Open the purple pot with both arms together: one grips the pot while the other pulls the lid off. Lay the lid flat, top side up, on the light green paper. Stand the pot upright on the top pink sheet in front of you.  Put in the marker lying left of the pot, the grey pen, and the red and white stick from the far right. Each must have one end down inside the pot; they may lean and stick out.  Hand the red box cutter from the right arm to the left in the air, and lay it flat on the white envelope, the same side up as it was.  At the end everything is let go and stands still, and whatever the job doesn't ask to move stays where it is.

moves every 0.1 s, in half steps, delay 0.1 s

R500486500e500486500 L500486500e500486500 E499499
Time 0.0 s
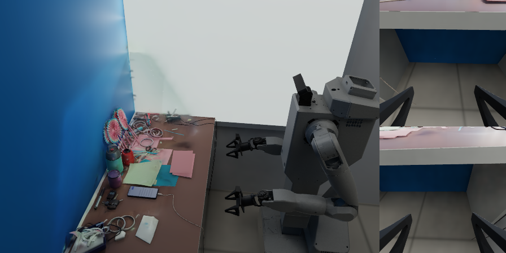C534 R563853690406532509511505599089e721846667 L549856572407535512513500599089e708845557 E500533

R498468498e498472502 L500472500e500472500
R498456500e498460502 L500460500e500460500
R498452500e498456502 L500454500e500456500
R498454500e498456502 L500454500e500456500
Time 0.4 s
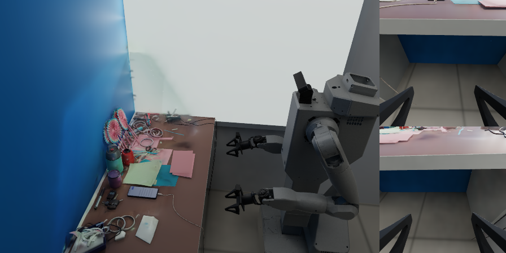C534 R563849690406533509511505599089e721842667 L549852572407535512513500599089e708842557 E500533

R498454500e498456502 L500454500e500456500
R498454500e498456500 L500456500e500454500
R498452500e498454500 L500456500e500454500
R498452500e498454500 L500454500e500454500
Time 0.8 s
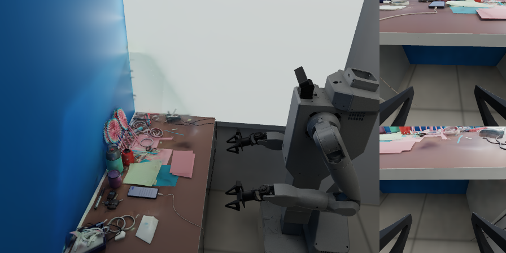C534 R563842690406533509511505599089e721835667 L549845572407535512513500599089e708835557 E500533

R498452500e498456502 L500454500e500456500
R498452500e500456502 L500454500e500456500
R500454500e500456500 L498454500e500456500
R500454500e500454500 L500456500e500454500
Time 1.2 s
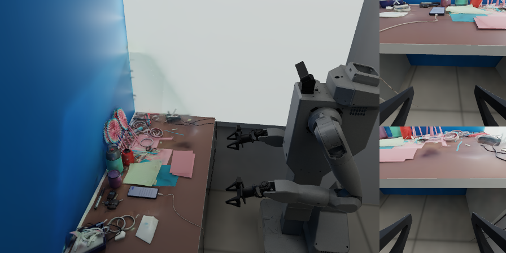C534 R563835690406533509511505599089e721828667 L549838572407535512513500599089e708828557 E500533

R500454500e500454500 L500456500e500454500
R498454500e498456500 L500454500e500454500
R498454500e498456500 L500454500e500456500
R498452500e500456502 L500454500e500456500
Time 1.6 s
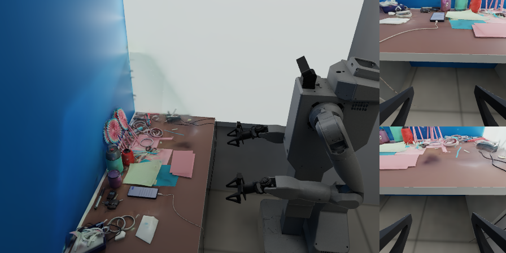C534 R563828690406533509511505599089e721821667 L549831572407535512513500599089e708821557 E500533

R500452500e500456502 L500456500e500456500
R500454500e500454500 L500456500e500454500
R500454500e500454500 L500456500e500454500
R498454500e500454500 L500454500e500454500
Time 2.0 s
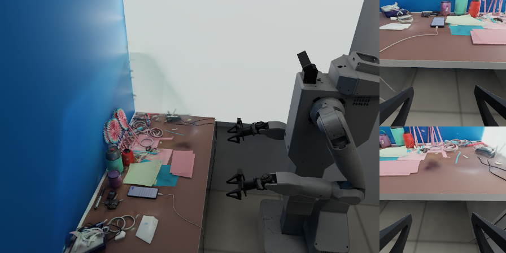C534 R563821690406533509511505599089e721814667 L549824572407535512513500599089e708814557 E500533

R498454500e498456502 L500454500e500456500
R500454500e500456500 L500454500e500456500
R500454500e500456500 L500456500e500456500
R500454500e500456500 L500456500e500454500
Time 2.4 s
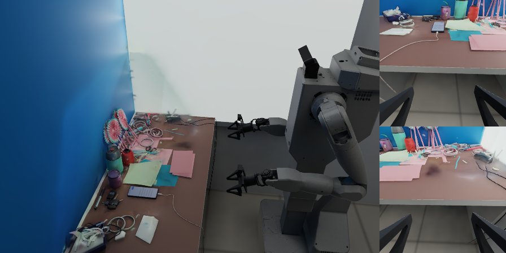C534 R563814690406533509511505599089e721807667 L549817572407535512513500599089e708807557 E500533

R498454500e498454502 L500454500e500454500
R498454500e498454502 L500454500e500454500
R500454500e500456500 L500454500e500454500
R500454500e500456500 L500456500e500456500
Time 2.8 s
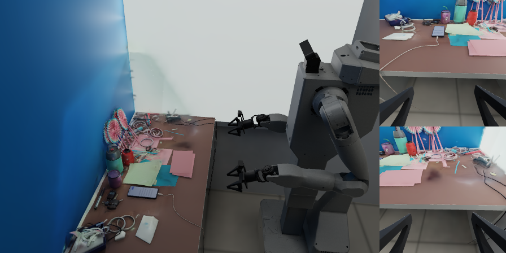C534 R563807690406533509511505599089e721800667 L549810572407535512513500599089e708800557 E500533

R500454500e500456500 L500456500e500456500
R498454500e498456500 L500456500e500456500
R498454500e500454500 L500454500e500454500
R500454500e500454500 L500454500e500454500
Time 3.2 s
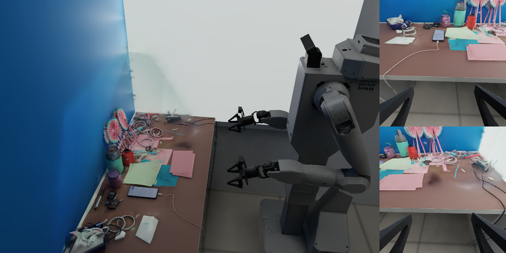C534 R563800690406533509511505599089e721793667 L549803572407535512513500599089e708793557 E500533

R500454500e500454500 L500454500e500454500
R500454500e500456500 L500456500e500456500
R498454500e498456500 L500456500e500456500
R500454500e500456502 L500456500e500456500
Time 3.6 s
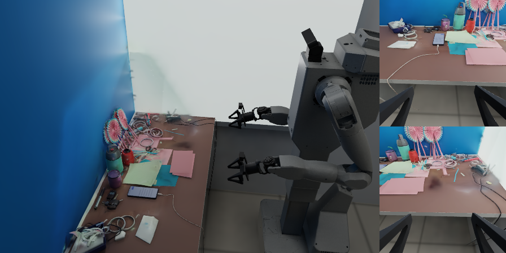C534 R563793690406533509511505599089e721786667 L549796572407535512513500599089e708786557 E500533

R500454500e500454500 L500454500e500456500
R500466500e500466500 L500464500e500466500
R498478500e498480500 L500480500e500480500
R498490500e500490500 L500492500e500490500
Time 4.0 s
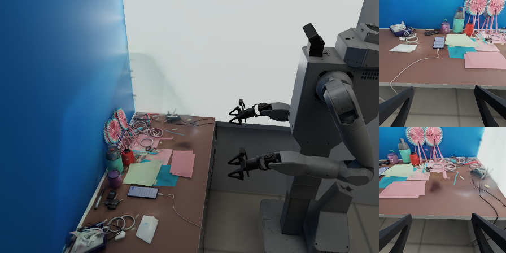C534 R563787690406533509511505599089e721780667 L549789572407535512513500599089e708780557 E500533

Re500494500 Le500494500
Re500494500 Le500494500
Re500494500 Le500494500
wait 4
E471620
E472620
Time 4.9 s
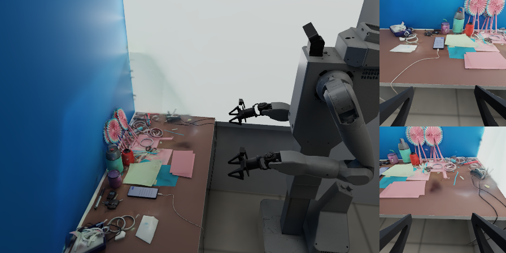C534 R563787690406533509511505599089e721780667 L549789572407535512513500599089e708780557 E499536

E485578
E499518
hold
hold
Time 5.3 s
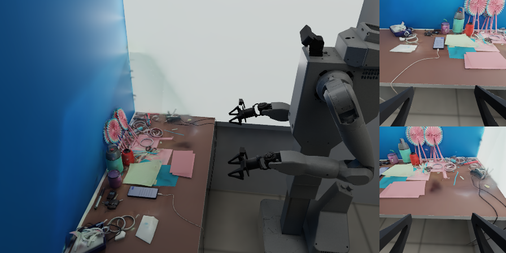C534 R563787690406533509511505599089e721780666 L549789572407535512513500599089e707780557 E494557

B505502499
B509504499
B514506499
B517508500
B518509500
B518509500
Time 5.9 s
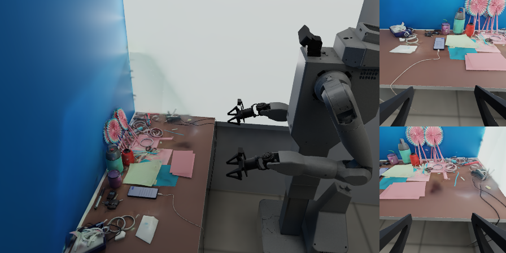C534 R560787689406533509511505599089e718780666 L547789572407535512513500599089e705780557 E494557

B518510499
B518509499
B518510500
B518509500
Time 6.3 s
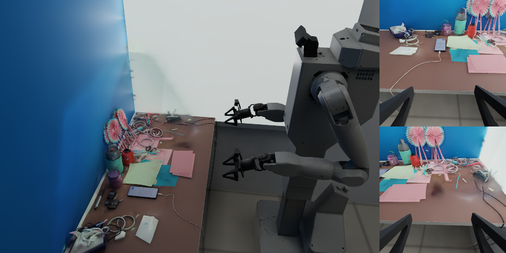C534 R556787688406533509511505599089e713780664 L542789570407535512513500599089e700780555 E494557

B518509499
B518509499
B518509500
B519510500
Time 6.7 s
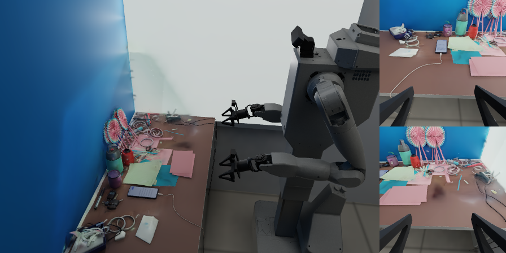C534 R551787686406533509511505599089e708780663 L537789569407535512513500599089e695780553 E494557

B519510499
B519510499
B518509499
B518509499
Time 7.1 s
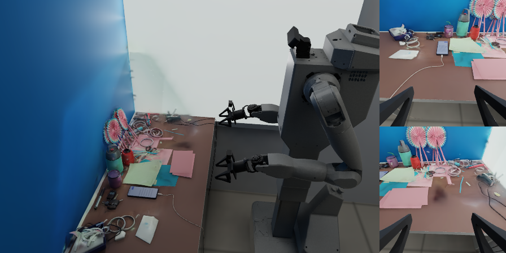C534 R546787685406533509512505599089e704780661 L532789567407535512513500599089e690780552 E494557

B518509500
B518509500
B518509499
B518509499
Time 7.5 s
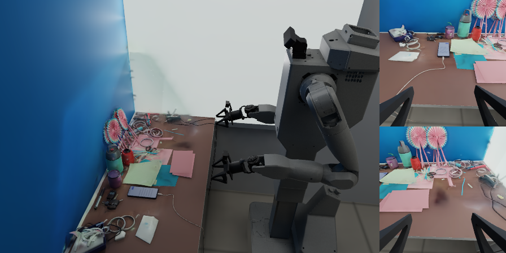C534 R542787683406533509512505599089e699780659 L527789566407535512513500599089e686780550 E494557

B518509500
B518509500
B519510499
B519510499
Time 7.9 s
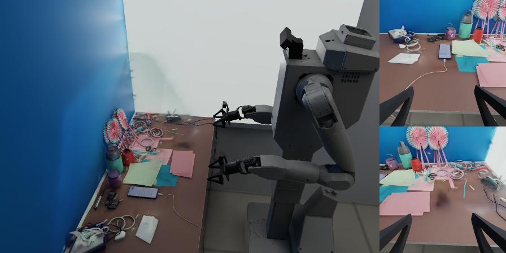C534 R537787682406533509512505599089e694780658 L523789565407535513513500599089e681780549 E494557

B519510499
B518509500
B518509500
B518509499
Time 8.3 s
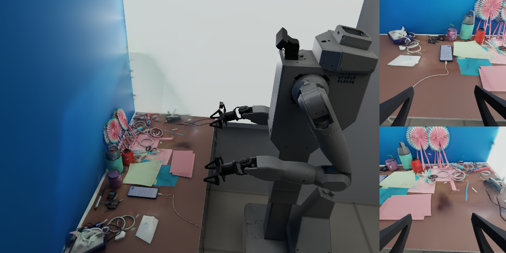C534 R532787680406533510512505599089e690780656 L518789563407535513514500599089e676780547 E494557

B518509499
B518509500
B518509499
B518509499
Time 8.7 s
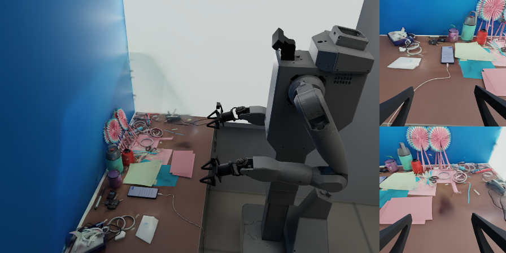C534 R528787679406533510512505599089e685780655 L513789562407535513514500599089e671780546 E494557

B518510500
B519510500
B519510499
B519509499
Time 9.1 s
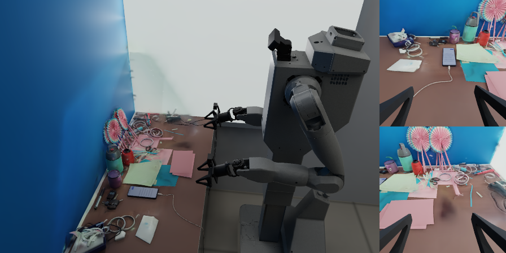C534 R523787677406533510512505599089e680780653 L508789560407535513514500599089e666780544 E494557

B518509499
B518509500
B518509500
B518509500
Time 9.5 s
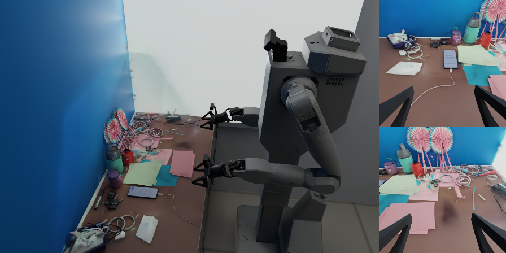C534 R518787676406533510512505599089e675780652 L503789559407535513514500599089e661780543 E494557

B518509499
B518509499
B518509500
B518510500
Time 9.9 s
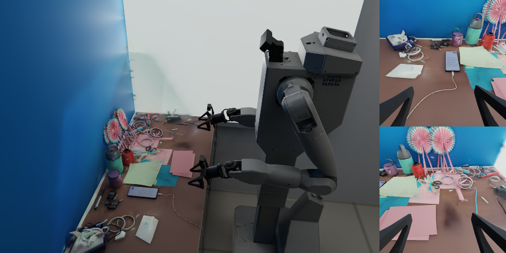C534 R513787675406533510512505599089e671780650 L499789558407535513514500599089e657780541 E494557

B518510499
B519510499
B519509499
B519509500
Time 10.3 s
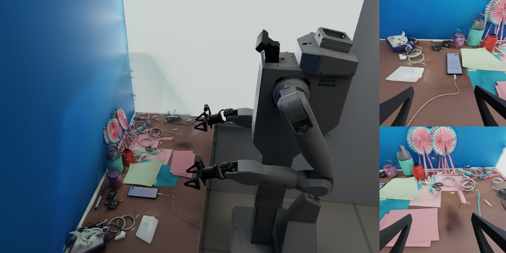C534 R509787673406533510512505599089e666780648 L494789556407535513514500599089e652780539 E494557

B518509500
B518509500
B518509499
B518509499
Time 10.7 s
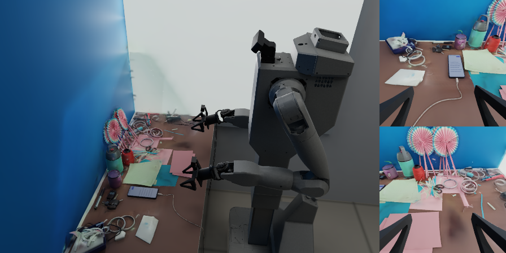C534 R504787672406533510512505599089e661780647 L489789555407535513514500599089e647780538 E494557

B518509499
B518510500
B518510500
B518510499
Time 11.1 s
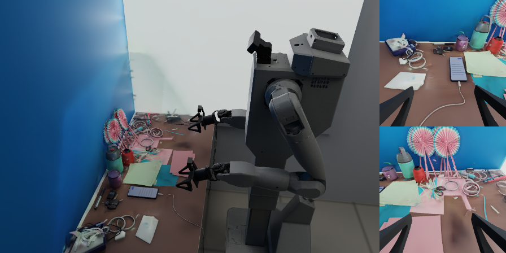C534 R499787671406533510512505599089e657780645 L484789553407535513514500599089e642780536 E494557

B519509499
B519509500
B519509500
B518509499
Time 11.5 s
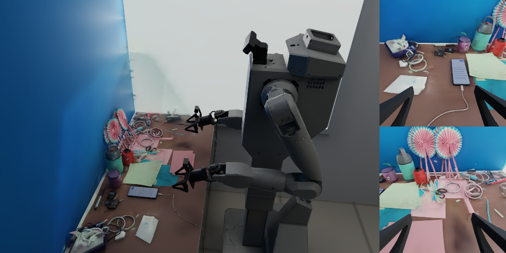C534 R495787669406533510513505599089e652780644 L479789552407535513514500599089e637780535 E494557

B518509499
B518509499
B518509500
B518510500
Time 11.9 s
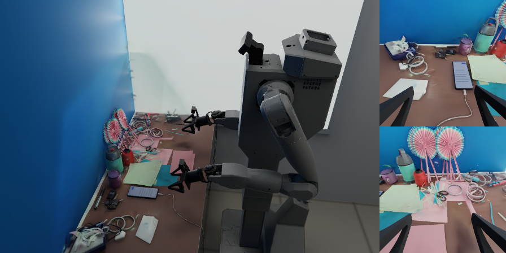C534 R490787668406533510513505599089e647780642 L475789551407535514514500599089e632780533 E494557

B518510499
B518510499
B519509499
B519509500
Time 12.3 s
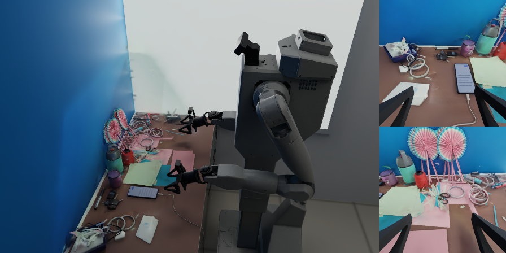C534 R485787666406533511513505599089e642780641 L470789549407535514515500599089e628780532 E494557

B519509500
B518509500
B518509499
B518509499
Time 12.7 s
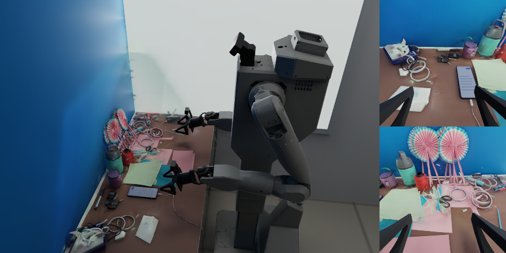C534 R480787665406533511513505599089e638780639 L465789548407535514515500599089e623780530 E494557

B518509500
B518510500
B518510499
B518510499
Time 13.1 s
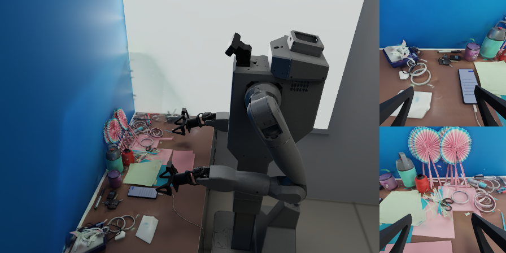C534 R476787664406533511513505599089e633780638 L460789547407535514515500599089e618780529 E494557

B518509500
B519509500
B519509499
B519509499
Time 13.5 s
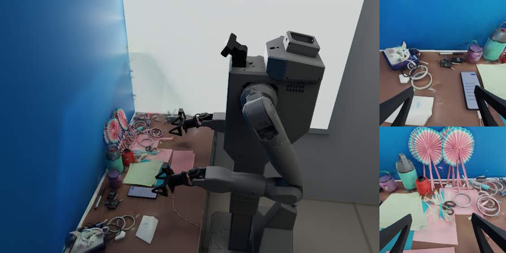C534 R471787662406533511513505599089e628780636 L455789545408535514515500599089e613780527 E494557

B518509499
B518509500
B518509500
B518510499
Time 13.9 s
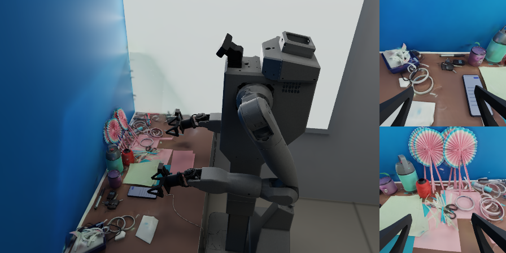C534 R466787661406533511513505599089e623780635 L450789544408535514515500599089e608780526 E494557

B518510499
B518510500
B518509500
B514507499
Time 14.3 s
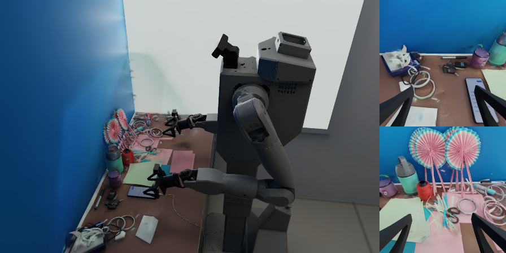C534 R461787659406533511513505599089e619780633 L445789542408535514515500599089e603780524 E494557

B509505500
B505503500
hold
hold
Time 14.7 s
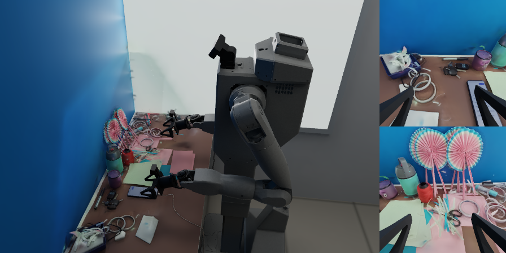C534 R459787659406533511513505599089e616780632 L443789542408535514515500599089e600780523 E494557

hold
L484510520500508500500
L471522540500516502500
L447536567501526504500
L429540578501530506500
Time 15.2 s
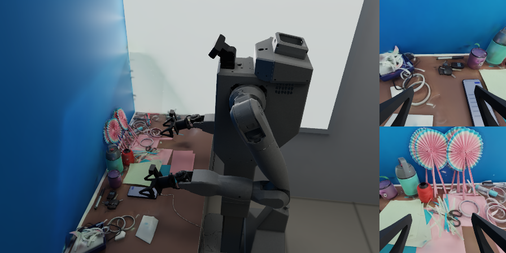C534 R459787659406533511513505599089e616780632 L440793547409536521522499598089e596781522 E494557

L422542583500532506500
L421538582500532508500
L427538578500532506500
L430540573501530504500
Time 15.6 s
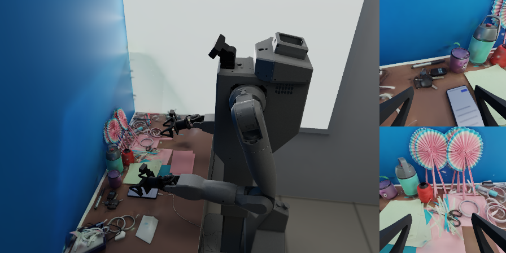C534 R459787659406533511513505599089e616780632 L427803565415533542544499590089e579786518 E494557

L431536569501528506500
L430536567501524506500
L434536558499516504500
L436536549499510504500
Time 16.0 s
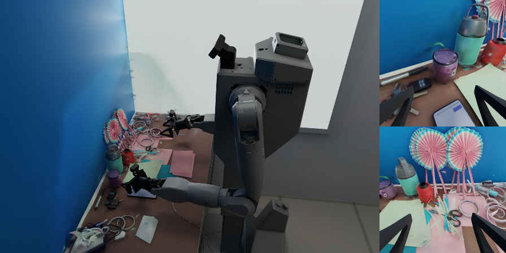C534 R459787659406533511513505599089e616780632 L415813579424530557560499580089e561788518 E494557

L452526533
L467518523
L484502516
L495498512
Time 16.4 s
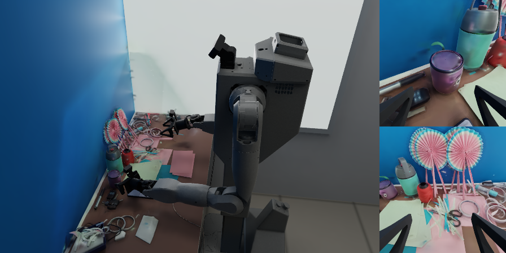C534 R459787659406533511513505599089e616780632 L407818584425530559562501578089e551788521 E494557

L499498504
hold
L500496502
L500496502
L500496502
hold
L487512514
L471526526
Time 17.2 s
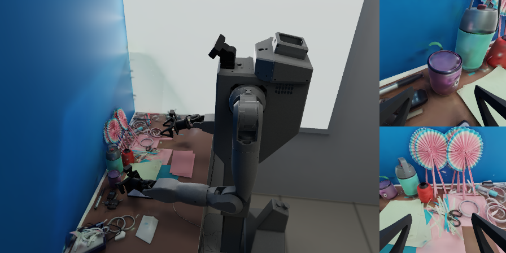C534 R459787659406533511513505599089e616780632 L406819585425529559562501578089e550788522 E494557

L459526535
L454514538
L453508534
L452506533
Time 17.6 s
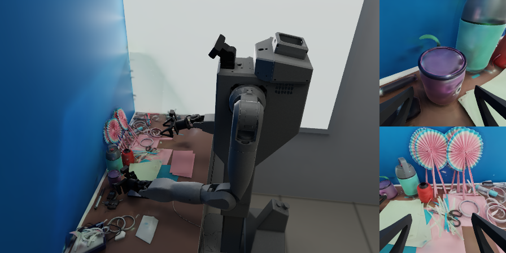C534 R459787659406533511513505599089e616780632 L400825591426530560563500578089e543788527 E494557

L463504526
L473502517
L485500508500500500460
L495500503500500498460
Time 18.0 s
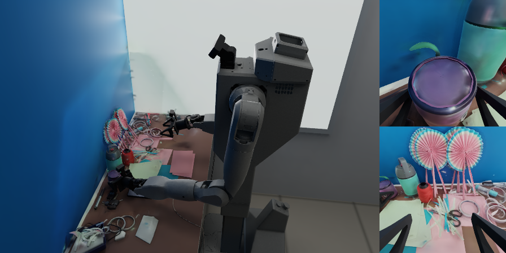C534 R459787659406533511513505599089e616780632 L394826596425529560563500578082e536787532 E494557

L498498500500500498460
L500496500500500500460
L500498498500500500460
L500498500500500500460
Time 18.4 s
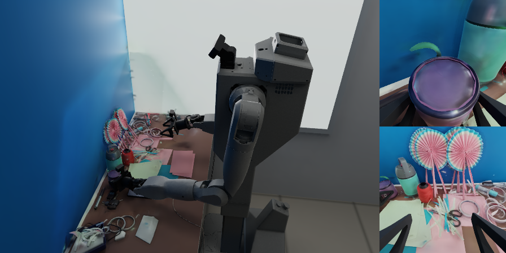C534 R459787659406533511513505599089e616780632 L394827596425529560563500578073e536787532 E494557

L502480500
L506462499
L508448498
L508440498
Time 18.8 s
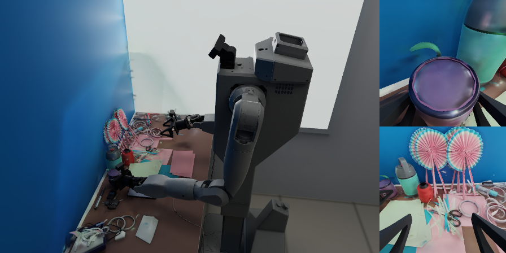C534 R459787659406533511513505599089e616780632 L395824597426531560563500578073e537787532 E494557

L505454497
L502466493
L500482492
L499486494
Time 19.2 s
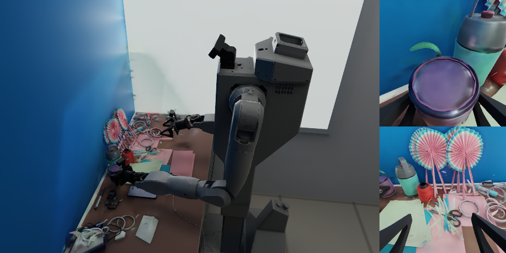C534 R459787659406533511513505599089e616780632 L396817598426531560563500578073e539787531 E494557

L499492494
L499492494
L499492494
L497490495
L497492497
L498492499
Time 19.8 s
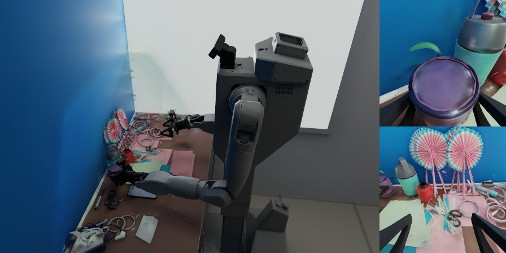C534 R459787659406533511513505599089e616780632 L396817597426531560563500578073e539787531 E494557

L498494500
L500496500
L500496500
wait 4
R509498504503488497500 L516498500
R518498506506478492500 L535496500
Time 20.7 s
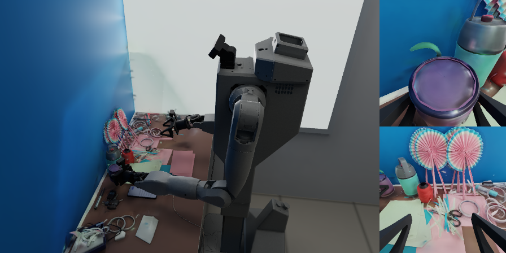C534 R459787658406533510512505599089e616780634 L396816597426530560563500578073e540788530 E494557

R524496513512472489500 L558496500
R527498518514470488500 L577508501
R525498510510468489500 L587510503
R526498514512470491500 L590506506
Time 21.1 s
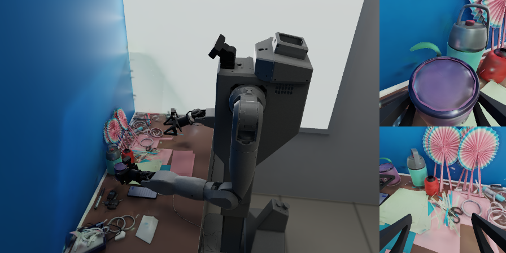C534 R463787660408539493493499600089e619778649 L406813597425528560562500578073e549788528 E494557

R526498512512468491500 L594502512499506496490
R527500510512468489500 L599502516499510496490
R526498514512470489500 L599504525498516499490
R526498512512468489500 L598502531498520499490
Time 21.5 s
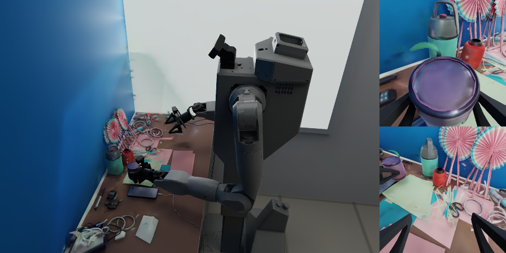C534 R468787662414546477471494596089e622773668 L424814599428529563566499575073e563789524 E494557

R528500512512468489500 L595502542500524498490
R526500512512468489500 L590500546500528500490
R526500512512468489500 L586502555498534500490
R525500510512466489500 L581502560498538500490
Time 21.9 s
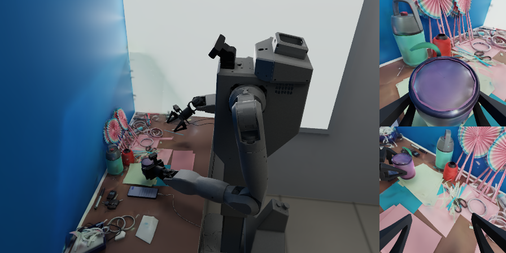C534 R473786663425553462450491586089e622765686 L443814609441530575579499562073e570787518 E494557

R525504510512466489500 L574500566498542500490
R526506506512466489500 L569496571500544502490
R526508504514466488500 L564494573499544502490
R525510502514464488500 L563496571499544502490
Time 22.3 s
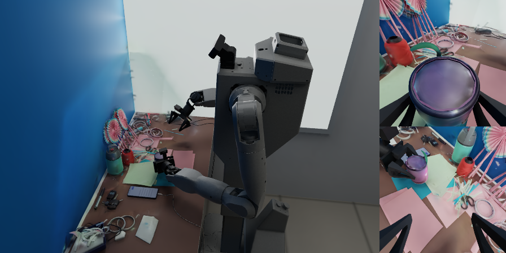C534 R478786664440562450430490571089e618756702 L460814623467530589594499535073e567787513 E494557

R522512497514460488500 L566498572499544502490
R523516492513460486500 L564498573500544502490
R516516490516460488500 L558500566500538500490
R514516488516458488500 L550502560498532500490
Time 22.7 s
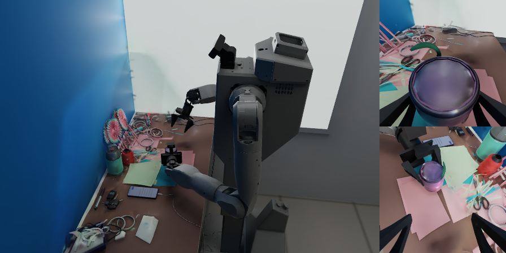C534 R484790661461571441413493549089e611746716 L475815637496530595600499504073e558787513 E494557

R513516484514460490500 L541510548498522500490
R503512489513466493500 L538514544500514500490
R501510489511472493500 L534518539502508500490
R501510487509474494500 L535524532
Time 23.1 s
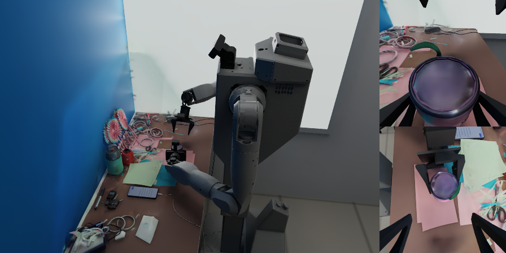C534 R488795657483578440403498524089e599741725 L483818645509531595600500490073e553788516 E494557

R498506490507478496500 L524520523
R498504490508482498500 L519514518
R494500500504490501500 L511506512
R494496501 L506502509
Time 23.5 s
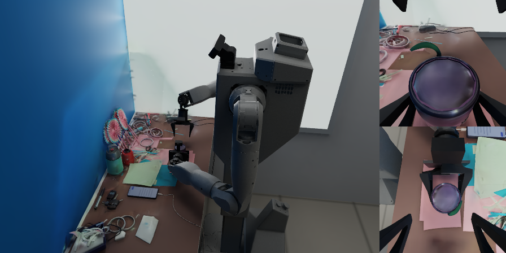C534 R489797654494581442400500510089e592741726 L487821648511530595599500488073e554788519 E494557

R499498502 L504498507
L503498505
L503498505
L503498505
L503498505
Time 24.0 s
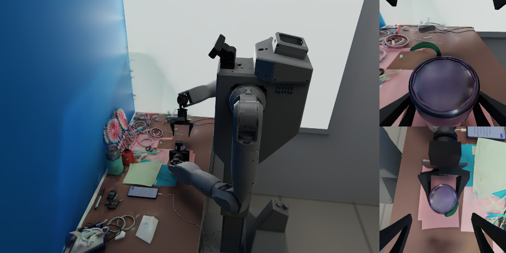C534 R489797654494581442400500509089e591741726 L487822649511530595599500488073e554788519 E494557

L503498503
hold
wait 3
R498520490
R495542479
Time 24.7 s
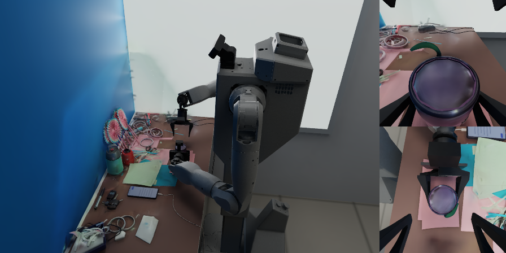C534 R489798655495581442400500509089e591742726 L487822649511530595599500488073e555788519 E494557

R495552470
R490542468
R487532474
R490528478
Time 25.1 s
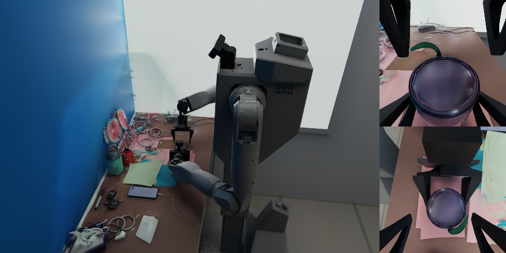C534 R489808650496581442400501508089e590747722 L487822649511530595599500488073e555788519 E494557

R491518482
R496514484
R494504493
R495498497
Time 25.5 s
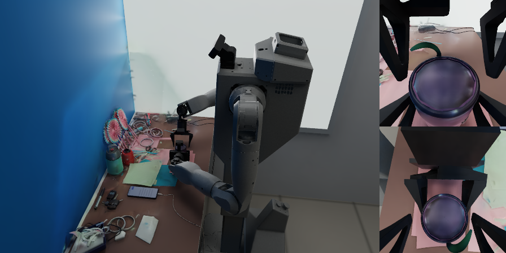C534 R489812647496581442400501508089e589751719 L487822649511530595599500489073e555788519 E494557

R496498499500502500460
R497498497500502500460
R497496497500500500460
R499496496500500500460
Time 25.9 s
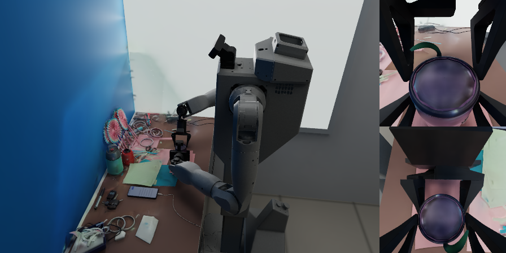C534 R488812647495581442400500509069e589751719 L488822649511530595599500488073e555788519 E494557

R499496496500500500460
R500498498500500500460
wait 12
R501482504
R500464506
R503454512
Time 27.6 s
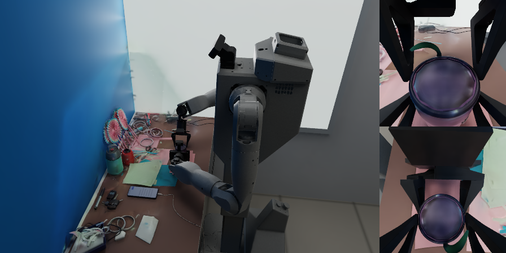C534 R488811647495582443400501509069e589751719 L488821649511530595599500488073e555788519 E494557

R501444512
R503444512 L499508496
R503452514
R505460513 L498492500
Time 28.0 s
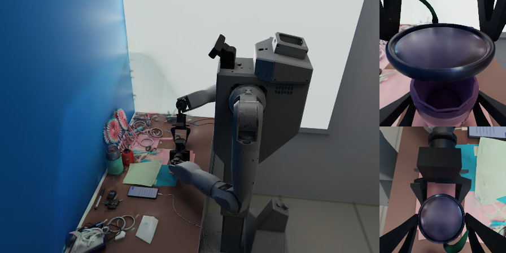C534 R487802649495581442400500509069e589747722 L488822649511531595599499488073e555788520 E494557

R505466511 L500494500
R504482507 L500496500
R501492504
R501496504 L500496500
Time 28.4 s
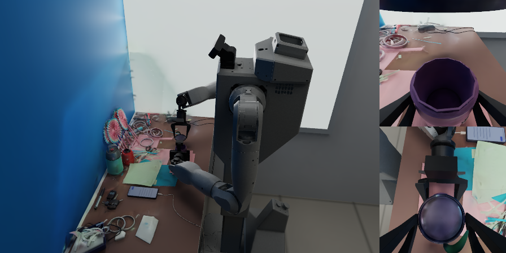C534 R488796650495582442400500509069e588744724 L488822650511530595599499489073e555788520 E494557

R501496504
R501498504
R501498504
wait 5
R479498499 L500502500
R457500501 L500508500
R432500499 L500512500
R422502495499504504490 L500514500
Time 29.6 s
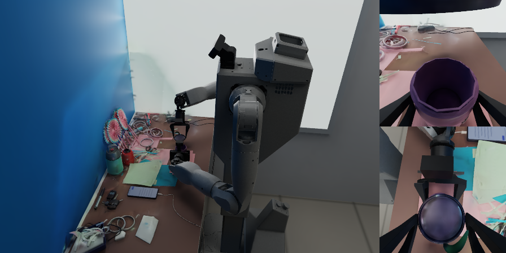C534 R485797651497582442400502508069e585747723 L488822650511530595599500488073e555788520 E494557

R415510482499508502490 L500512500
R408516472499512502490 L500510502
R410528453499516502490 L500506502
R413534440499520502490
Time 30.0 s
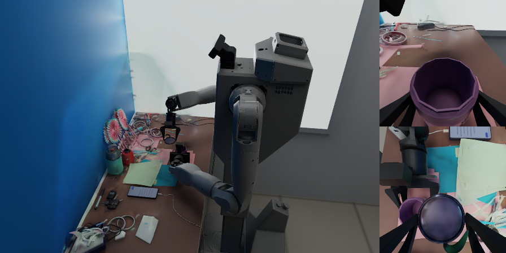C534 R470801648493582443401502515069e574756716 L488825649511530595599499488073e555788520 E494557

R421542431499524502490 L501500504500500500518
R426542426497524503490 L501500504500500500518
R428542427499524502490 L501500504500500500516
R429542429498524500490
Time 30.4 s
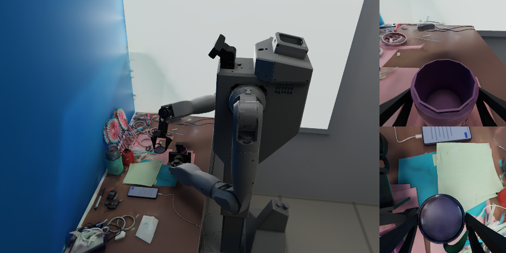C534 R455811636483582445405501531069e565767703 L488825649511529595599500488087e555788520 E494557

R429540429498522500490 L498494476
R429542429499522502490 L495486454
R439546439499516502490 L491480432
R454552450498510500490 L491490416494498500500
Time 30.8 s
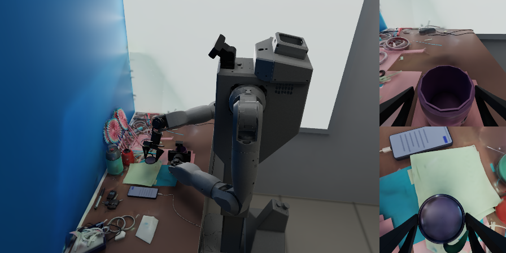C534 R442821624474582449411501546069e558776688 L487820647511527596599501489088e555788517 E494557

R467552467 L492494409491496498500
R475546482 L491492405489494497500
R485528489 L480486389485488498496
R490514494 L472482373479482499500
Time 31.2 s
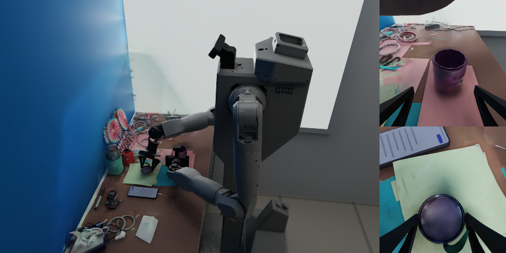C534 R437831618474582449413502548069e554779679 L483817630507532594600500493088e558785505 E494557

R493506498 L472484365477480498493
R493504498 L474484364476482496495
R495500497 L475484368479482497494
R495498495 L473482367479480497500
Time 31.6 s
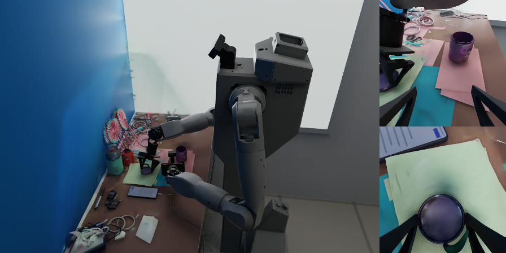C534 R437833619474582449413502549069e554779678 L476813605495545589600498507080e563779488 E494557

R495496495499500502515 L476484372479480497494
R495496495499500502515 L479484377479482497500
R497496495500500502514 L484488397481486497495
R495496497 L486490413485488498500
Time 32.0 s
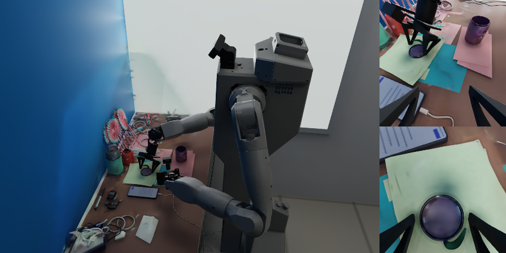C534 R436833619473582449413502549081e554780678 L469808581483556581598499521073e567772475 E494557

R497498497 L494494442489492499500
L500498459493496498500
L501500479
L501502489
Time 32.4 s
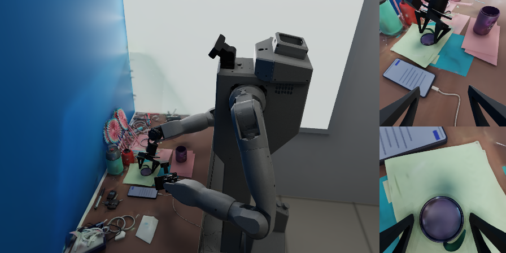C534 R436833618473582449413501549083e553780678 L466807570479561577596500526071e569768469 E494557

L503502495
L501500496
L501502496
L501502496
L501500496
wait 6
R500470500 L482500501492502500500
R500442500 L463502499485504500500
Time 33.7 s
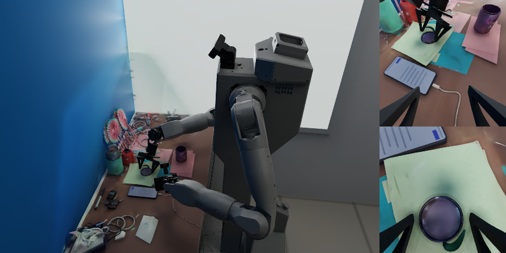C534 R436833618473582449413501549083e553779678 L467807569480562576596500526071e567767469 E494557

R506412517500504500500 L442494500483506504493
R509396537500510500500 L427488496482506509493
R526414578502520500500 L433490496481508507494
R542438601503528497500 L438492499483508504500
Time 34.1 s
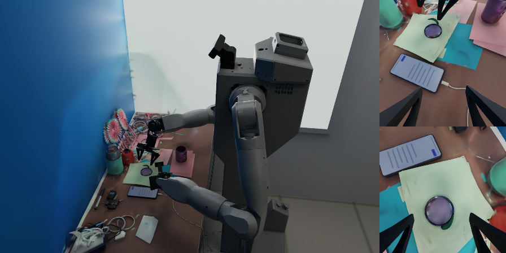C534 R436816622469581451415500553083e555778683 L459809569483571568598503522064e556768469 E494557

R563468612504532493500 L435492498483506504495
R565476612504532493500 L435492498481504505500
R558480601503530495500e583496512 L436490500483506504495
R549480589501526496500e572498500 L438490499483506504500
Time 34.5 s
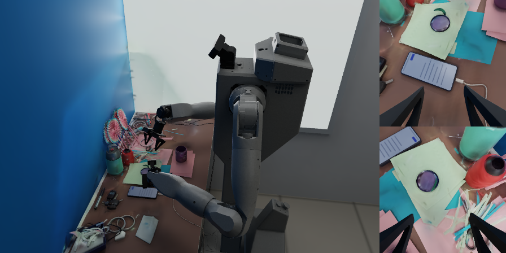C534 R444807645461583461430500571083e568776690 L449810569485579559599506516058e543767470 E494557

R538490563499520496500 L435490496483506504500
R531496540499514496500 L435490498483506504500
R525496543500516498496 L434490498483506506494
R521492552498520499500 L434490500481506507494
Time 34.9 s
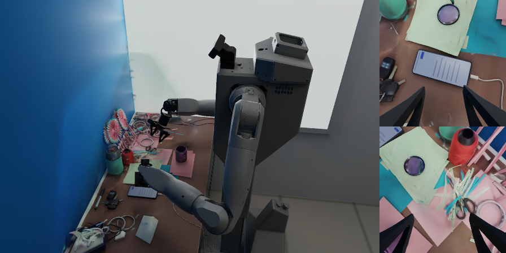C534 R449804660456584468441500580082e578777688 L440810569487586550599509510055e529766472 E494557

R527494565497524497493 L435488502481506505494
R530494579497528497495e517532403 L435488502483506504500
R526494603496536501489 L430486501483506506495
R524496612496540501492 L431488505483508504500
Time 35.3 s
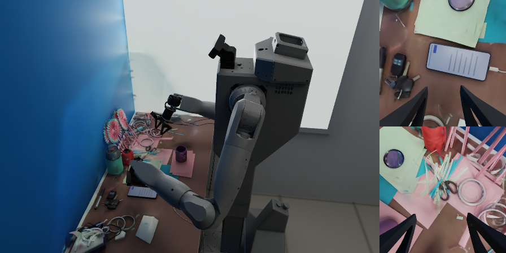C534 R453802677452585477457499590073e581783672 L429811567488592537599512504047e517762475 E494557

R525502624498542499486e473520416 L432488507483508504495
R519504631498544500490e453518419 L428486508481508505500e436486543
R509504619492542502485 L426486508481508505494e436486547
R507502618495540503491 L427488514481508505500
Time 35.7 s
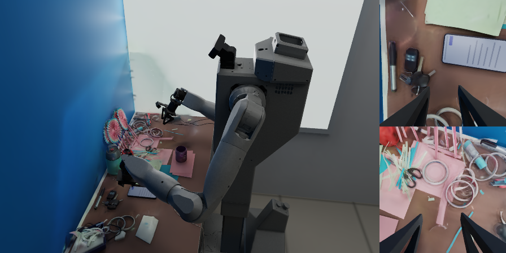C534 R458802704447584493485499599055e577787659 L417812565488597523599513497041e505759481 E494557

R507498603497534503489e431502464 L425494515481510505494
R506498591499530502494e430500466 L415494513479510505500
R496498549497520503494 L409500517483508504495
R492498525496510501500 L409506523484508504500
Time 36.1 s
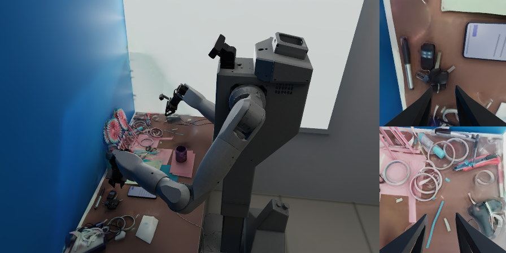C534 R461802726446584506509499600042e565788653 L404814566488599509599513489033e493756490 E494557

R498496517e461496477 L418518525488506503500
R502498508e456496464 L427524529492506502500
R495496497 L432528532
R487496481495498503500 L437534530
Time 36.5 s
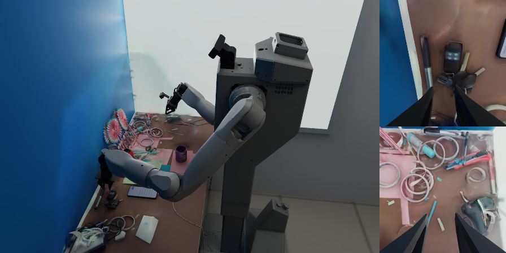C534 R461802731447584509514498599040e558787649 L389820568487599501598513485031e483753504 E494557

R497496495e470494470 L453524528
R500496498e463494466 L467514525
R496496499 L482502519
R490496486 L489494515
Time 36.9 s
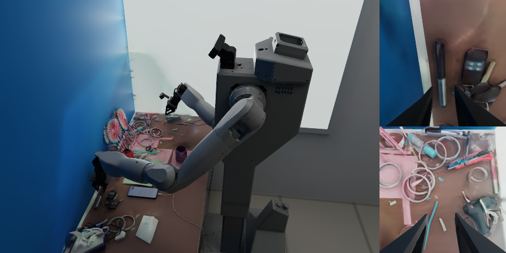C534 R461802730446584508514500599040e554787645 L381826570488599501598512485031e479752514 E494557

R504500501 L494492510
R508500506 L496492507
R505498503 L496492507
L497496505
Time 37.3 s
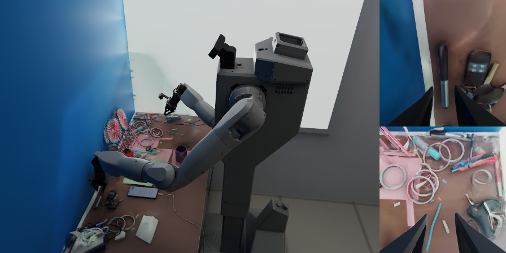C534 R460802729446584507513501599040e553787644 L380826571487599501598513484031e479752516 E494557

L499498504
L501498504
hold
hold
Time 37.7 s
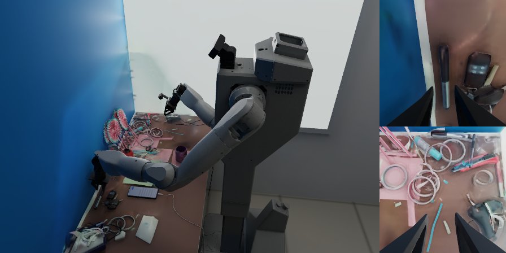C534 R460802728446584506513501599040e553787644 L380825572487599502598513484031e478752516 E494557

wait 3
L500512498500494500500
L500528498500490500500
L500534502500492500500
L503532505
L505532505
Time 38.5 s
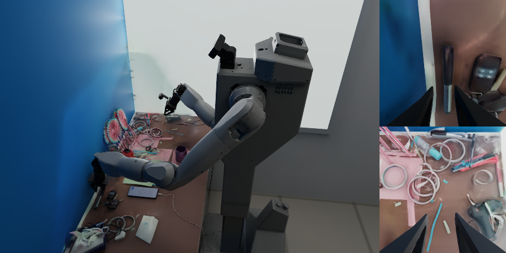C534 R460802728446584506513501599040e553787644 L379829572485599501598515488031e479753518 E494557

L503528503
L502522501
L503516503
L503512503
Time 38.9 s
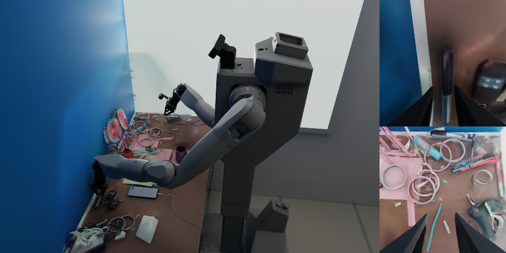C534 R460802728446584506513501599040e553787644 L378834572485599501598515488031e479753521 E494557

L503510503
L503506503500498498469
L503502503500498498469
L503498503502500500483
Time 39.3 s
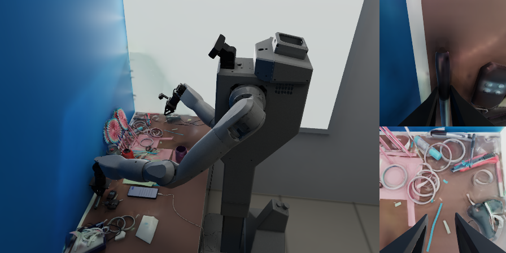C534 R460802728446584506513501599040e553787644 L378836572486599500598514488018e479754523 E494557

L502498501502500500483
L502500500500498498483
L506482499
L508460500
L512444499
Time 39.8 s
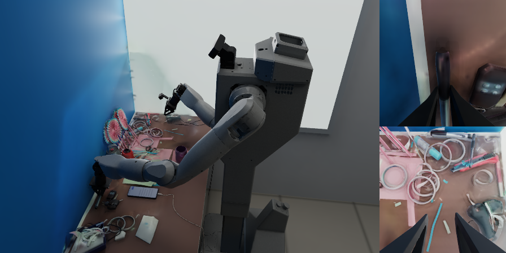C534 R460802728446584506513501599040e553787644 L380834573487599501598513489017e479754522 E494557

L509442487
L506454482
L502468485
L500484492
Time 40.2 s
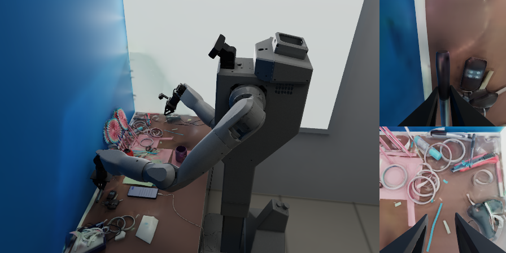C534 R460802728446584506513501599040e553787644 L382825574487599501598513489017e479753516 E494557

L499492494
L499494494
L499494494
L499494494
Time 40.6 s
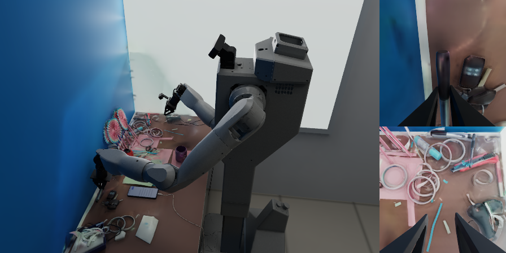C534 R460802728446584506513501599040e553787644 L382824574487599501598513488017e479753515 E494557

L499496494
L499498496
hold
hold
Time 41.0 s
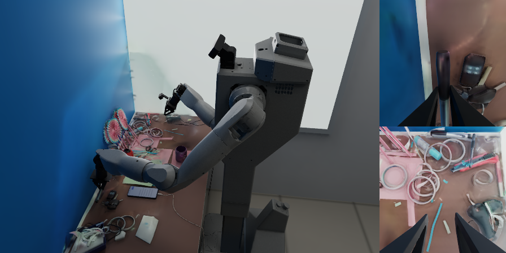C534 R460802728446584506513501599040e553787644 L382824573487599501598513489017e480753514 E494557

hold
L519486512510500498490
L539474525519500495490
L570460540531500490490
L592456545537500484490
L608450553543502483490
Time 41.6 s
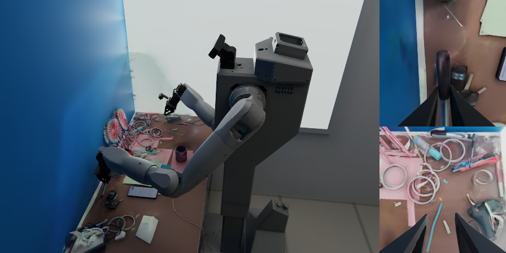C534 R460802728446584506513501599040e553787644 L390816580491598517599511491017e484756508 E494557

L609450555543500483490
L609452557541500483490
L607454557541502483490
L605452556542502485490
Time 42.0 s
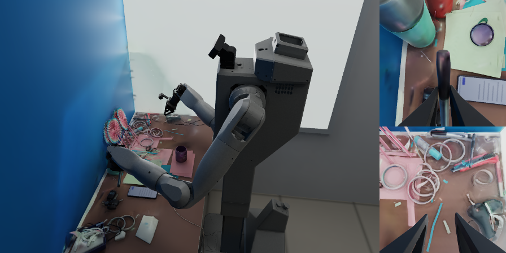C534 R460802728446584506513501599040e553787644 L410804591501589546600502493017e495763501 E494557

L603452555540500486490
L601458555540500486490
L600460561540500486490
L600464570540502486490
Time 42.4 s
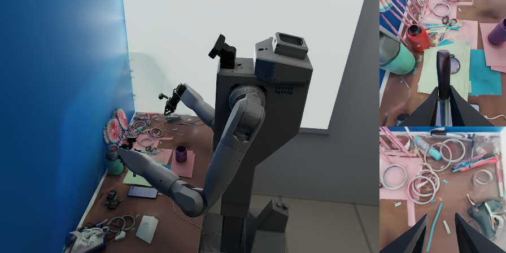C534 R460802728446584506513501599040e553787644 L428793600508572569600495493017e509771499 E494557

L603466579541502483490
L597472581540502486490
L594476579538500486490
L588482577536500487490
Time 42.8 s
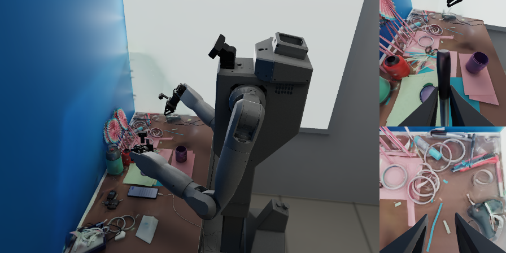C534 R460802728446584506513501599040e553787644 L446787614515551585599487491017e524780505 E494557

L584484578536500487490
L578492579534500489490
L578494581534500489490
L577500584534500487490
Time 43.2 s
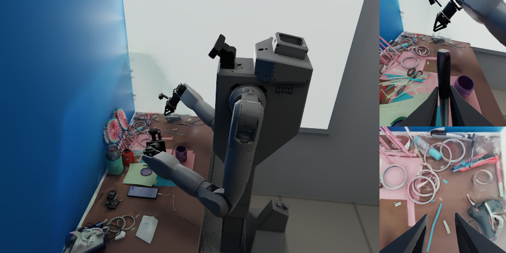C534 R460802728446584506513501599040e553787644 L461785628518529594598483487017e539786515 E494557

L577504586532500488490
L568508580528500489490
L559506572526500489490
L540502552519498493490
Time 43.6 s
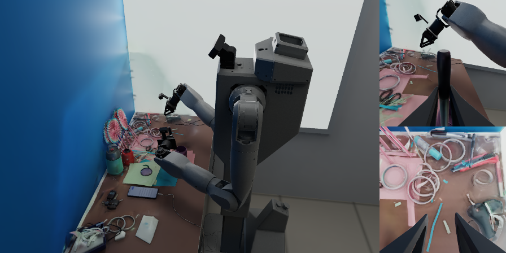C534 R460802728446584506513501599040e553787644 L475786643520508598596479482017e551789525 E494557

L526500537513498495490
L511498518508498498490
L502494508
L499494502
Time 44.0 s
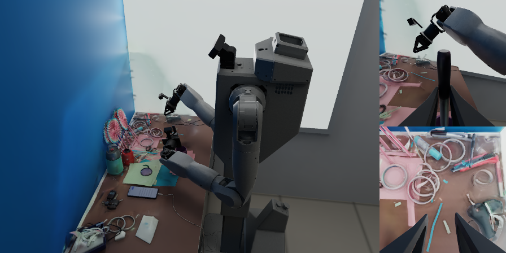C534 R460802728446584506513501599040e553787644 L480787649520501598596478481017e556789531 E494557

L497494503
L497496503
L497494503
L499494502
L499496502
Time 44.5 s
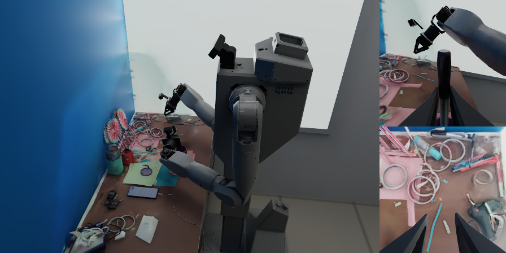C534 R460802728446584506513501599040e553787644 L480787649519500598596478481017e556789531 E494557

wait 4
L504518499500500500509
L510538498
L514554499
L518562498
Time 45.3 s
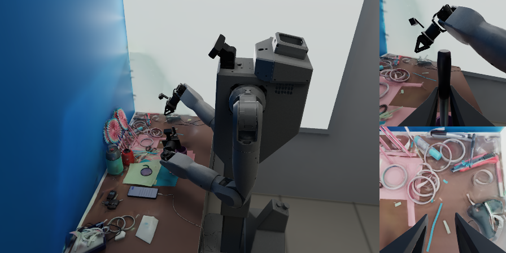C534 R460802728446584506513501599040e553787644 L480791649519499598596479482017e557789531 E494557

L520562497
L520562497
L517550496
L516540496
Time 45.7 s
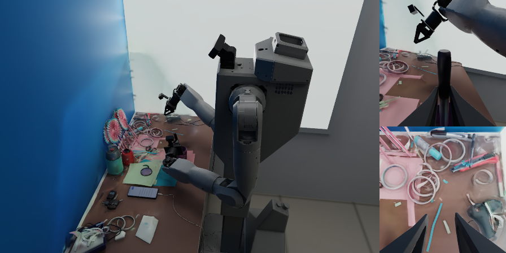C534 R460802728446584506513501599040e553787644 L482802649518499598596478482017e559789531 E494557

L512526497
L510522499
L508512500
L508506498
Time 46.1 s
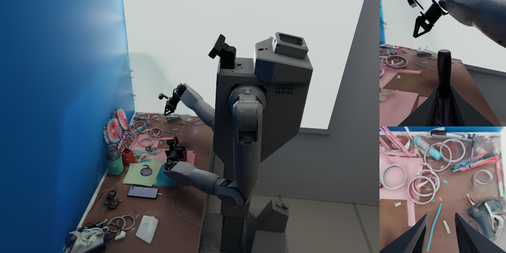C534 R460802728446584506513501599040e553787644 L483807648518499598596478482017e559789531 E494557

L506500500500502498515
L506500500500502498515
L506500499500502500509
L506500500
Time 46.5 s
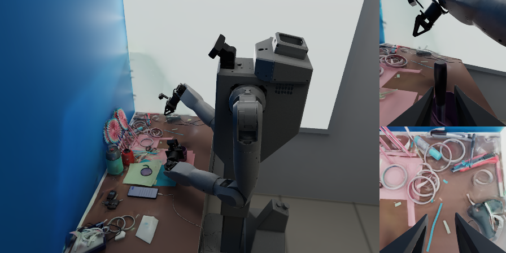C534 R460802728446584506513501599040e553787644 L483808648518499598596478482031e559789531 E494557

L504500501
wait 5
R481508515500502500500 L496496476
R462516530500504500500 L491492457
R436522547500508500494e416476509 L487488423497498503500
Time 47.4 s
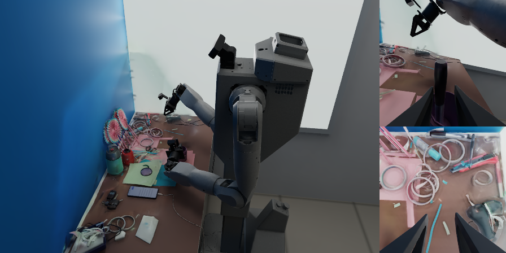C534 R457805730446584507514501599040e548786645 L484807646520498598595478480031e560789528 E494557

R422522557500510500494e398466513 L482490395491498506500
R411522564500512502494 L491492385485496512512
R407524557499508502500 L501496388480496518512
R415524555498508500495 L508494395477496522517
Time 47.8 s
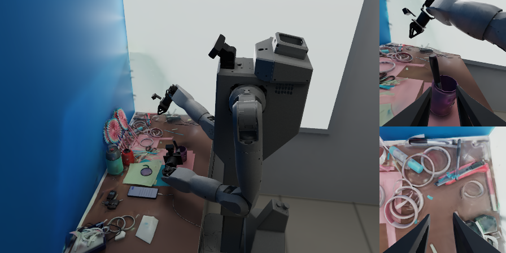C534 R445811741448585511521500598033e534781648 L482804629517505598597483484038e562788516 E494557

R421520561500510500500e410448537 L509494397477494522511
R427516564500510500495e411444539 L506492408480494519513
R421518555500508500500 L507494420482496517508
R428526541500506502500 L505496445486498512507
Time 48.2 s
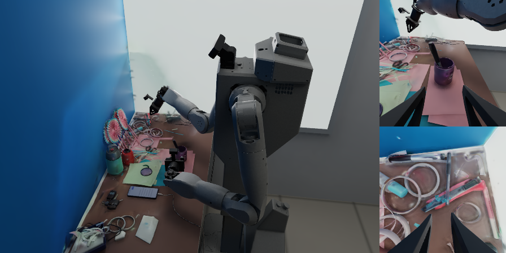C534 R431817752449585514527501596027e518772654 L483803611512520597599496489056e567784500 E494557

R440530534 L503494462492498508500
R462530522 L499496480495498503500
R481528513 L499498490
R494512508 L497498497
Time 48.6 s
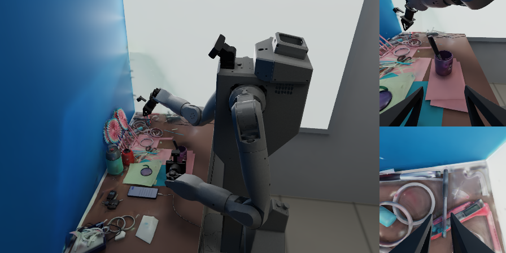C534 R420824756449585515528500596026e509765661 L484802604510526596599500490060e569781493 E494557

R500500506e490488502 L497498497
R499496504e492490500 L497498497
R497494503
R496496501
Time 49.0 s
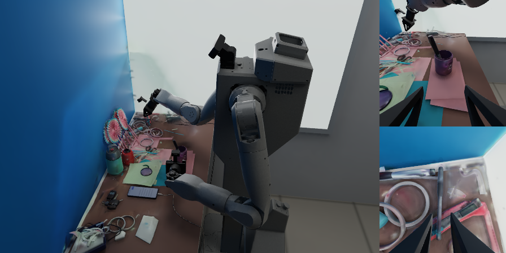C534 R421825758449585516530500596026e508764662 L483802604510526596599500490060e569781493 E494557

R498496500
hold
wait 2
R494510501500502500500
R486524501
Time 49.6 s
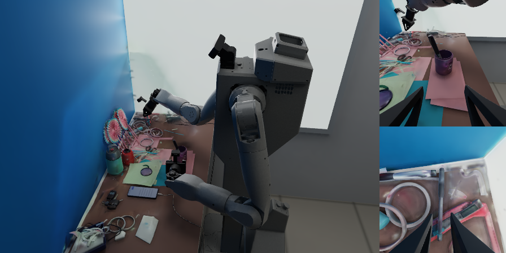C534 R420825758449585516529500596026e508763662 L483802604510526596599500490060e569781493 E494557

R484530500498500499495
R486526501498500499495
R488518511
R488516511
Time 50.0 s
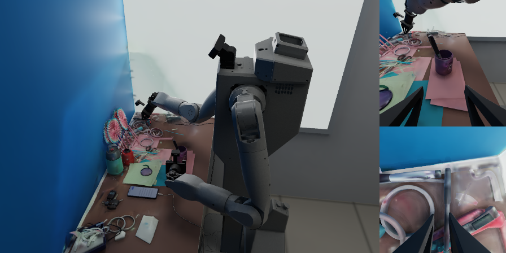C534 R417832757450585515529500596022e506761664 L483802604510526596599500490060e569781493 E494557

R490510509
R493508506
R495506505
R497506505
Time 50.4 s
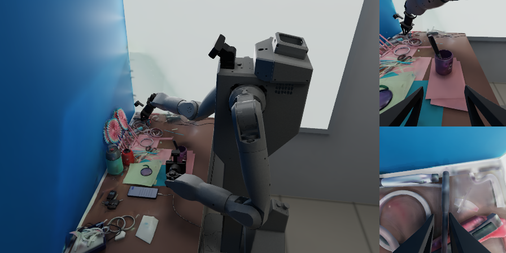C534 R415834758450585515529500596022e504759667 L483802604510526596599500490060e569781493 E494557

R499502504500502500478
R501498504500502500478
R500496502500500502490
R500498502500500500493
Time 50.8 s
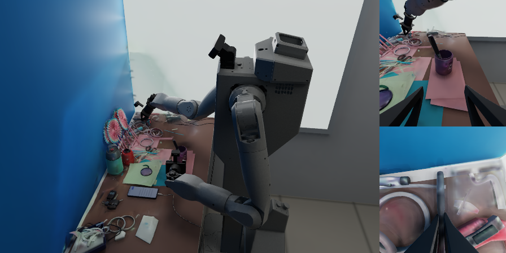C534 R414835758450585516530500596007e504758667 L483802604510526596599500490060e569781493 E494557

R502500500498500500493
R502498501498500500493
R509480502
R515460500
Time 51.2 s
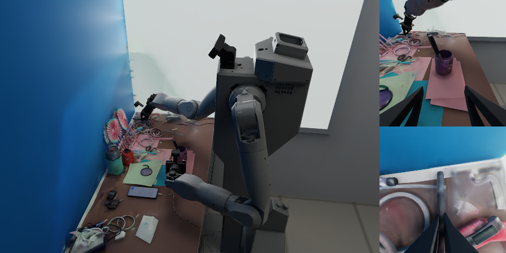C534 R414834758449585515529501596007e504759667 L483802604510526596599500490060e569781493 E494557

R519444501
R522446497
R516464490
R512478489
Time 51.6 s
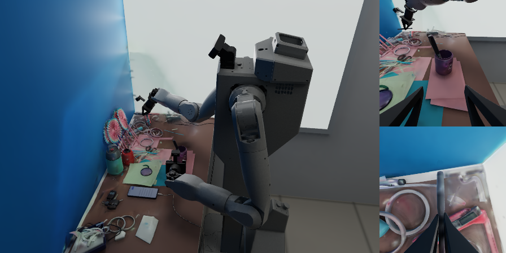C534 R417824760448584515530501595007e506761664 L483802604510526596599500490060e569781493 E494557

R507490494e496498484
R502500493e493496487
R496500491
R495496495
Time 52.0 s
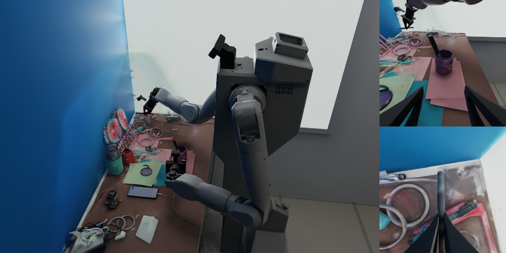C534 R420823759450585516531500595007e506762662 L483802604510526596599500490061e569781493 E494557

R495496495
R497498497
hold
hold
hold
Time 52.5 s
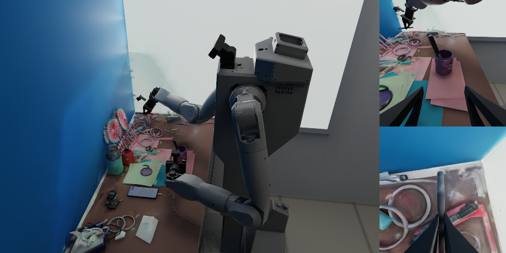C534 R419823759450585515530501595007e506762661 L483802604510526596599500490061e569781493 E494557

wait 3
R513488484510490498493
R527478466517478496493
R540476453523470494493
R553488449523468492493
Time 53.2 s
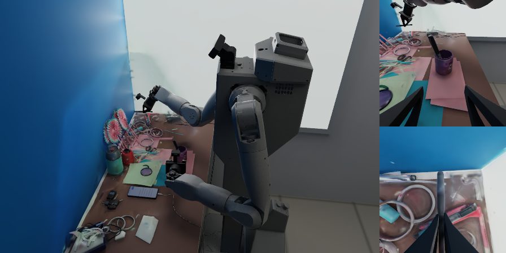C534 R420816755447583517520493598007e510766658 L483802604510526596599500490061e569781493 E494557

R560486450525468492493
R560480452527468493493
R555472449527466493493e603554484
R557472447527464493493e612550494
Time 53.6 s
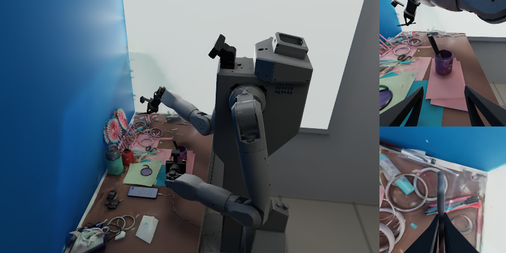C534 R429812744447583518496476597007e525776650 L483802604510526596599500490061e569781493 E494557

R562474445531460492493e617546499
R571468453533460492493
R570468449533460492493
R563466447531462492493
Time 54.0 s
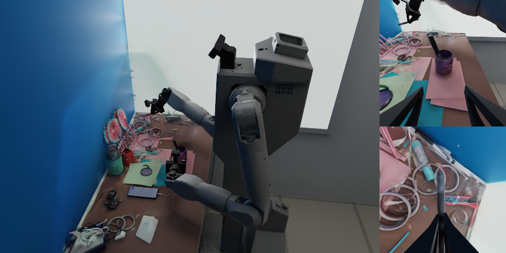C534 R438806732444581519469458586007e544784649 L483802604510526596599500490061e569781493 E494557

R561468446531462492493e614518519
R561466446533460492493e616512527
R565464448535458491493
R564464445533458492493
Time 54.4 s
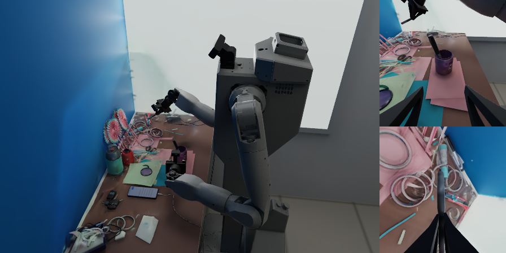C534 R448799720442579521446444562007e564788651 L483802604510526596599500490061e569781493 E494557

R560468442533458492493
R557470438535456491493
R556472436536454489493
R556472436538454488493e607472558
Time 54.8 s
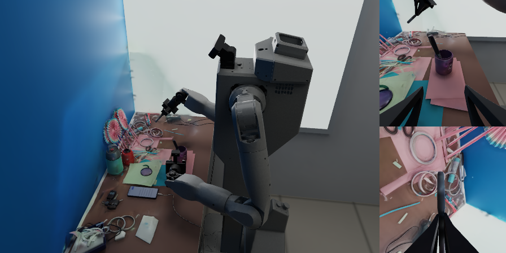C534 R459792707440577520428437529007e584787655 L483802604510526596599500490061e569781493 E494557

R555474433541450490493e606464568
R555476433543448489493
R556482428546446486493
R552482421546444486493
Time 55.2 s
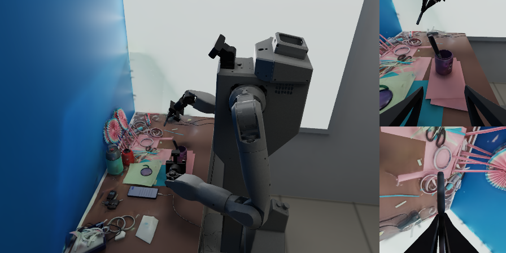C534 R468787693438576520421440484007e602781667 L483802604510526596599500490061e569781493 E494557

R548486422544446487493
R544488429544448487493
R538490431542450487493
R537490433540452488493
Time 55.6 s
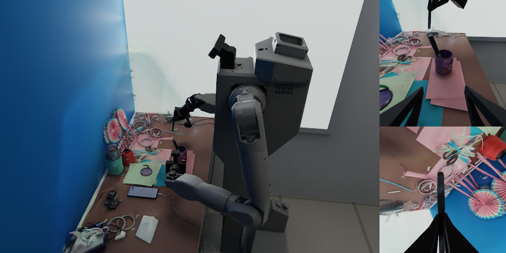C534 R477785678438576520431459440007e614772681 L483802604510526596599500490061e569781493 E494557

R535492434538452488493e507444587
R534492432538452488493e495446586
R526504430539456490493
R518516423533460492493
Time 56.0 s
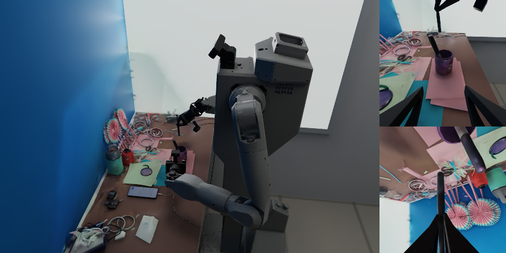C534 R484785663437575520454484413007e615764694 L483802604510526596599500490061e569781493 E494557

R498528435520476497493
R487538450510490500493
R485538467
R486526477
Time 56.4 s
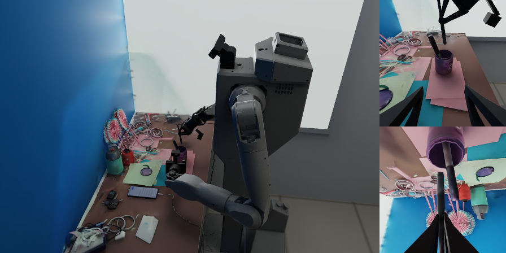C534 R485791650437575519468497405007e610764696 L483802604510526596599500490061e569781493 E494557

R493512489
R495500497
hold
hold
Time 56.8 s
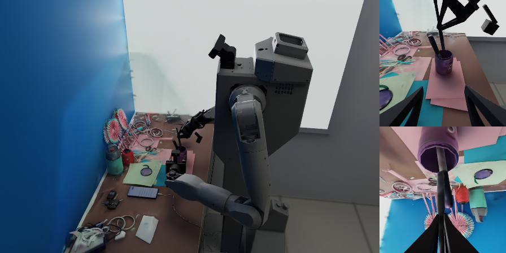C534 R484794648437575520468497405007e609767694 L483802604510526596599500490061e569781493 E494557

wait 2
R499510496500500500509
R496520493
R501540489
R504552493
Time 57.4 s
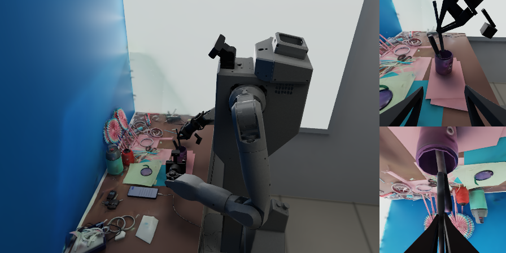C534 R483796648436574520467497405008e609767693 L483802604510526596599500490061e569781493 E494557

R512560497
R512560499
R514550499
R510538498e496488517
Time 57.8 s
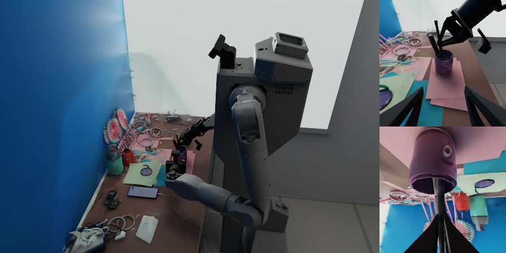C534 R484807647436574520467497406008e610767693 L483802604510526596599500490061e569781493 E494557

R506526499e491488521
R503518503
R498506509
hold
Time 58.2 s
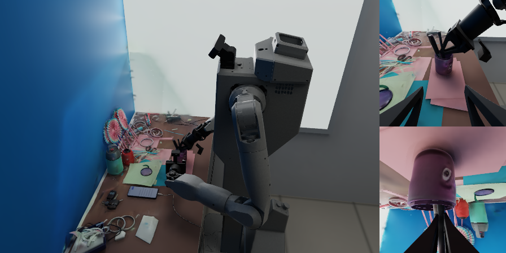C534 R486813645437575520467497406008e610766695 L483802604510526596599500490061e569781493 E494557

R500500500500498500514
R500500500500498500510
R500498502500500500505
hold
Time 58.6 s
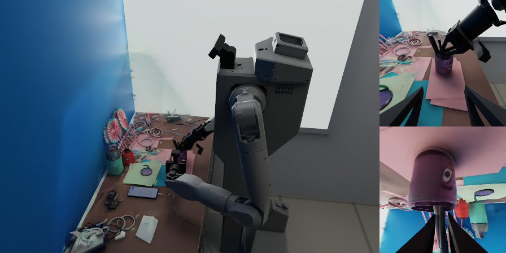C534 R486813646436575519468497405018e609765695 L483802604510526596599500490061e569781493 E494557

hold
hold
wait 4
R512474497
R523452492
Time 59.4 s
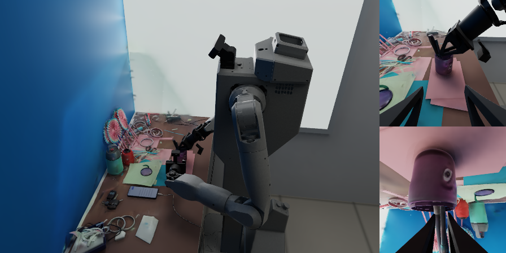C534 R486812646436575519468497405018e610765695 L483802604510526596599500490061e569781493 E494557

R526428506494508501500
R527424518486516501500
R504444550474530504504e526480506
R487472569464540505500e522488497
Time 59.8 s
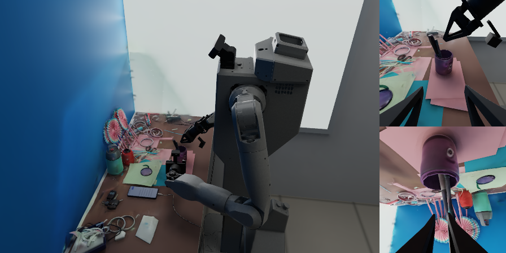C534 R489799649437575520459489409018e613763696 L483802604510526596599500490061e569781493 E494557

R473490589462546505506
R468494593460548506500
R467500591454554505506
R462500596452556506505
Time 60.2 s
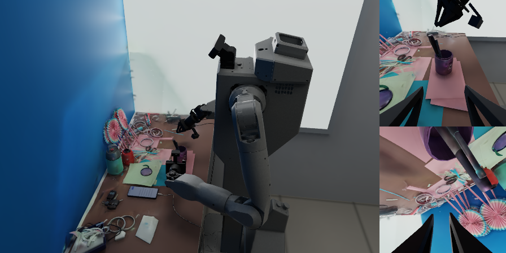C534 R483796667440577519434465434024e616764693 L483802604510526596599500490061e569781493 E494557

R456500604452560508507
R451500609455562509505
R449500608459564508506
R448504604461562508500
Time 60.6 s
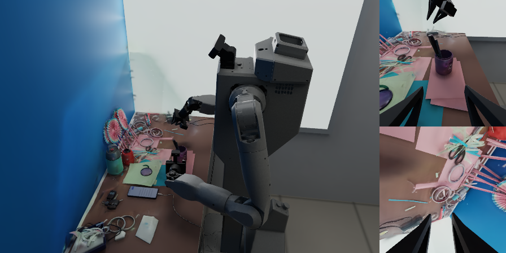C534 R475796689444581519418447481031e611773681 L483802604510526596599500490061e569781493 E494557

R448506596465558507500
R449506591470556505500e409532473
R451508584474554504500e409524482
R453508582478550503500
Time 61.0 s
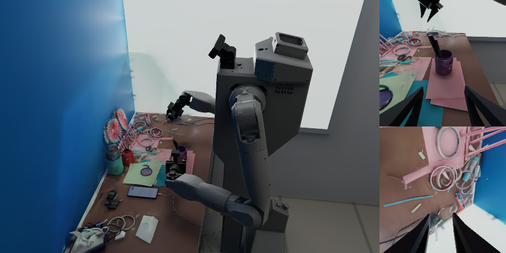C534 R466799708449583522421445528033e595781672 L483802604510526596599500490061e569781493 E494557

R455510583480550503500
R455514577482550501500
R455516573484548500500
R455514573485546500500
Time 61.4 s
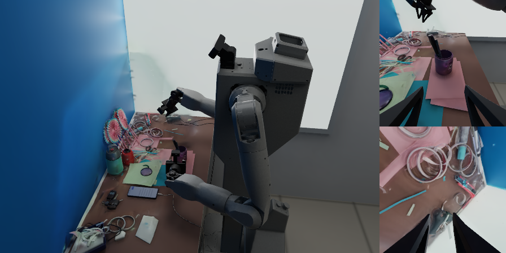C534 R458802724458587528438450560033e577784671 L483802604510526596599500490061e569781493 E494557

R456516573487546497500
R458518570489546497500
R457516568489544497500
R459516566487542497500
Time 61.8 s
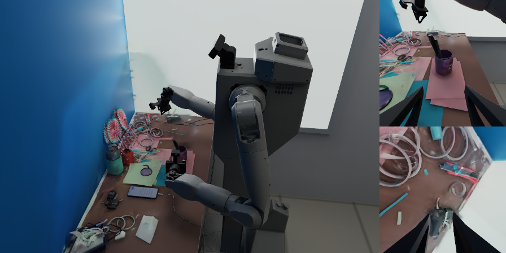C534 R451807739470590532460458581033e559783671 L483802604510526596599500490061e569781493 E494557

R461514566489542499500
R460510564491542498500e388468489
R463512557489538497500e384464482
R457516550487538499500e381454487
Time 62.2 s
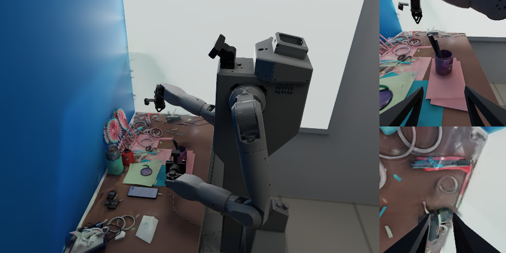C534 R446811753483593534485464592033e541778673 L483802604510526596599500490061e569781493 E494557

R454516549487536499500
R457514550489536499500
R466520552491526498500e401436506
R475522558496518499500e409434506
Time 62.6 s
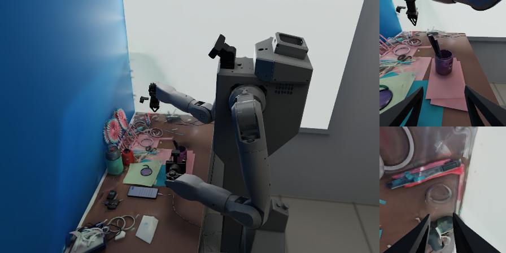C534 R439816762492595529507471595033e522769673 L483802604510526596599500490061e569781493 E494557

R474534546496510501500
R469542526
R478534520
R494526526e467462515
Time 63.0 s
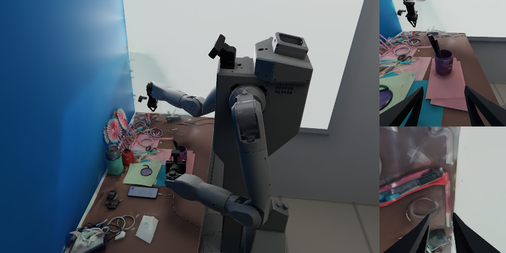C534 R435823771495596529513472595033e509759676 L483802604510526596599500490061e569781493 E494557

R499516529502500500495e470464514
R488508519502500501495
R480500503
R491500498
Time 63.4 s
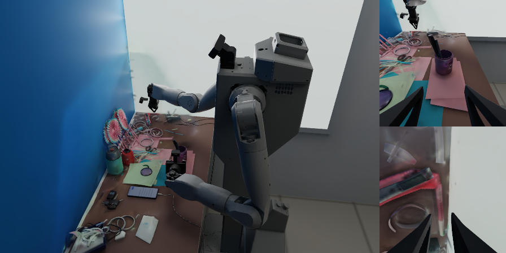C534 R436827777495595530514471595029e505754679 L483802604510526596599500490061e569781493 E494557

hold
hold
hold
R506498499504498499500
R511500495510496499500
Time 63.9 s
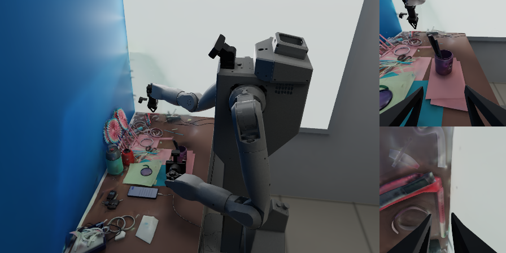C534 R435827777495595530514471595029e505753679 L483802604510526596599500490061e569781493 E494557

R511510495508498498500
R504520491e492498485
R499520496e484486496
R490512501
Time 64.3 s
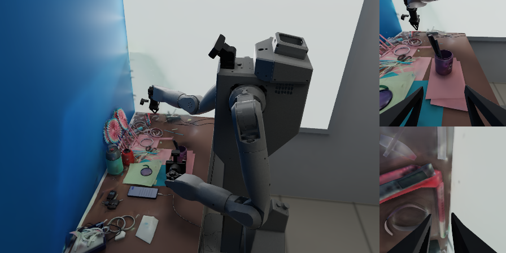C534 R438830777496594533513467594029e506755677 L483802604510526596599500490061e569781493 E494557

R488510501
R495512505
R501512510
R501510510
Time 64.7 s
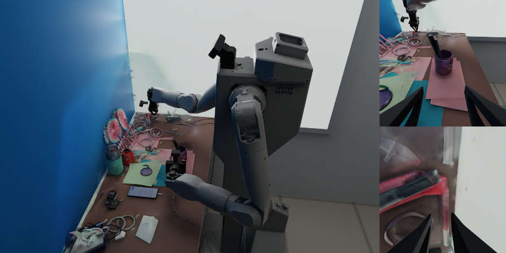C534 R436833777496594533512467594029e504753678 L483802604510526596599500490061e569781493 E494557

R498506507e487482505
R497504505e486482503
R495500503500498500493
R492502500500498502493
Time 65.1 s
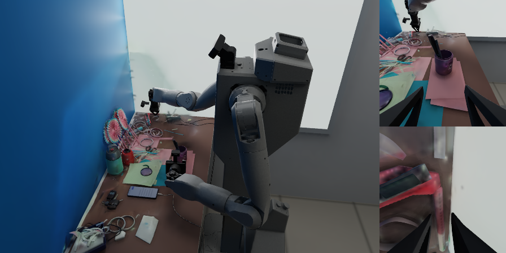C534 R438835779496594533513467594027e502751680 L483802604510526596599500490061e569781493 E494557

R494504501500498502488
R497504503500500500492
R499502502500500500495
R499498504
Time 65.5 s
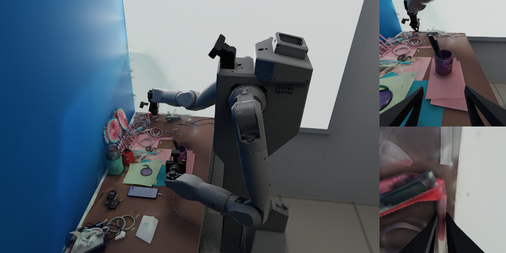C534 R436836779495594534512467594014e502750681 L483802604510526596599500490061e569781493 E494557

R500498502500500500486
R500498500500500500486
R500498502500500500489
R502498500500500500489
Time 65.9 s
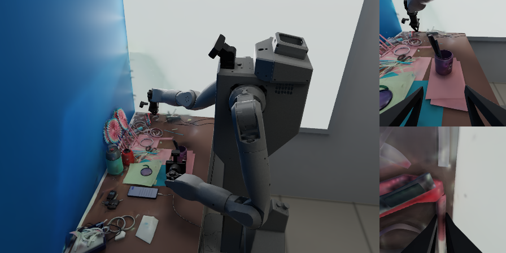C534 R436836779495594534512467594011e502749680 L483802604510526596599500490061e569781493 E494557

R500498500500500500489
R499480490e494506477
R497462480
R490446469
R487448456
R495464464
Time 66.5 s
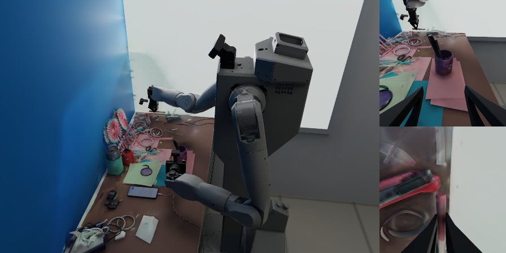C534 R435828776494594533513468594011e501752675 L483802604510526596599500490061e569781493 E494557

R498474478
R501486489e491496482
R503494497e491492490
R498496499
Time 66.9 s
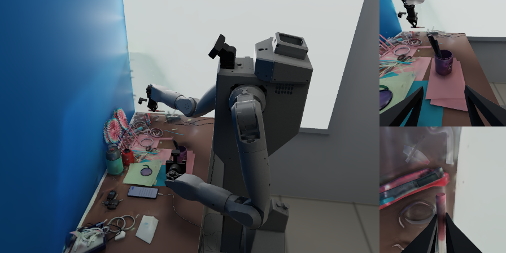C534 R436825772496594533512468594011e501755669 L483802604510526596599500490061e569781493 E494557

R491492496
R491494496
R498496499
hold
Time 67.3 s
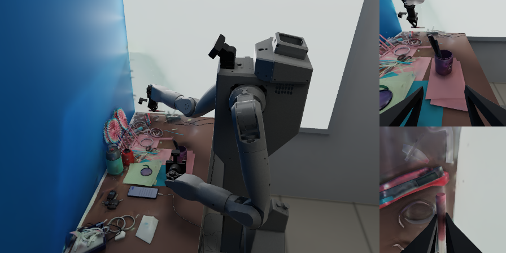C534 R436825772496594533512467594011e501755668 L483802604510526596599500490061e569781493 E494557

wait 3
R508488482493490506490
R515476463488480509490
R531468451487474514490
R540476438485470514490
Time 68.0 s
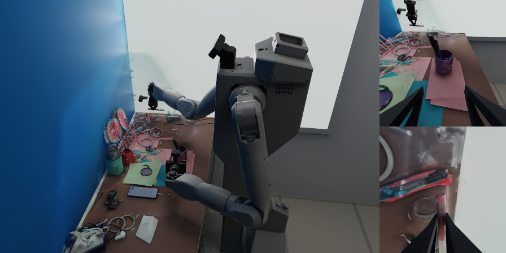C534 R436818767485595526503474597011e504759663 L483802604510526596599500490061e569781493 E494557

R544470423482464517490
R545460416478458520490
R550450411477456522490
R553450408475454523490e562544474
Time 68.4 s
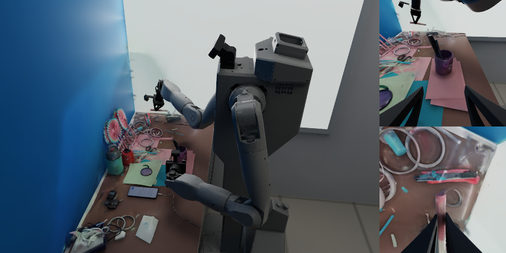C534 R443811752468595506480487597011e511767655 L483802604510526596599500490061e569781493 E494557

R546462422480464519490e558540485
R544476439485472512490
R532486465491482506490
R515486471491488506490e534516504
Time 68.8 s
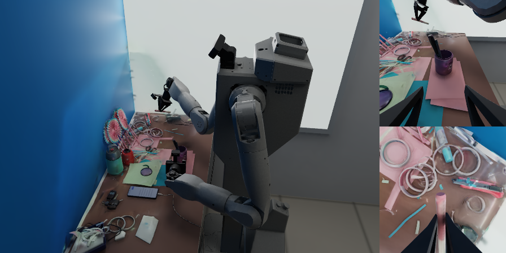C534 R451804737458589483458497591011e520774651 L483802604510526596599500490061e569781493 E494557

R510488475493490506490e572532531
R519494477493490504490
R540498488494490501490
R546494484493490504490
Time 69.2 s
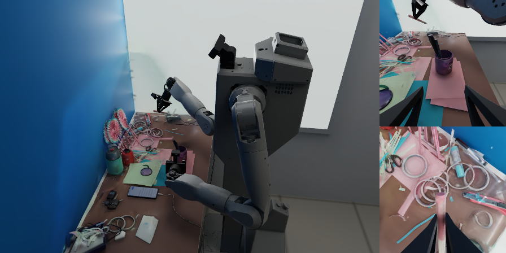C534 R450800729453584473450499587011e532779655 L483802604510526596600500490061e569781493 E494557

R544486468489484507490e624522568
R541484451486480510490e618514561
R544482429481474513490e620508552
R556480426477474514490
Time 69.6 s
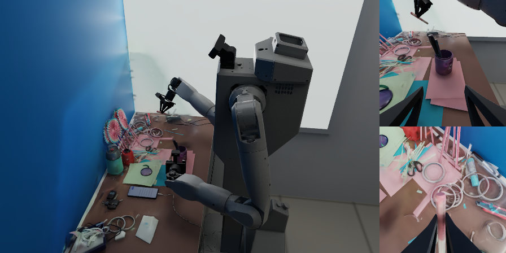C534 R455796719451576458439503579011e552783666 L483802604510526596599500490061e569781493 E494557

R557484422475476515490
R550484411473474515490e589502511
R545486400471474516490e585500501
R549494407472478513490
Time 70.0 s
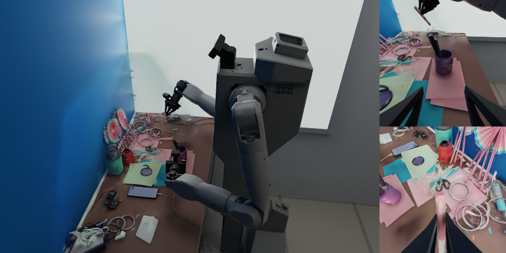C534 R465790698452556432423510563011e571785668 L483802604510526596599500490061e569781493 E494557

R548494412473484515490
R544494398469482516490e566504467
R544500390466482513490e571500470
R546506398468486510490
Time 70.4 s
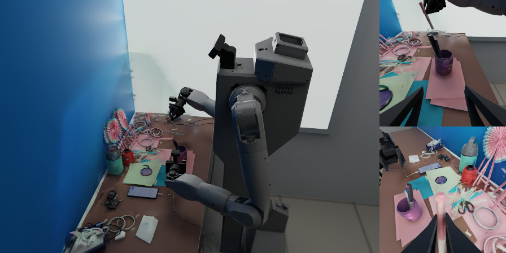C534 R472787682455537419415511552011e581786663 L483802604510526596599500490061e569781493 E494557

R544506404468490510490
R539506393464490511490e561496456
R536506396466490511490e568490477
R543512415473490507490
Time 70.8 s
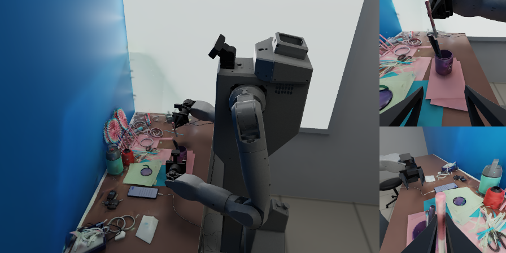C534 R479787661460511409410514542011e590787653 L483802604510526596599500490061e569781493 E494557

R532506455483496504490
R516500459484496504490e536488514
R508500475492496502490e530486530
R510506499
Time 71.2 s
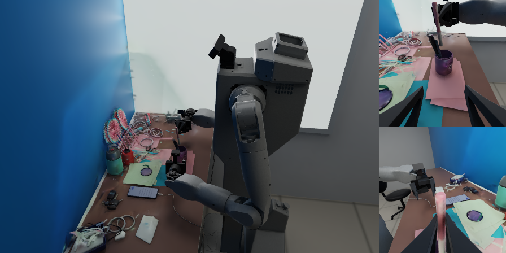C534 R483788649463497407408516536011e598786650 L483802604510526596599500490061e569781493 E494557

R506504515
R503502503
hold
hold
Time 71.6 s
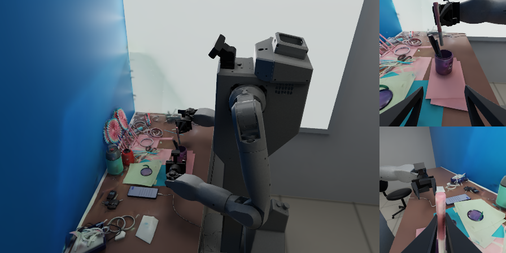C534 R484788651463498407408515536011e600785654 L483802604510526596600500490061e569781493 E494557

R507510494500500500509
R512518489
R514540490e532482537
R513556495e533478556
R516570506e526478562
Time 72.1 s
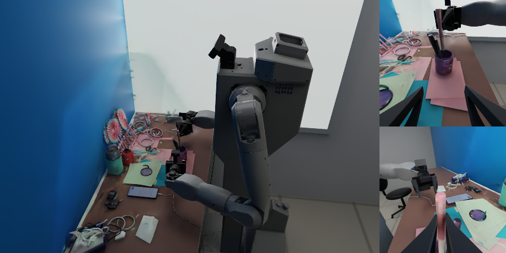C534 R485793647464497407408514535012e602784655 L483802604510526596600500490061e569781493 E494557

R515570519
R509554510
R506542500e508486539
R503530497e510482549
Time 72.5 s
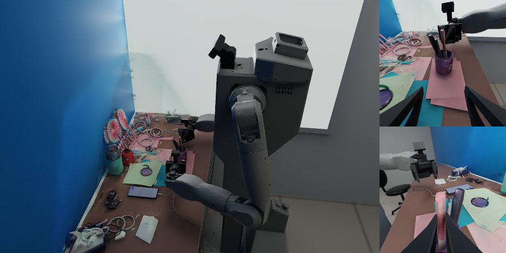C534 R488805649463499407408515536012e605781662 L483802604510526596600500490061e569781493 E494557

R504524509
R503512520
R500500506e503492514
R498496500500502500514e503494512
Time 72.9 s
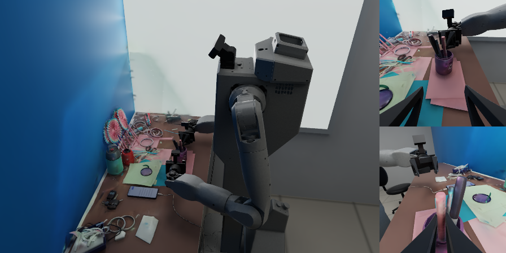C534 R488810650464499407408515536012e606780668 L483802604510526596600500490061e569781493 E494557

R500498500500500498512
R499498504500500498507
R499498504
R499496504
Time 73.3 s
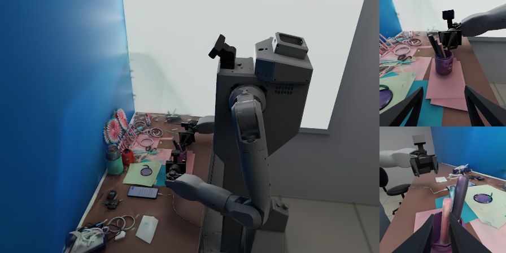C534 R489810648464499407408516535023e606779669 L483802604510526596600500490061e569781493 E494557

R499496502
hold
hold
hold
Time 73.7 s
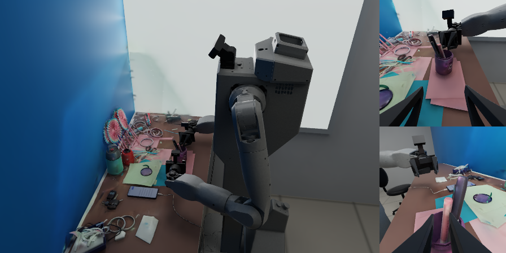C534 R488810649464499407408516536023e606779669 L483802604510526596600500490061e569781493 E494557

hold
R508490523
R516482548502502500500
R497478585509518494500e526468555
R478480602515530484500e529466557
R451486609521544476505
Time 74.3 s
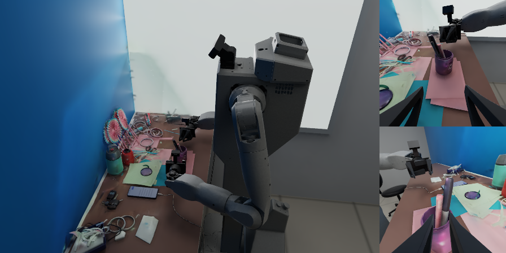C534 R487807660455502411412518544023e609777674 L483802604510526596600500490061e569781493 E494557

R431488610525554475505
R424492601524556473507
R425492595522554474500
R422490600523556476505
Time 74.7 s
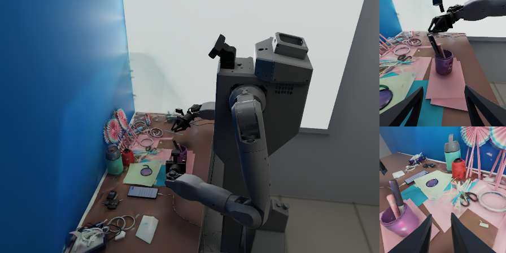C534 R474806684428528436440523577029e610774678 L483802604510526596600500490061e569781493 E494557

R417484605523556476500
R420484599519556477505
R421488598517558479500
R427494586512558481505
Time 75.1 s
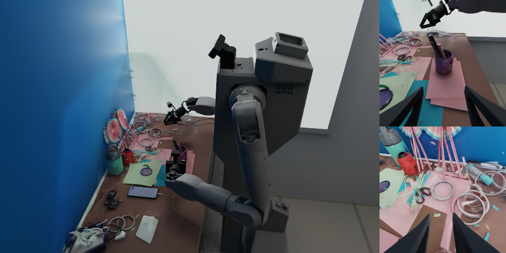C534 R459806706418551475481516597034e602778676 L483802604510526596600500490061e569781493 E494557

R433498577508556484500
R440502565505550486500
R447508559503548487500e401524449
R454512555500548490500
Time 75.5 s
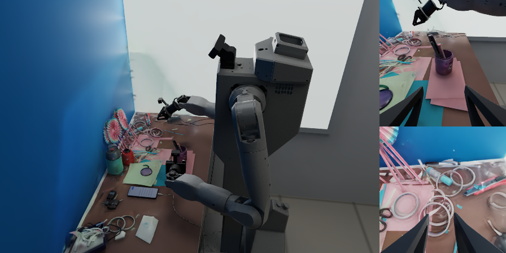C534 R447807722423563512521508597037e584785667 L483802604510526596600500490061e569781493 E494557

R454510549500546492500
R456514540498544492506
R458516531494540493506
R462516530495540495505e396492448
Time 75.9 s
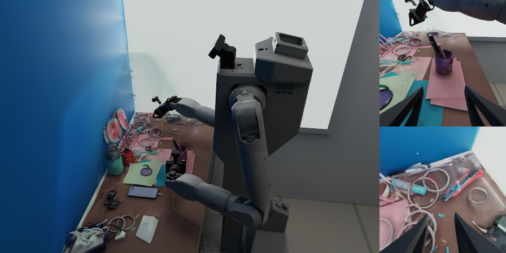C534 R440810734436568536552504585040e564787656 L483802604510526596600500490061e569781493 E494557

R465516532495540495500
R465518525495538497500
R467516525495538497500
R465518517493536498500
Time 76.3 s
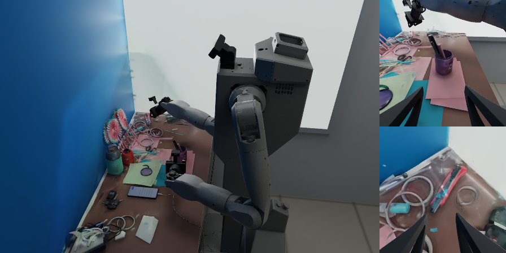C534 R436815743453572551575501567042e545785647 L483802604510526596600500490061e569781493 E494557

R465518517494536500500e416468484
R466516521494534500500e423466499
R467516525494532500500
R477518531497536497500
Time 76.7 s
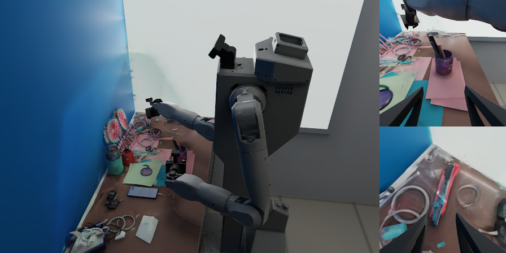C534 R432820748469575558589502546042e529779643 L483802604510526596600500490061e569781493 E494557

R469512524496536499500
R466510511496526499505
R468506506496520501505e452466516
R482500502498510500500e478482512
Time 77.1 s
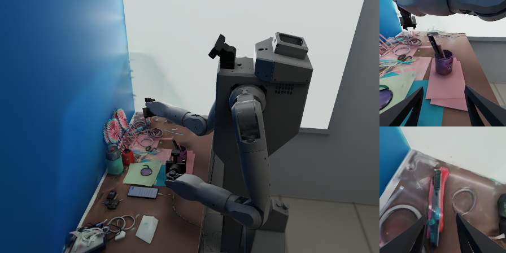C534 R428823755485576563597500524045e515771645 L483802604510526596600500490061e569781493 E494557

R494500501
R503498503
R503498503
hold
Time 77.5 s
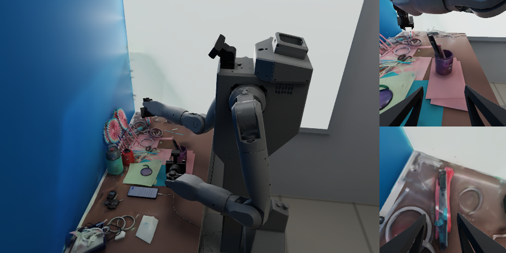C534 R426823754485577562598501522046e512770646 L483802604510526596600500490061e569781493 E494557

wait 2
R505512497
R509526494
R507534504
R503536512
R498528525
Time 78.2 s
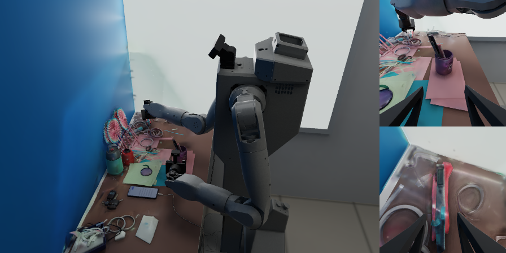C534 R427829754486577562598500522046e513770647 L483802604510526596600500490061e569781493 E494557

R495522530
R493514522
R493506514
R494504508
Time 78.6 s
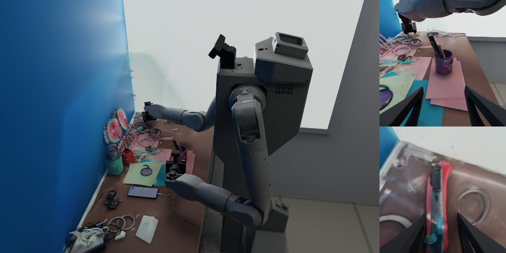C534 R428834758487577562598499521046e513769652 L483802604510526596600500490061e569781493 E494557

R493504506
R495500503500502502460
R495496503500502502460
R494494500500500502464
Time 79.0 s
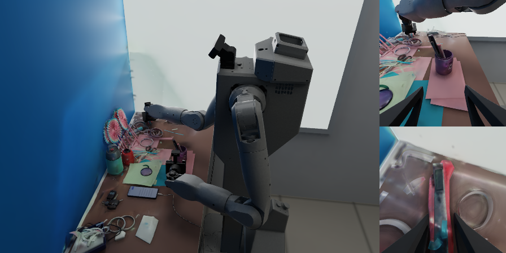C534 R427835759487577562598500521036e512769653 L483802604510526596600500490061e569781493 E494557

R494494500500500500464
R496494499500500500464
R499476494
R503458489
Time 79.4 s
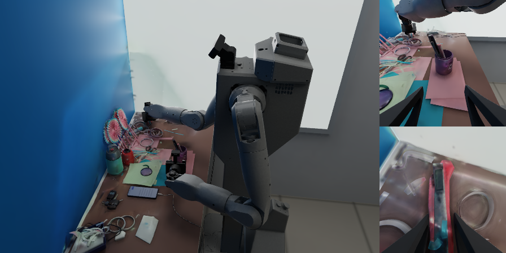C534 R427835759487577562598500521036e512768653 L483802604510526596600500490061e569781493 E494557

R507442488
R505444480
R503458481
R504472484
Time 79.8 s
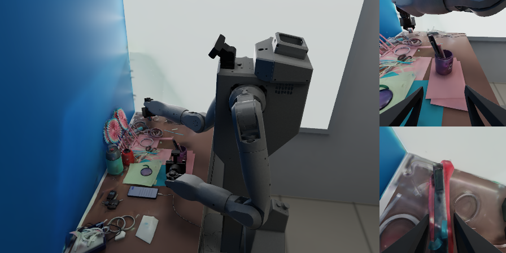C534 R428824758486577563598500521036e513770649 L483802604510526596600500490061e569781493 E494557

R504490491
R502498493
Re494494491
hold
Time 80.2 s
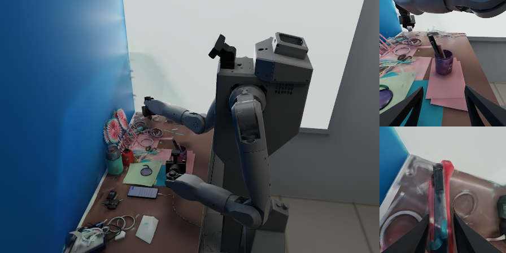C534 R429822757487577563598500521036e513770647 L483802604510526596600500490061e569781493 E494557

R499500494
R493494496
R496494499
R500496500
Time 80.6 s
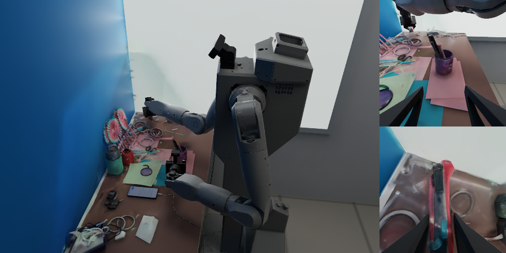C534 R430823757488577563598499521036e513770646 L483802604510526596600500490061e569781493 E494557

hold
hold
R503490479500486500490 L497496497
R508482457500474500490 L492496492
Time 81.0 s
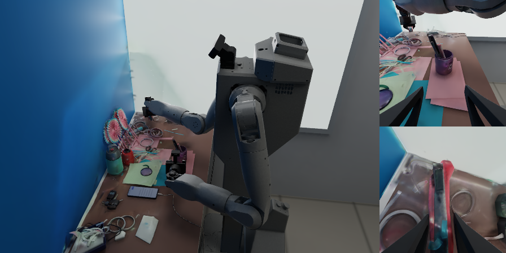C534 R429822756486577562597500522036e514771645 L483802604510526596600500490061e569781493 E494557

R518480442502466500490 L488494486496502501500
R529492435500462498490 L485492483494502501500
R531492435501460496490e610552501 L483490480494502501500
R531484441501462498490e613546521 L478488479494502501500
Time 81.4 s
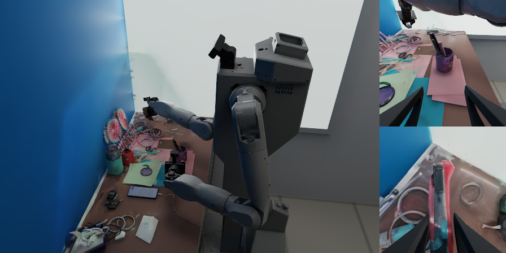C534 R429817743470577556589501546036e526778641 L482802601510529595599499490061e567780491 E494557

R528482456504466499490 L477488475492504502500
R532482471503474497490 L475486473492504502500
R526488481503480497490 L469484468490504502500
R516488482504482499490 L469484467490504502500
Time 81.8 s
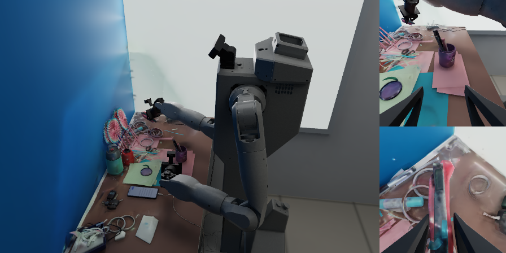C534 R432814732458577548576502565036e543784646 L478801597512534593599500487061e563779488 E494557

R520488481503482497490 L467482467491504504500
R518484475503478497490e589498601 L467482465490504502500
R517478471504472499490e594490611 L468482465488504503500
R524476473506470499490e591484607 L467482465488504503500
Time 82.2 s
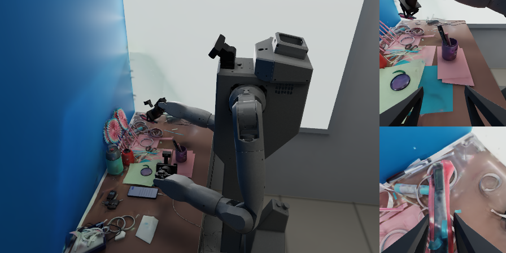C534 R432812724451577540566503575036e557786658 L472798590514540590599500485061e557777484 E494557

R528480464506468499490e588476604 L468482465488504503500
R525480461504466499490e578472598 L467484465490504502500
R520478450504464499490 L467486465490504502500
R521478451504464499490 L469484467490504502500
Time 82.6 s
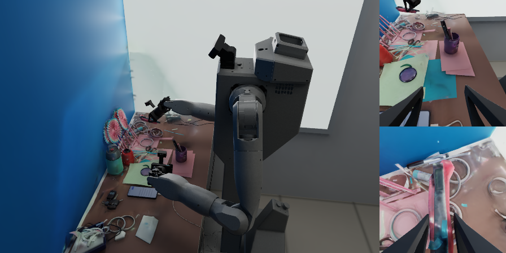C534 R436808715443577529548502588036e571782676 L467795584516547587598501481061e550775479 E494557

R521478443504462499490e556448601 L468484465488504503500
R522480431503458497490e552434617 L468486465488504503500
R523476426504454499490e544420627 L467486465490504502500
R524470416504448499490e536410629 L467486467490504502500
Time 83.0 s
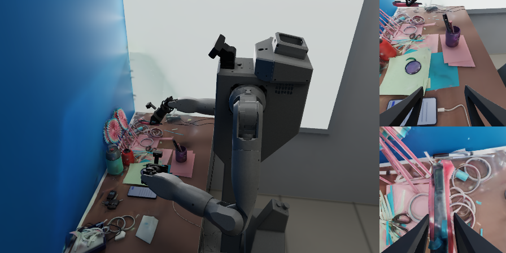C534 R438805703438577516526502596036e579775691 L461793577518553583598501478061e544772476 E494557

R526472405504444499490e524402628 L469486467490502502500
R529474394504440499490e511396625 L469486468490502502500
R531474377502434500490e497390620 L472488472490504502500
R533474368502430500490e481390612 L473488474490504502500
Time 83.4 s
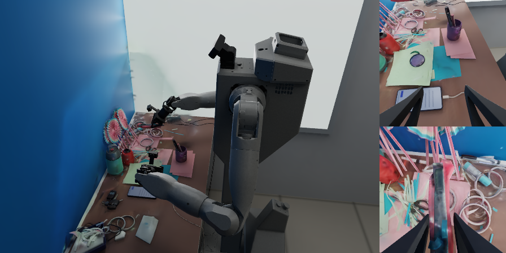C534 R441802688436577499499501600036e582763707 L456791571519558579597501476061e538769473 E494557

R531472352502424501490e461396598 L477488483492502502500
R529468344503420503490e444412580 L483492490494502500500
R524472356505428503490e436436555 L489496497
R515474372505438505490e432460532 L490498500496502501500
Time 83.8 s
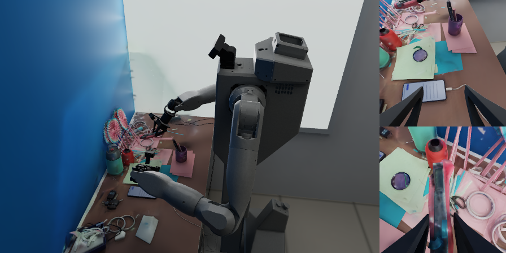C534 R448801662443577472458503591036e577751721 L452789568520562576597500474061e534767472 E494557

R508478376503446505490e431480513 L493498506
R508482376501448504490e430494499 L497498511496500501500e484490496
R506486377499452504490e429504489 L498498515e485492498
R502488378499454504490 L498498515
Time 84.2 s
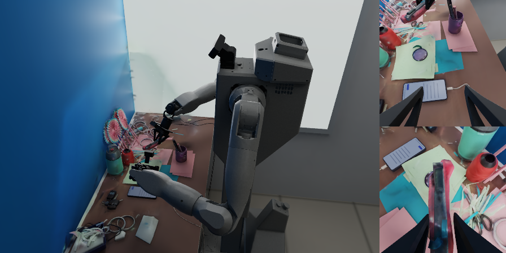C534 R452800641456578455431502572036e566747723 L452790570521564574596500473061e532767472 E494557

R501490380499458504490 L496498517
R498490385499460504490 L500500523
R497492389499462504490 L503500522
R499492389499462502490 L503498522
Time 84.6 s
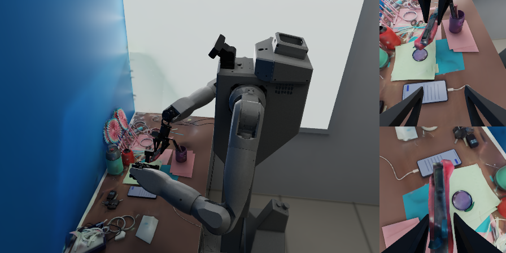C534 R456801614473577443410502544036e551751717 L452791572521565573596500473061e530767473 E494557

R499492397497464503490 L500498518
R497492406497468503490 L500498518
R494494435499478504490 L500496515
R493492456501486504490 L500496510
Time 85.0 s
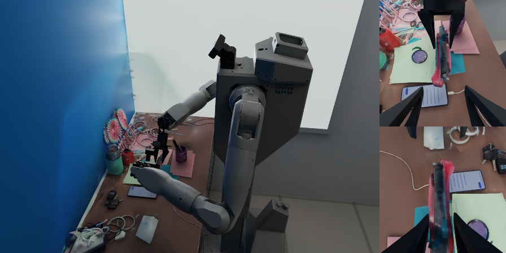C534 R458801598485576437403502525036e540754711 L452792575520565573596499474061e530767474 E494557

R497496478500494500490 L500496506
R495496495 L500496506
R497500503 L500496506
L500496506
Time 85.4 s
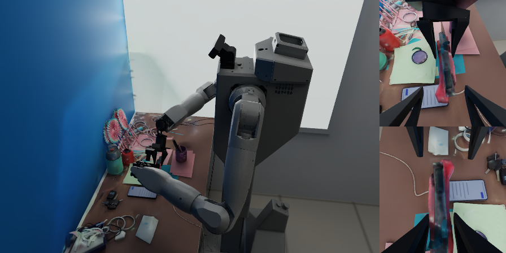C534 R458800593487576436402501521036e536755708 L452792575520565574596500474061e530768474 E494557

L499496504
hold
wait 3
L505516505
L513530509500496500500
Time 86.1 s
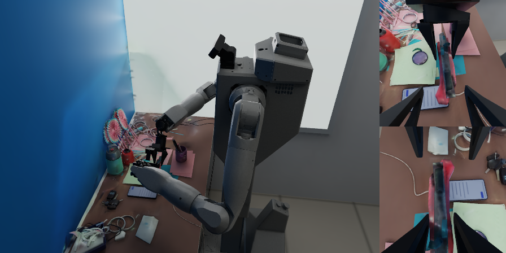C534 R457800593487576437402501521036e536755708 L452791576520565574597500474061e530768475 E494557

L516534515
L519534512500498498500
L514528513
L507522511
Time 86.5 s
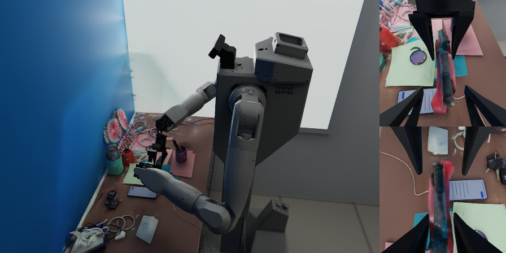C534 R457801593487576437402501521036e536755708 L454797579518565574597500476061e532770476 E494557

L504518509
L505518511
L504512507
L503504503
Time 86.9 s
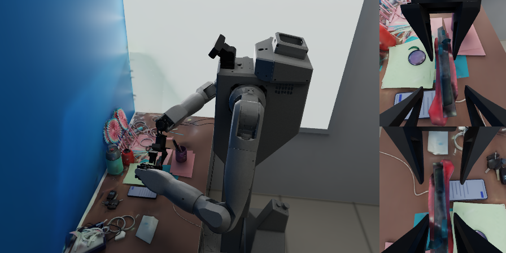C534 R457801593487576437402501521036e536755708 L455800581518565574597500476061e533771478 E494557

L501500498500500500460
L501500498500500500460
L501500498500500500460
L503500497500500498461
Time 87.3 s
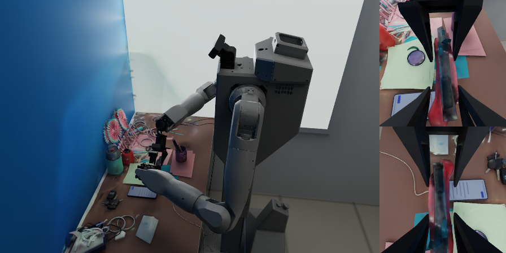C534 R458801593488576437402501521036e536755708 L455801581518565574597500476040e533771478 E494557

L503500497500500498461
L501500498500500500461
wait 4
R500498500500500502522
R500498500500500500522
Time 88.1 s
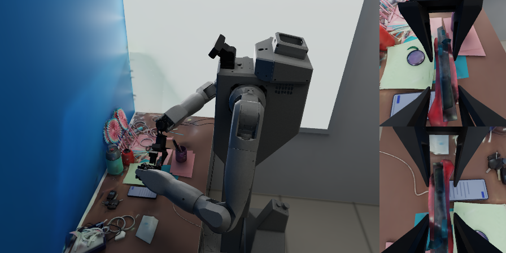C534 R458801593488576437402501521036e536755708 L455801581518565574597500476040e534771478 E494557

R500498500500500500521
R500498500500500500505
L498496500
L498496500
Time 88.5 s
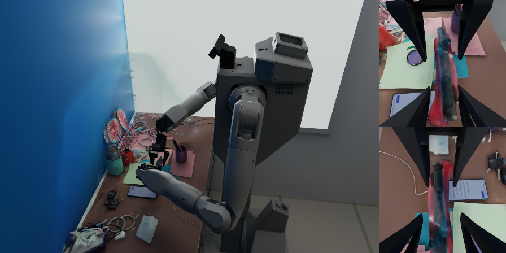C534 R458801593488576437402501521056e536754708 L455801581518565574597500476040e534771478 E494557

L498496500
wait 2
R502480510 L494496477
R503460522 L490494453
R504448534 L486498429500496498490
R504442534 L489508416
R504456526 L493524399500492498490
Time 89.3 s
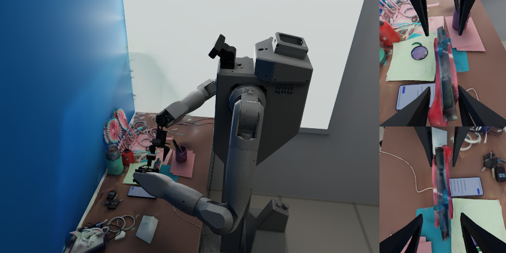C534 R458794598487577437402501521056e537752712 L452799572517564575597501478040e535769474 E494557

R504468517 L497536381500486498490
R504484507 L499548364497482497490
R504492501 L504556361497482495490
Re494486508 L502554361497482497490
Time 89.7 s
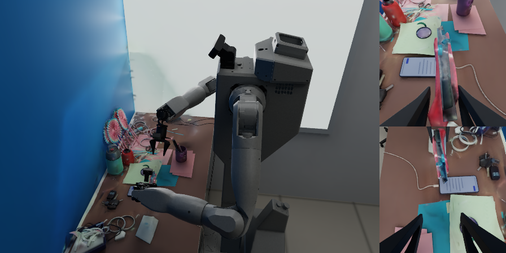C534 R458789601487577437402501522056e538748715 L450805550510564576599501486040e543763464 E494557

R502496500e494484508 L500552362497482497490
R499494502 L503550363497482497490
L499548366500482498490
L501548390500486498490
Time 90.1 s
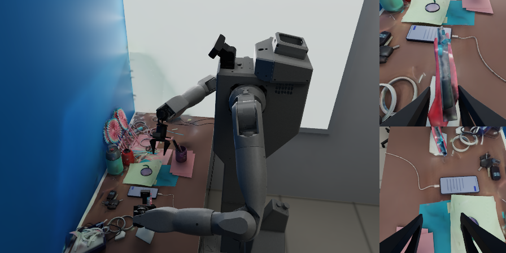C534 R459789601487577437402502521056e537747716 L448814523500564577600501499040e551757457 E494557

L501548415500488498490
L503554456500494498490
L500558484
Re492484508 L500552500
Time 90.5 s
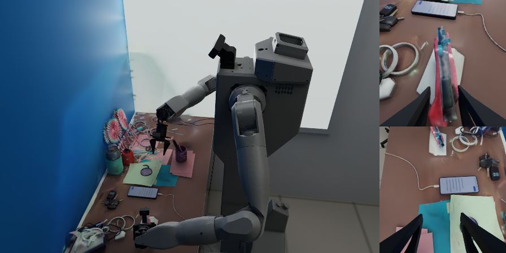C534 R458789601487577437402501521056e537747716 L448825507496565576600500505040e553756455 E494557

Re492482508 L496538507
R497494503 L495520503
R494494501 L492508502
L495504503
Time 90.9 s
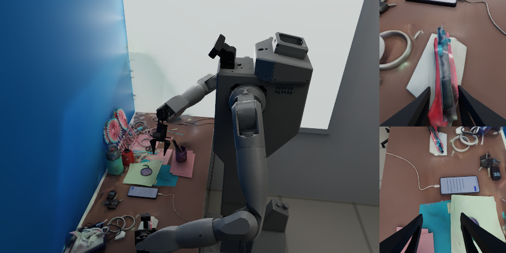C534 R459789601487577437402501521056e536745717 L449833507497565576600499505040e552759458 E494557

L497506503
L497504503
L497500505
L497498505
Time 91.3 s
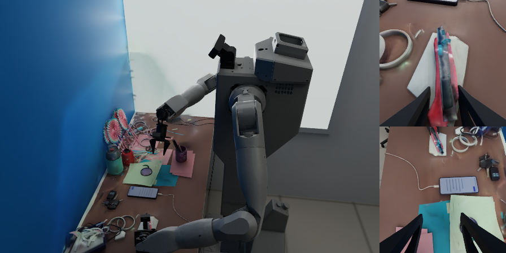C534 R458788601487577437402501521056e536745717 L449833507496565576600499505040e552760459 E494557

L497498503
L499498502
L499498504
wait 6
L500498500500500500519
L500498500500500500519
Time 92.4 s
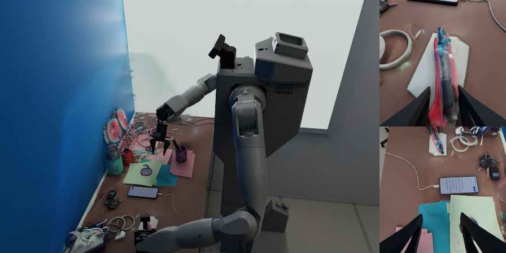C534 R458788601487577437402501521056e536745717 L448834507496565576600500505040e552760459 E494557

L500498500500500500518
L500498500
hold
hold
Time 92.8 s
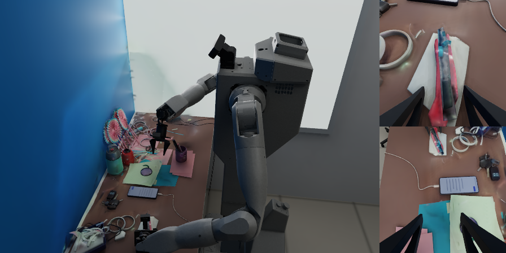C534 R458788601487577437402501521056e536745717 L448834507496565576600500505057e552759459 E494557

hold
L499476490
L501456481
L501432473
L507424463
L509426471
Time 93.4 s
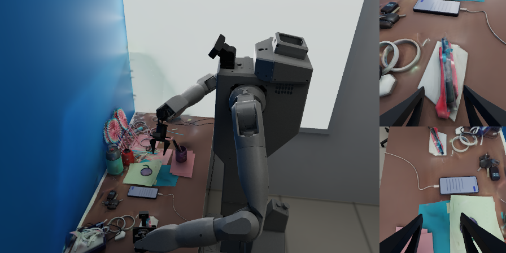C534 R458788601487577437402501521056e536745717 L447824505495563577600501506057e553756456 E494557

L512432481
L512452489
L512468491
L509486494
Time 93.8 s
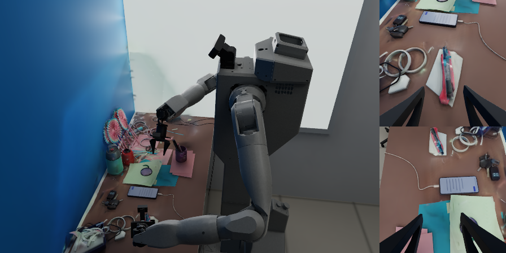C534 R458788601487577437402501521056e536745717 L447811502494564577600502506057e555750450 E494557

L509498496
L505500497
L505500497
L505500497
L505500497
L504498499
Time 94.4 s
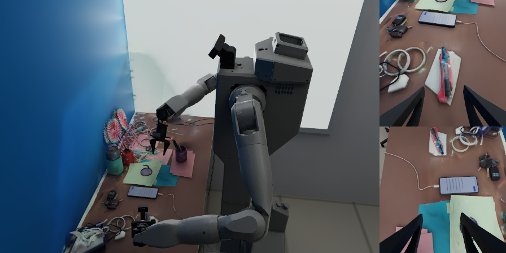C534 R458788601487577437402501521056e536745717 L448811501495564577600501506057e555749449 E494557

hold
hold
hold
hold
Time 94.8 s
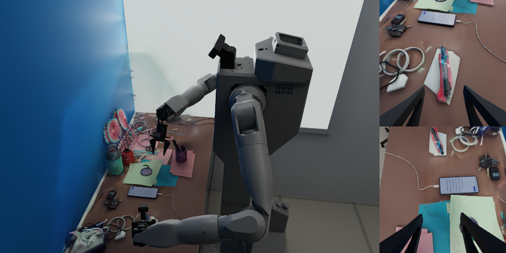C534 R458788601487577437402501521056e536745717 L448811501496564576600500506057e556749449 E494557

hold
hold
hold
hold
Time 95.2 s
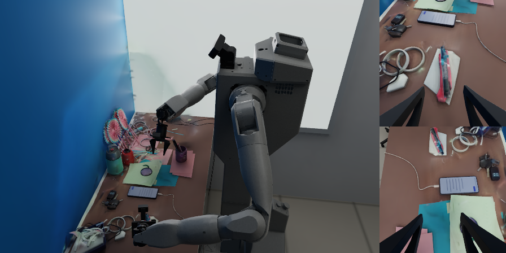C534 R458788601487577437402501521056e536745717 L448811501496564576600500506057e556749449 E494557

hold
hold
hold
hold
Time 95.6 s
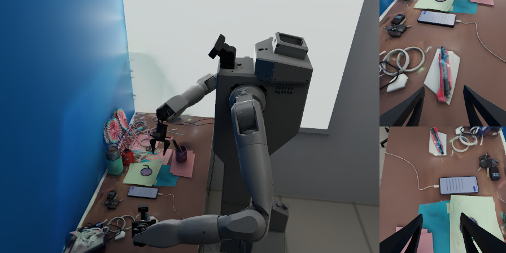C534 R458788601487577437402501521056e536745717 L448811501496564576600500506057e556749449 E494557

hold
hold
hold
hold
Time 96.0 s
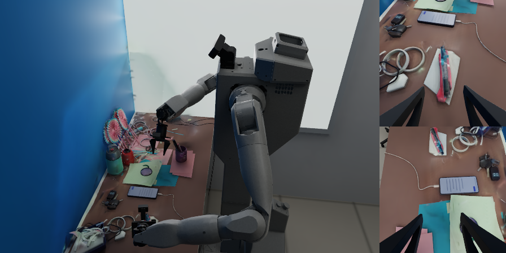C534 R458788601487577437402501521056e536745717 L448811501496564576600500506057e556749449 E494557

done
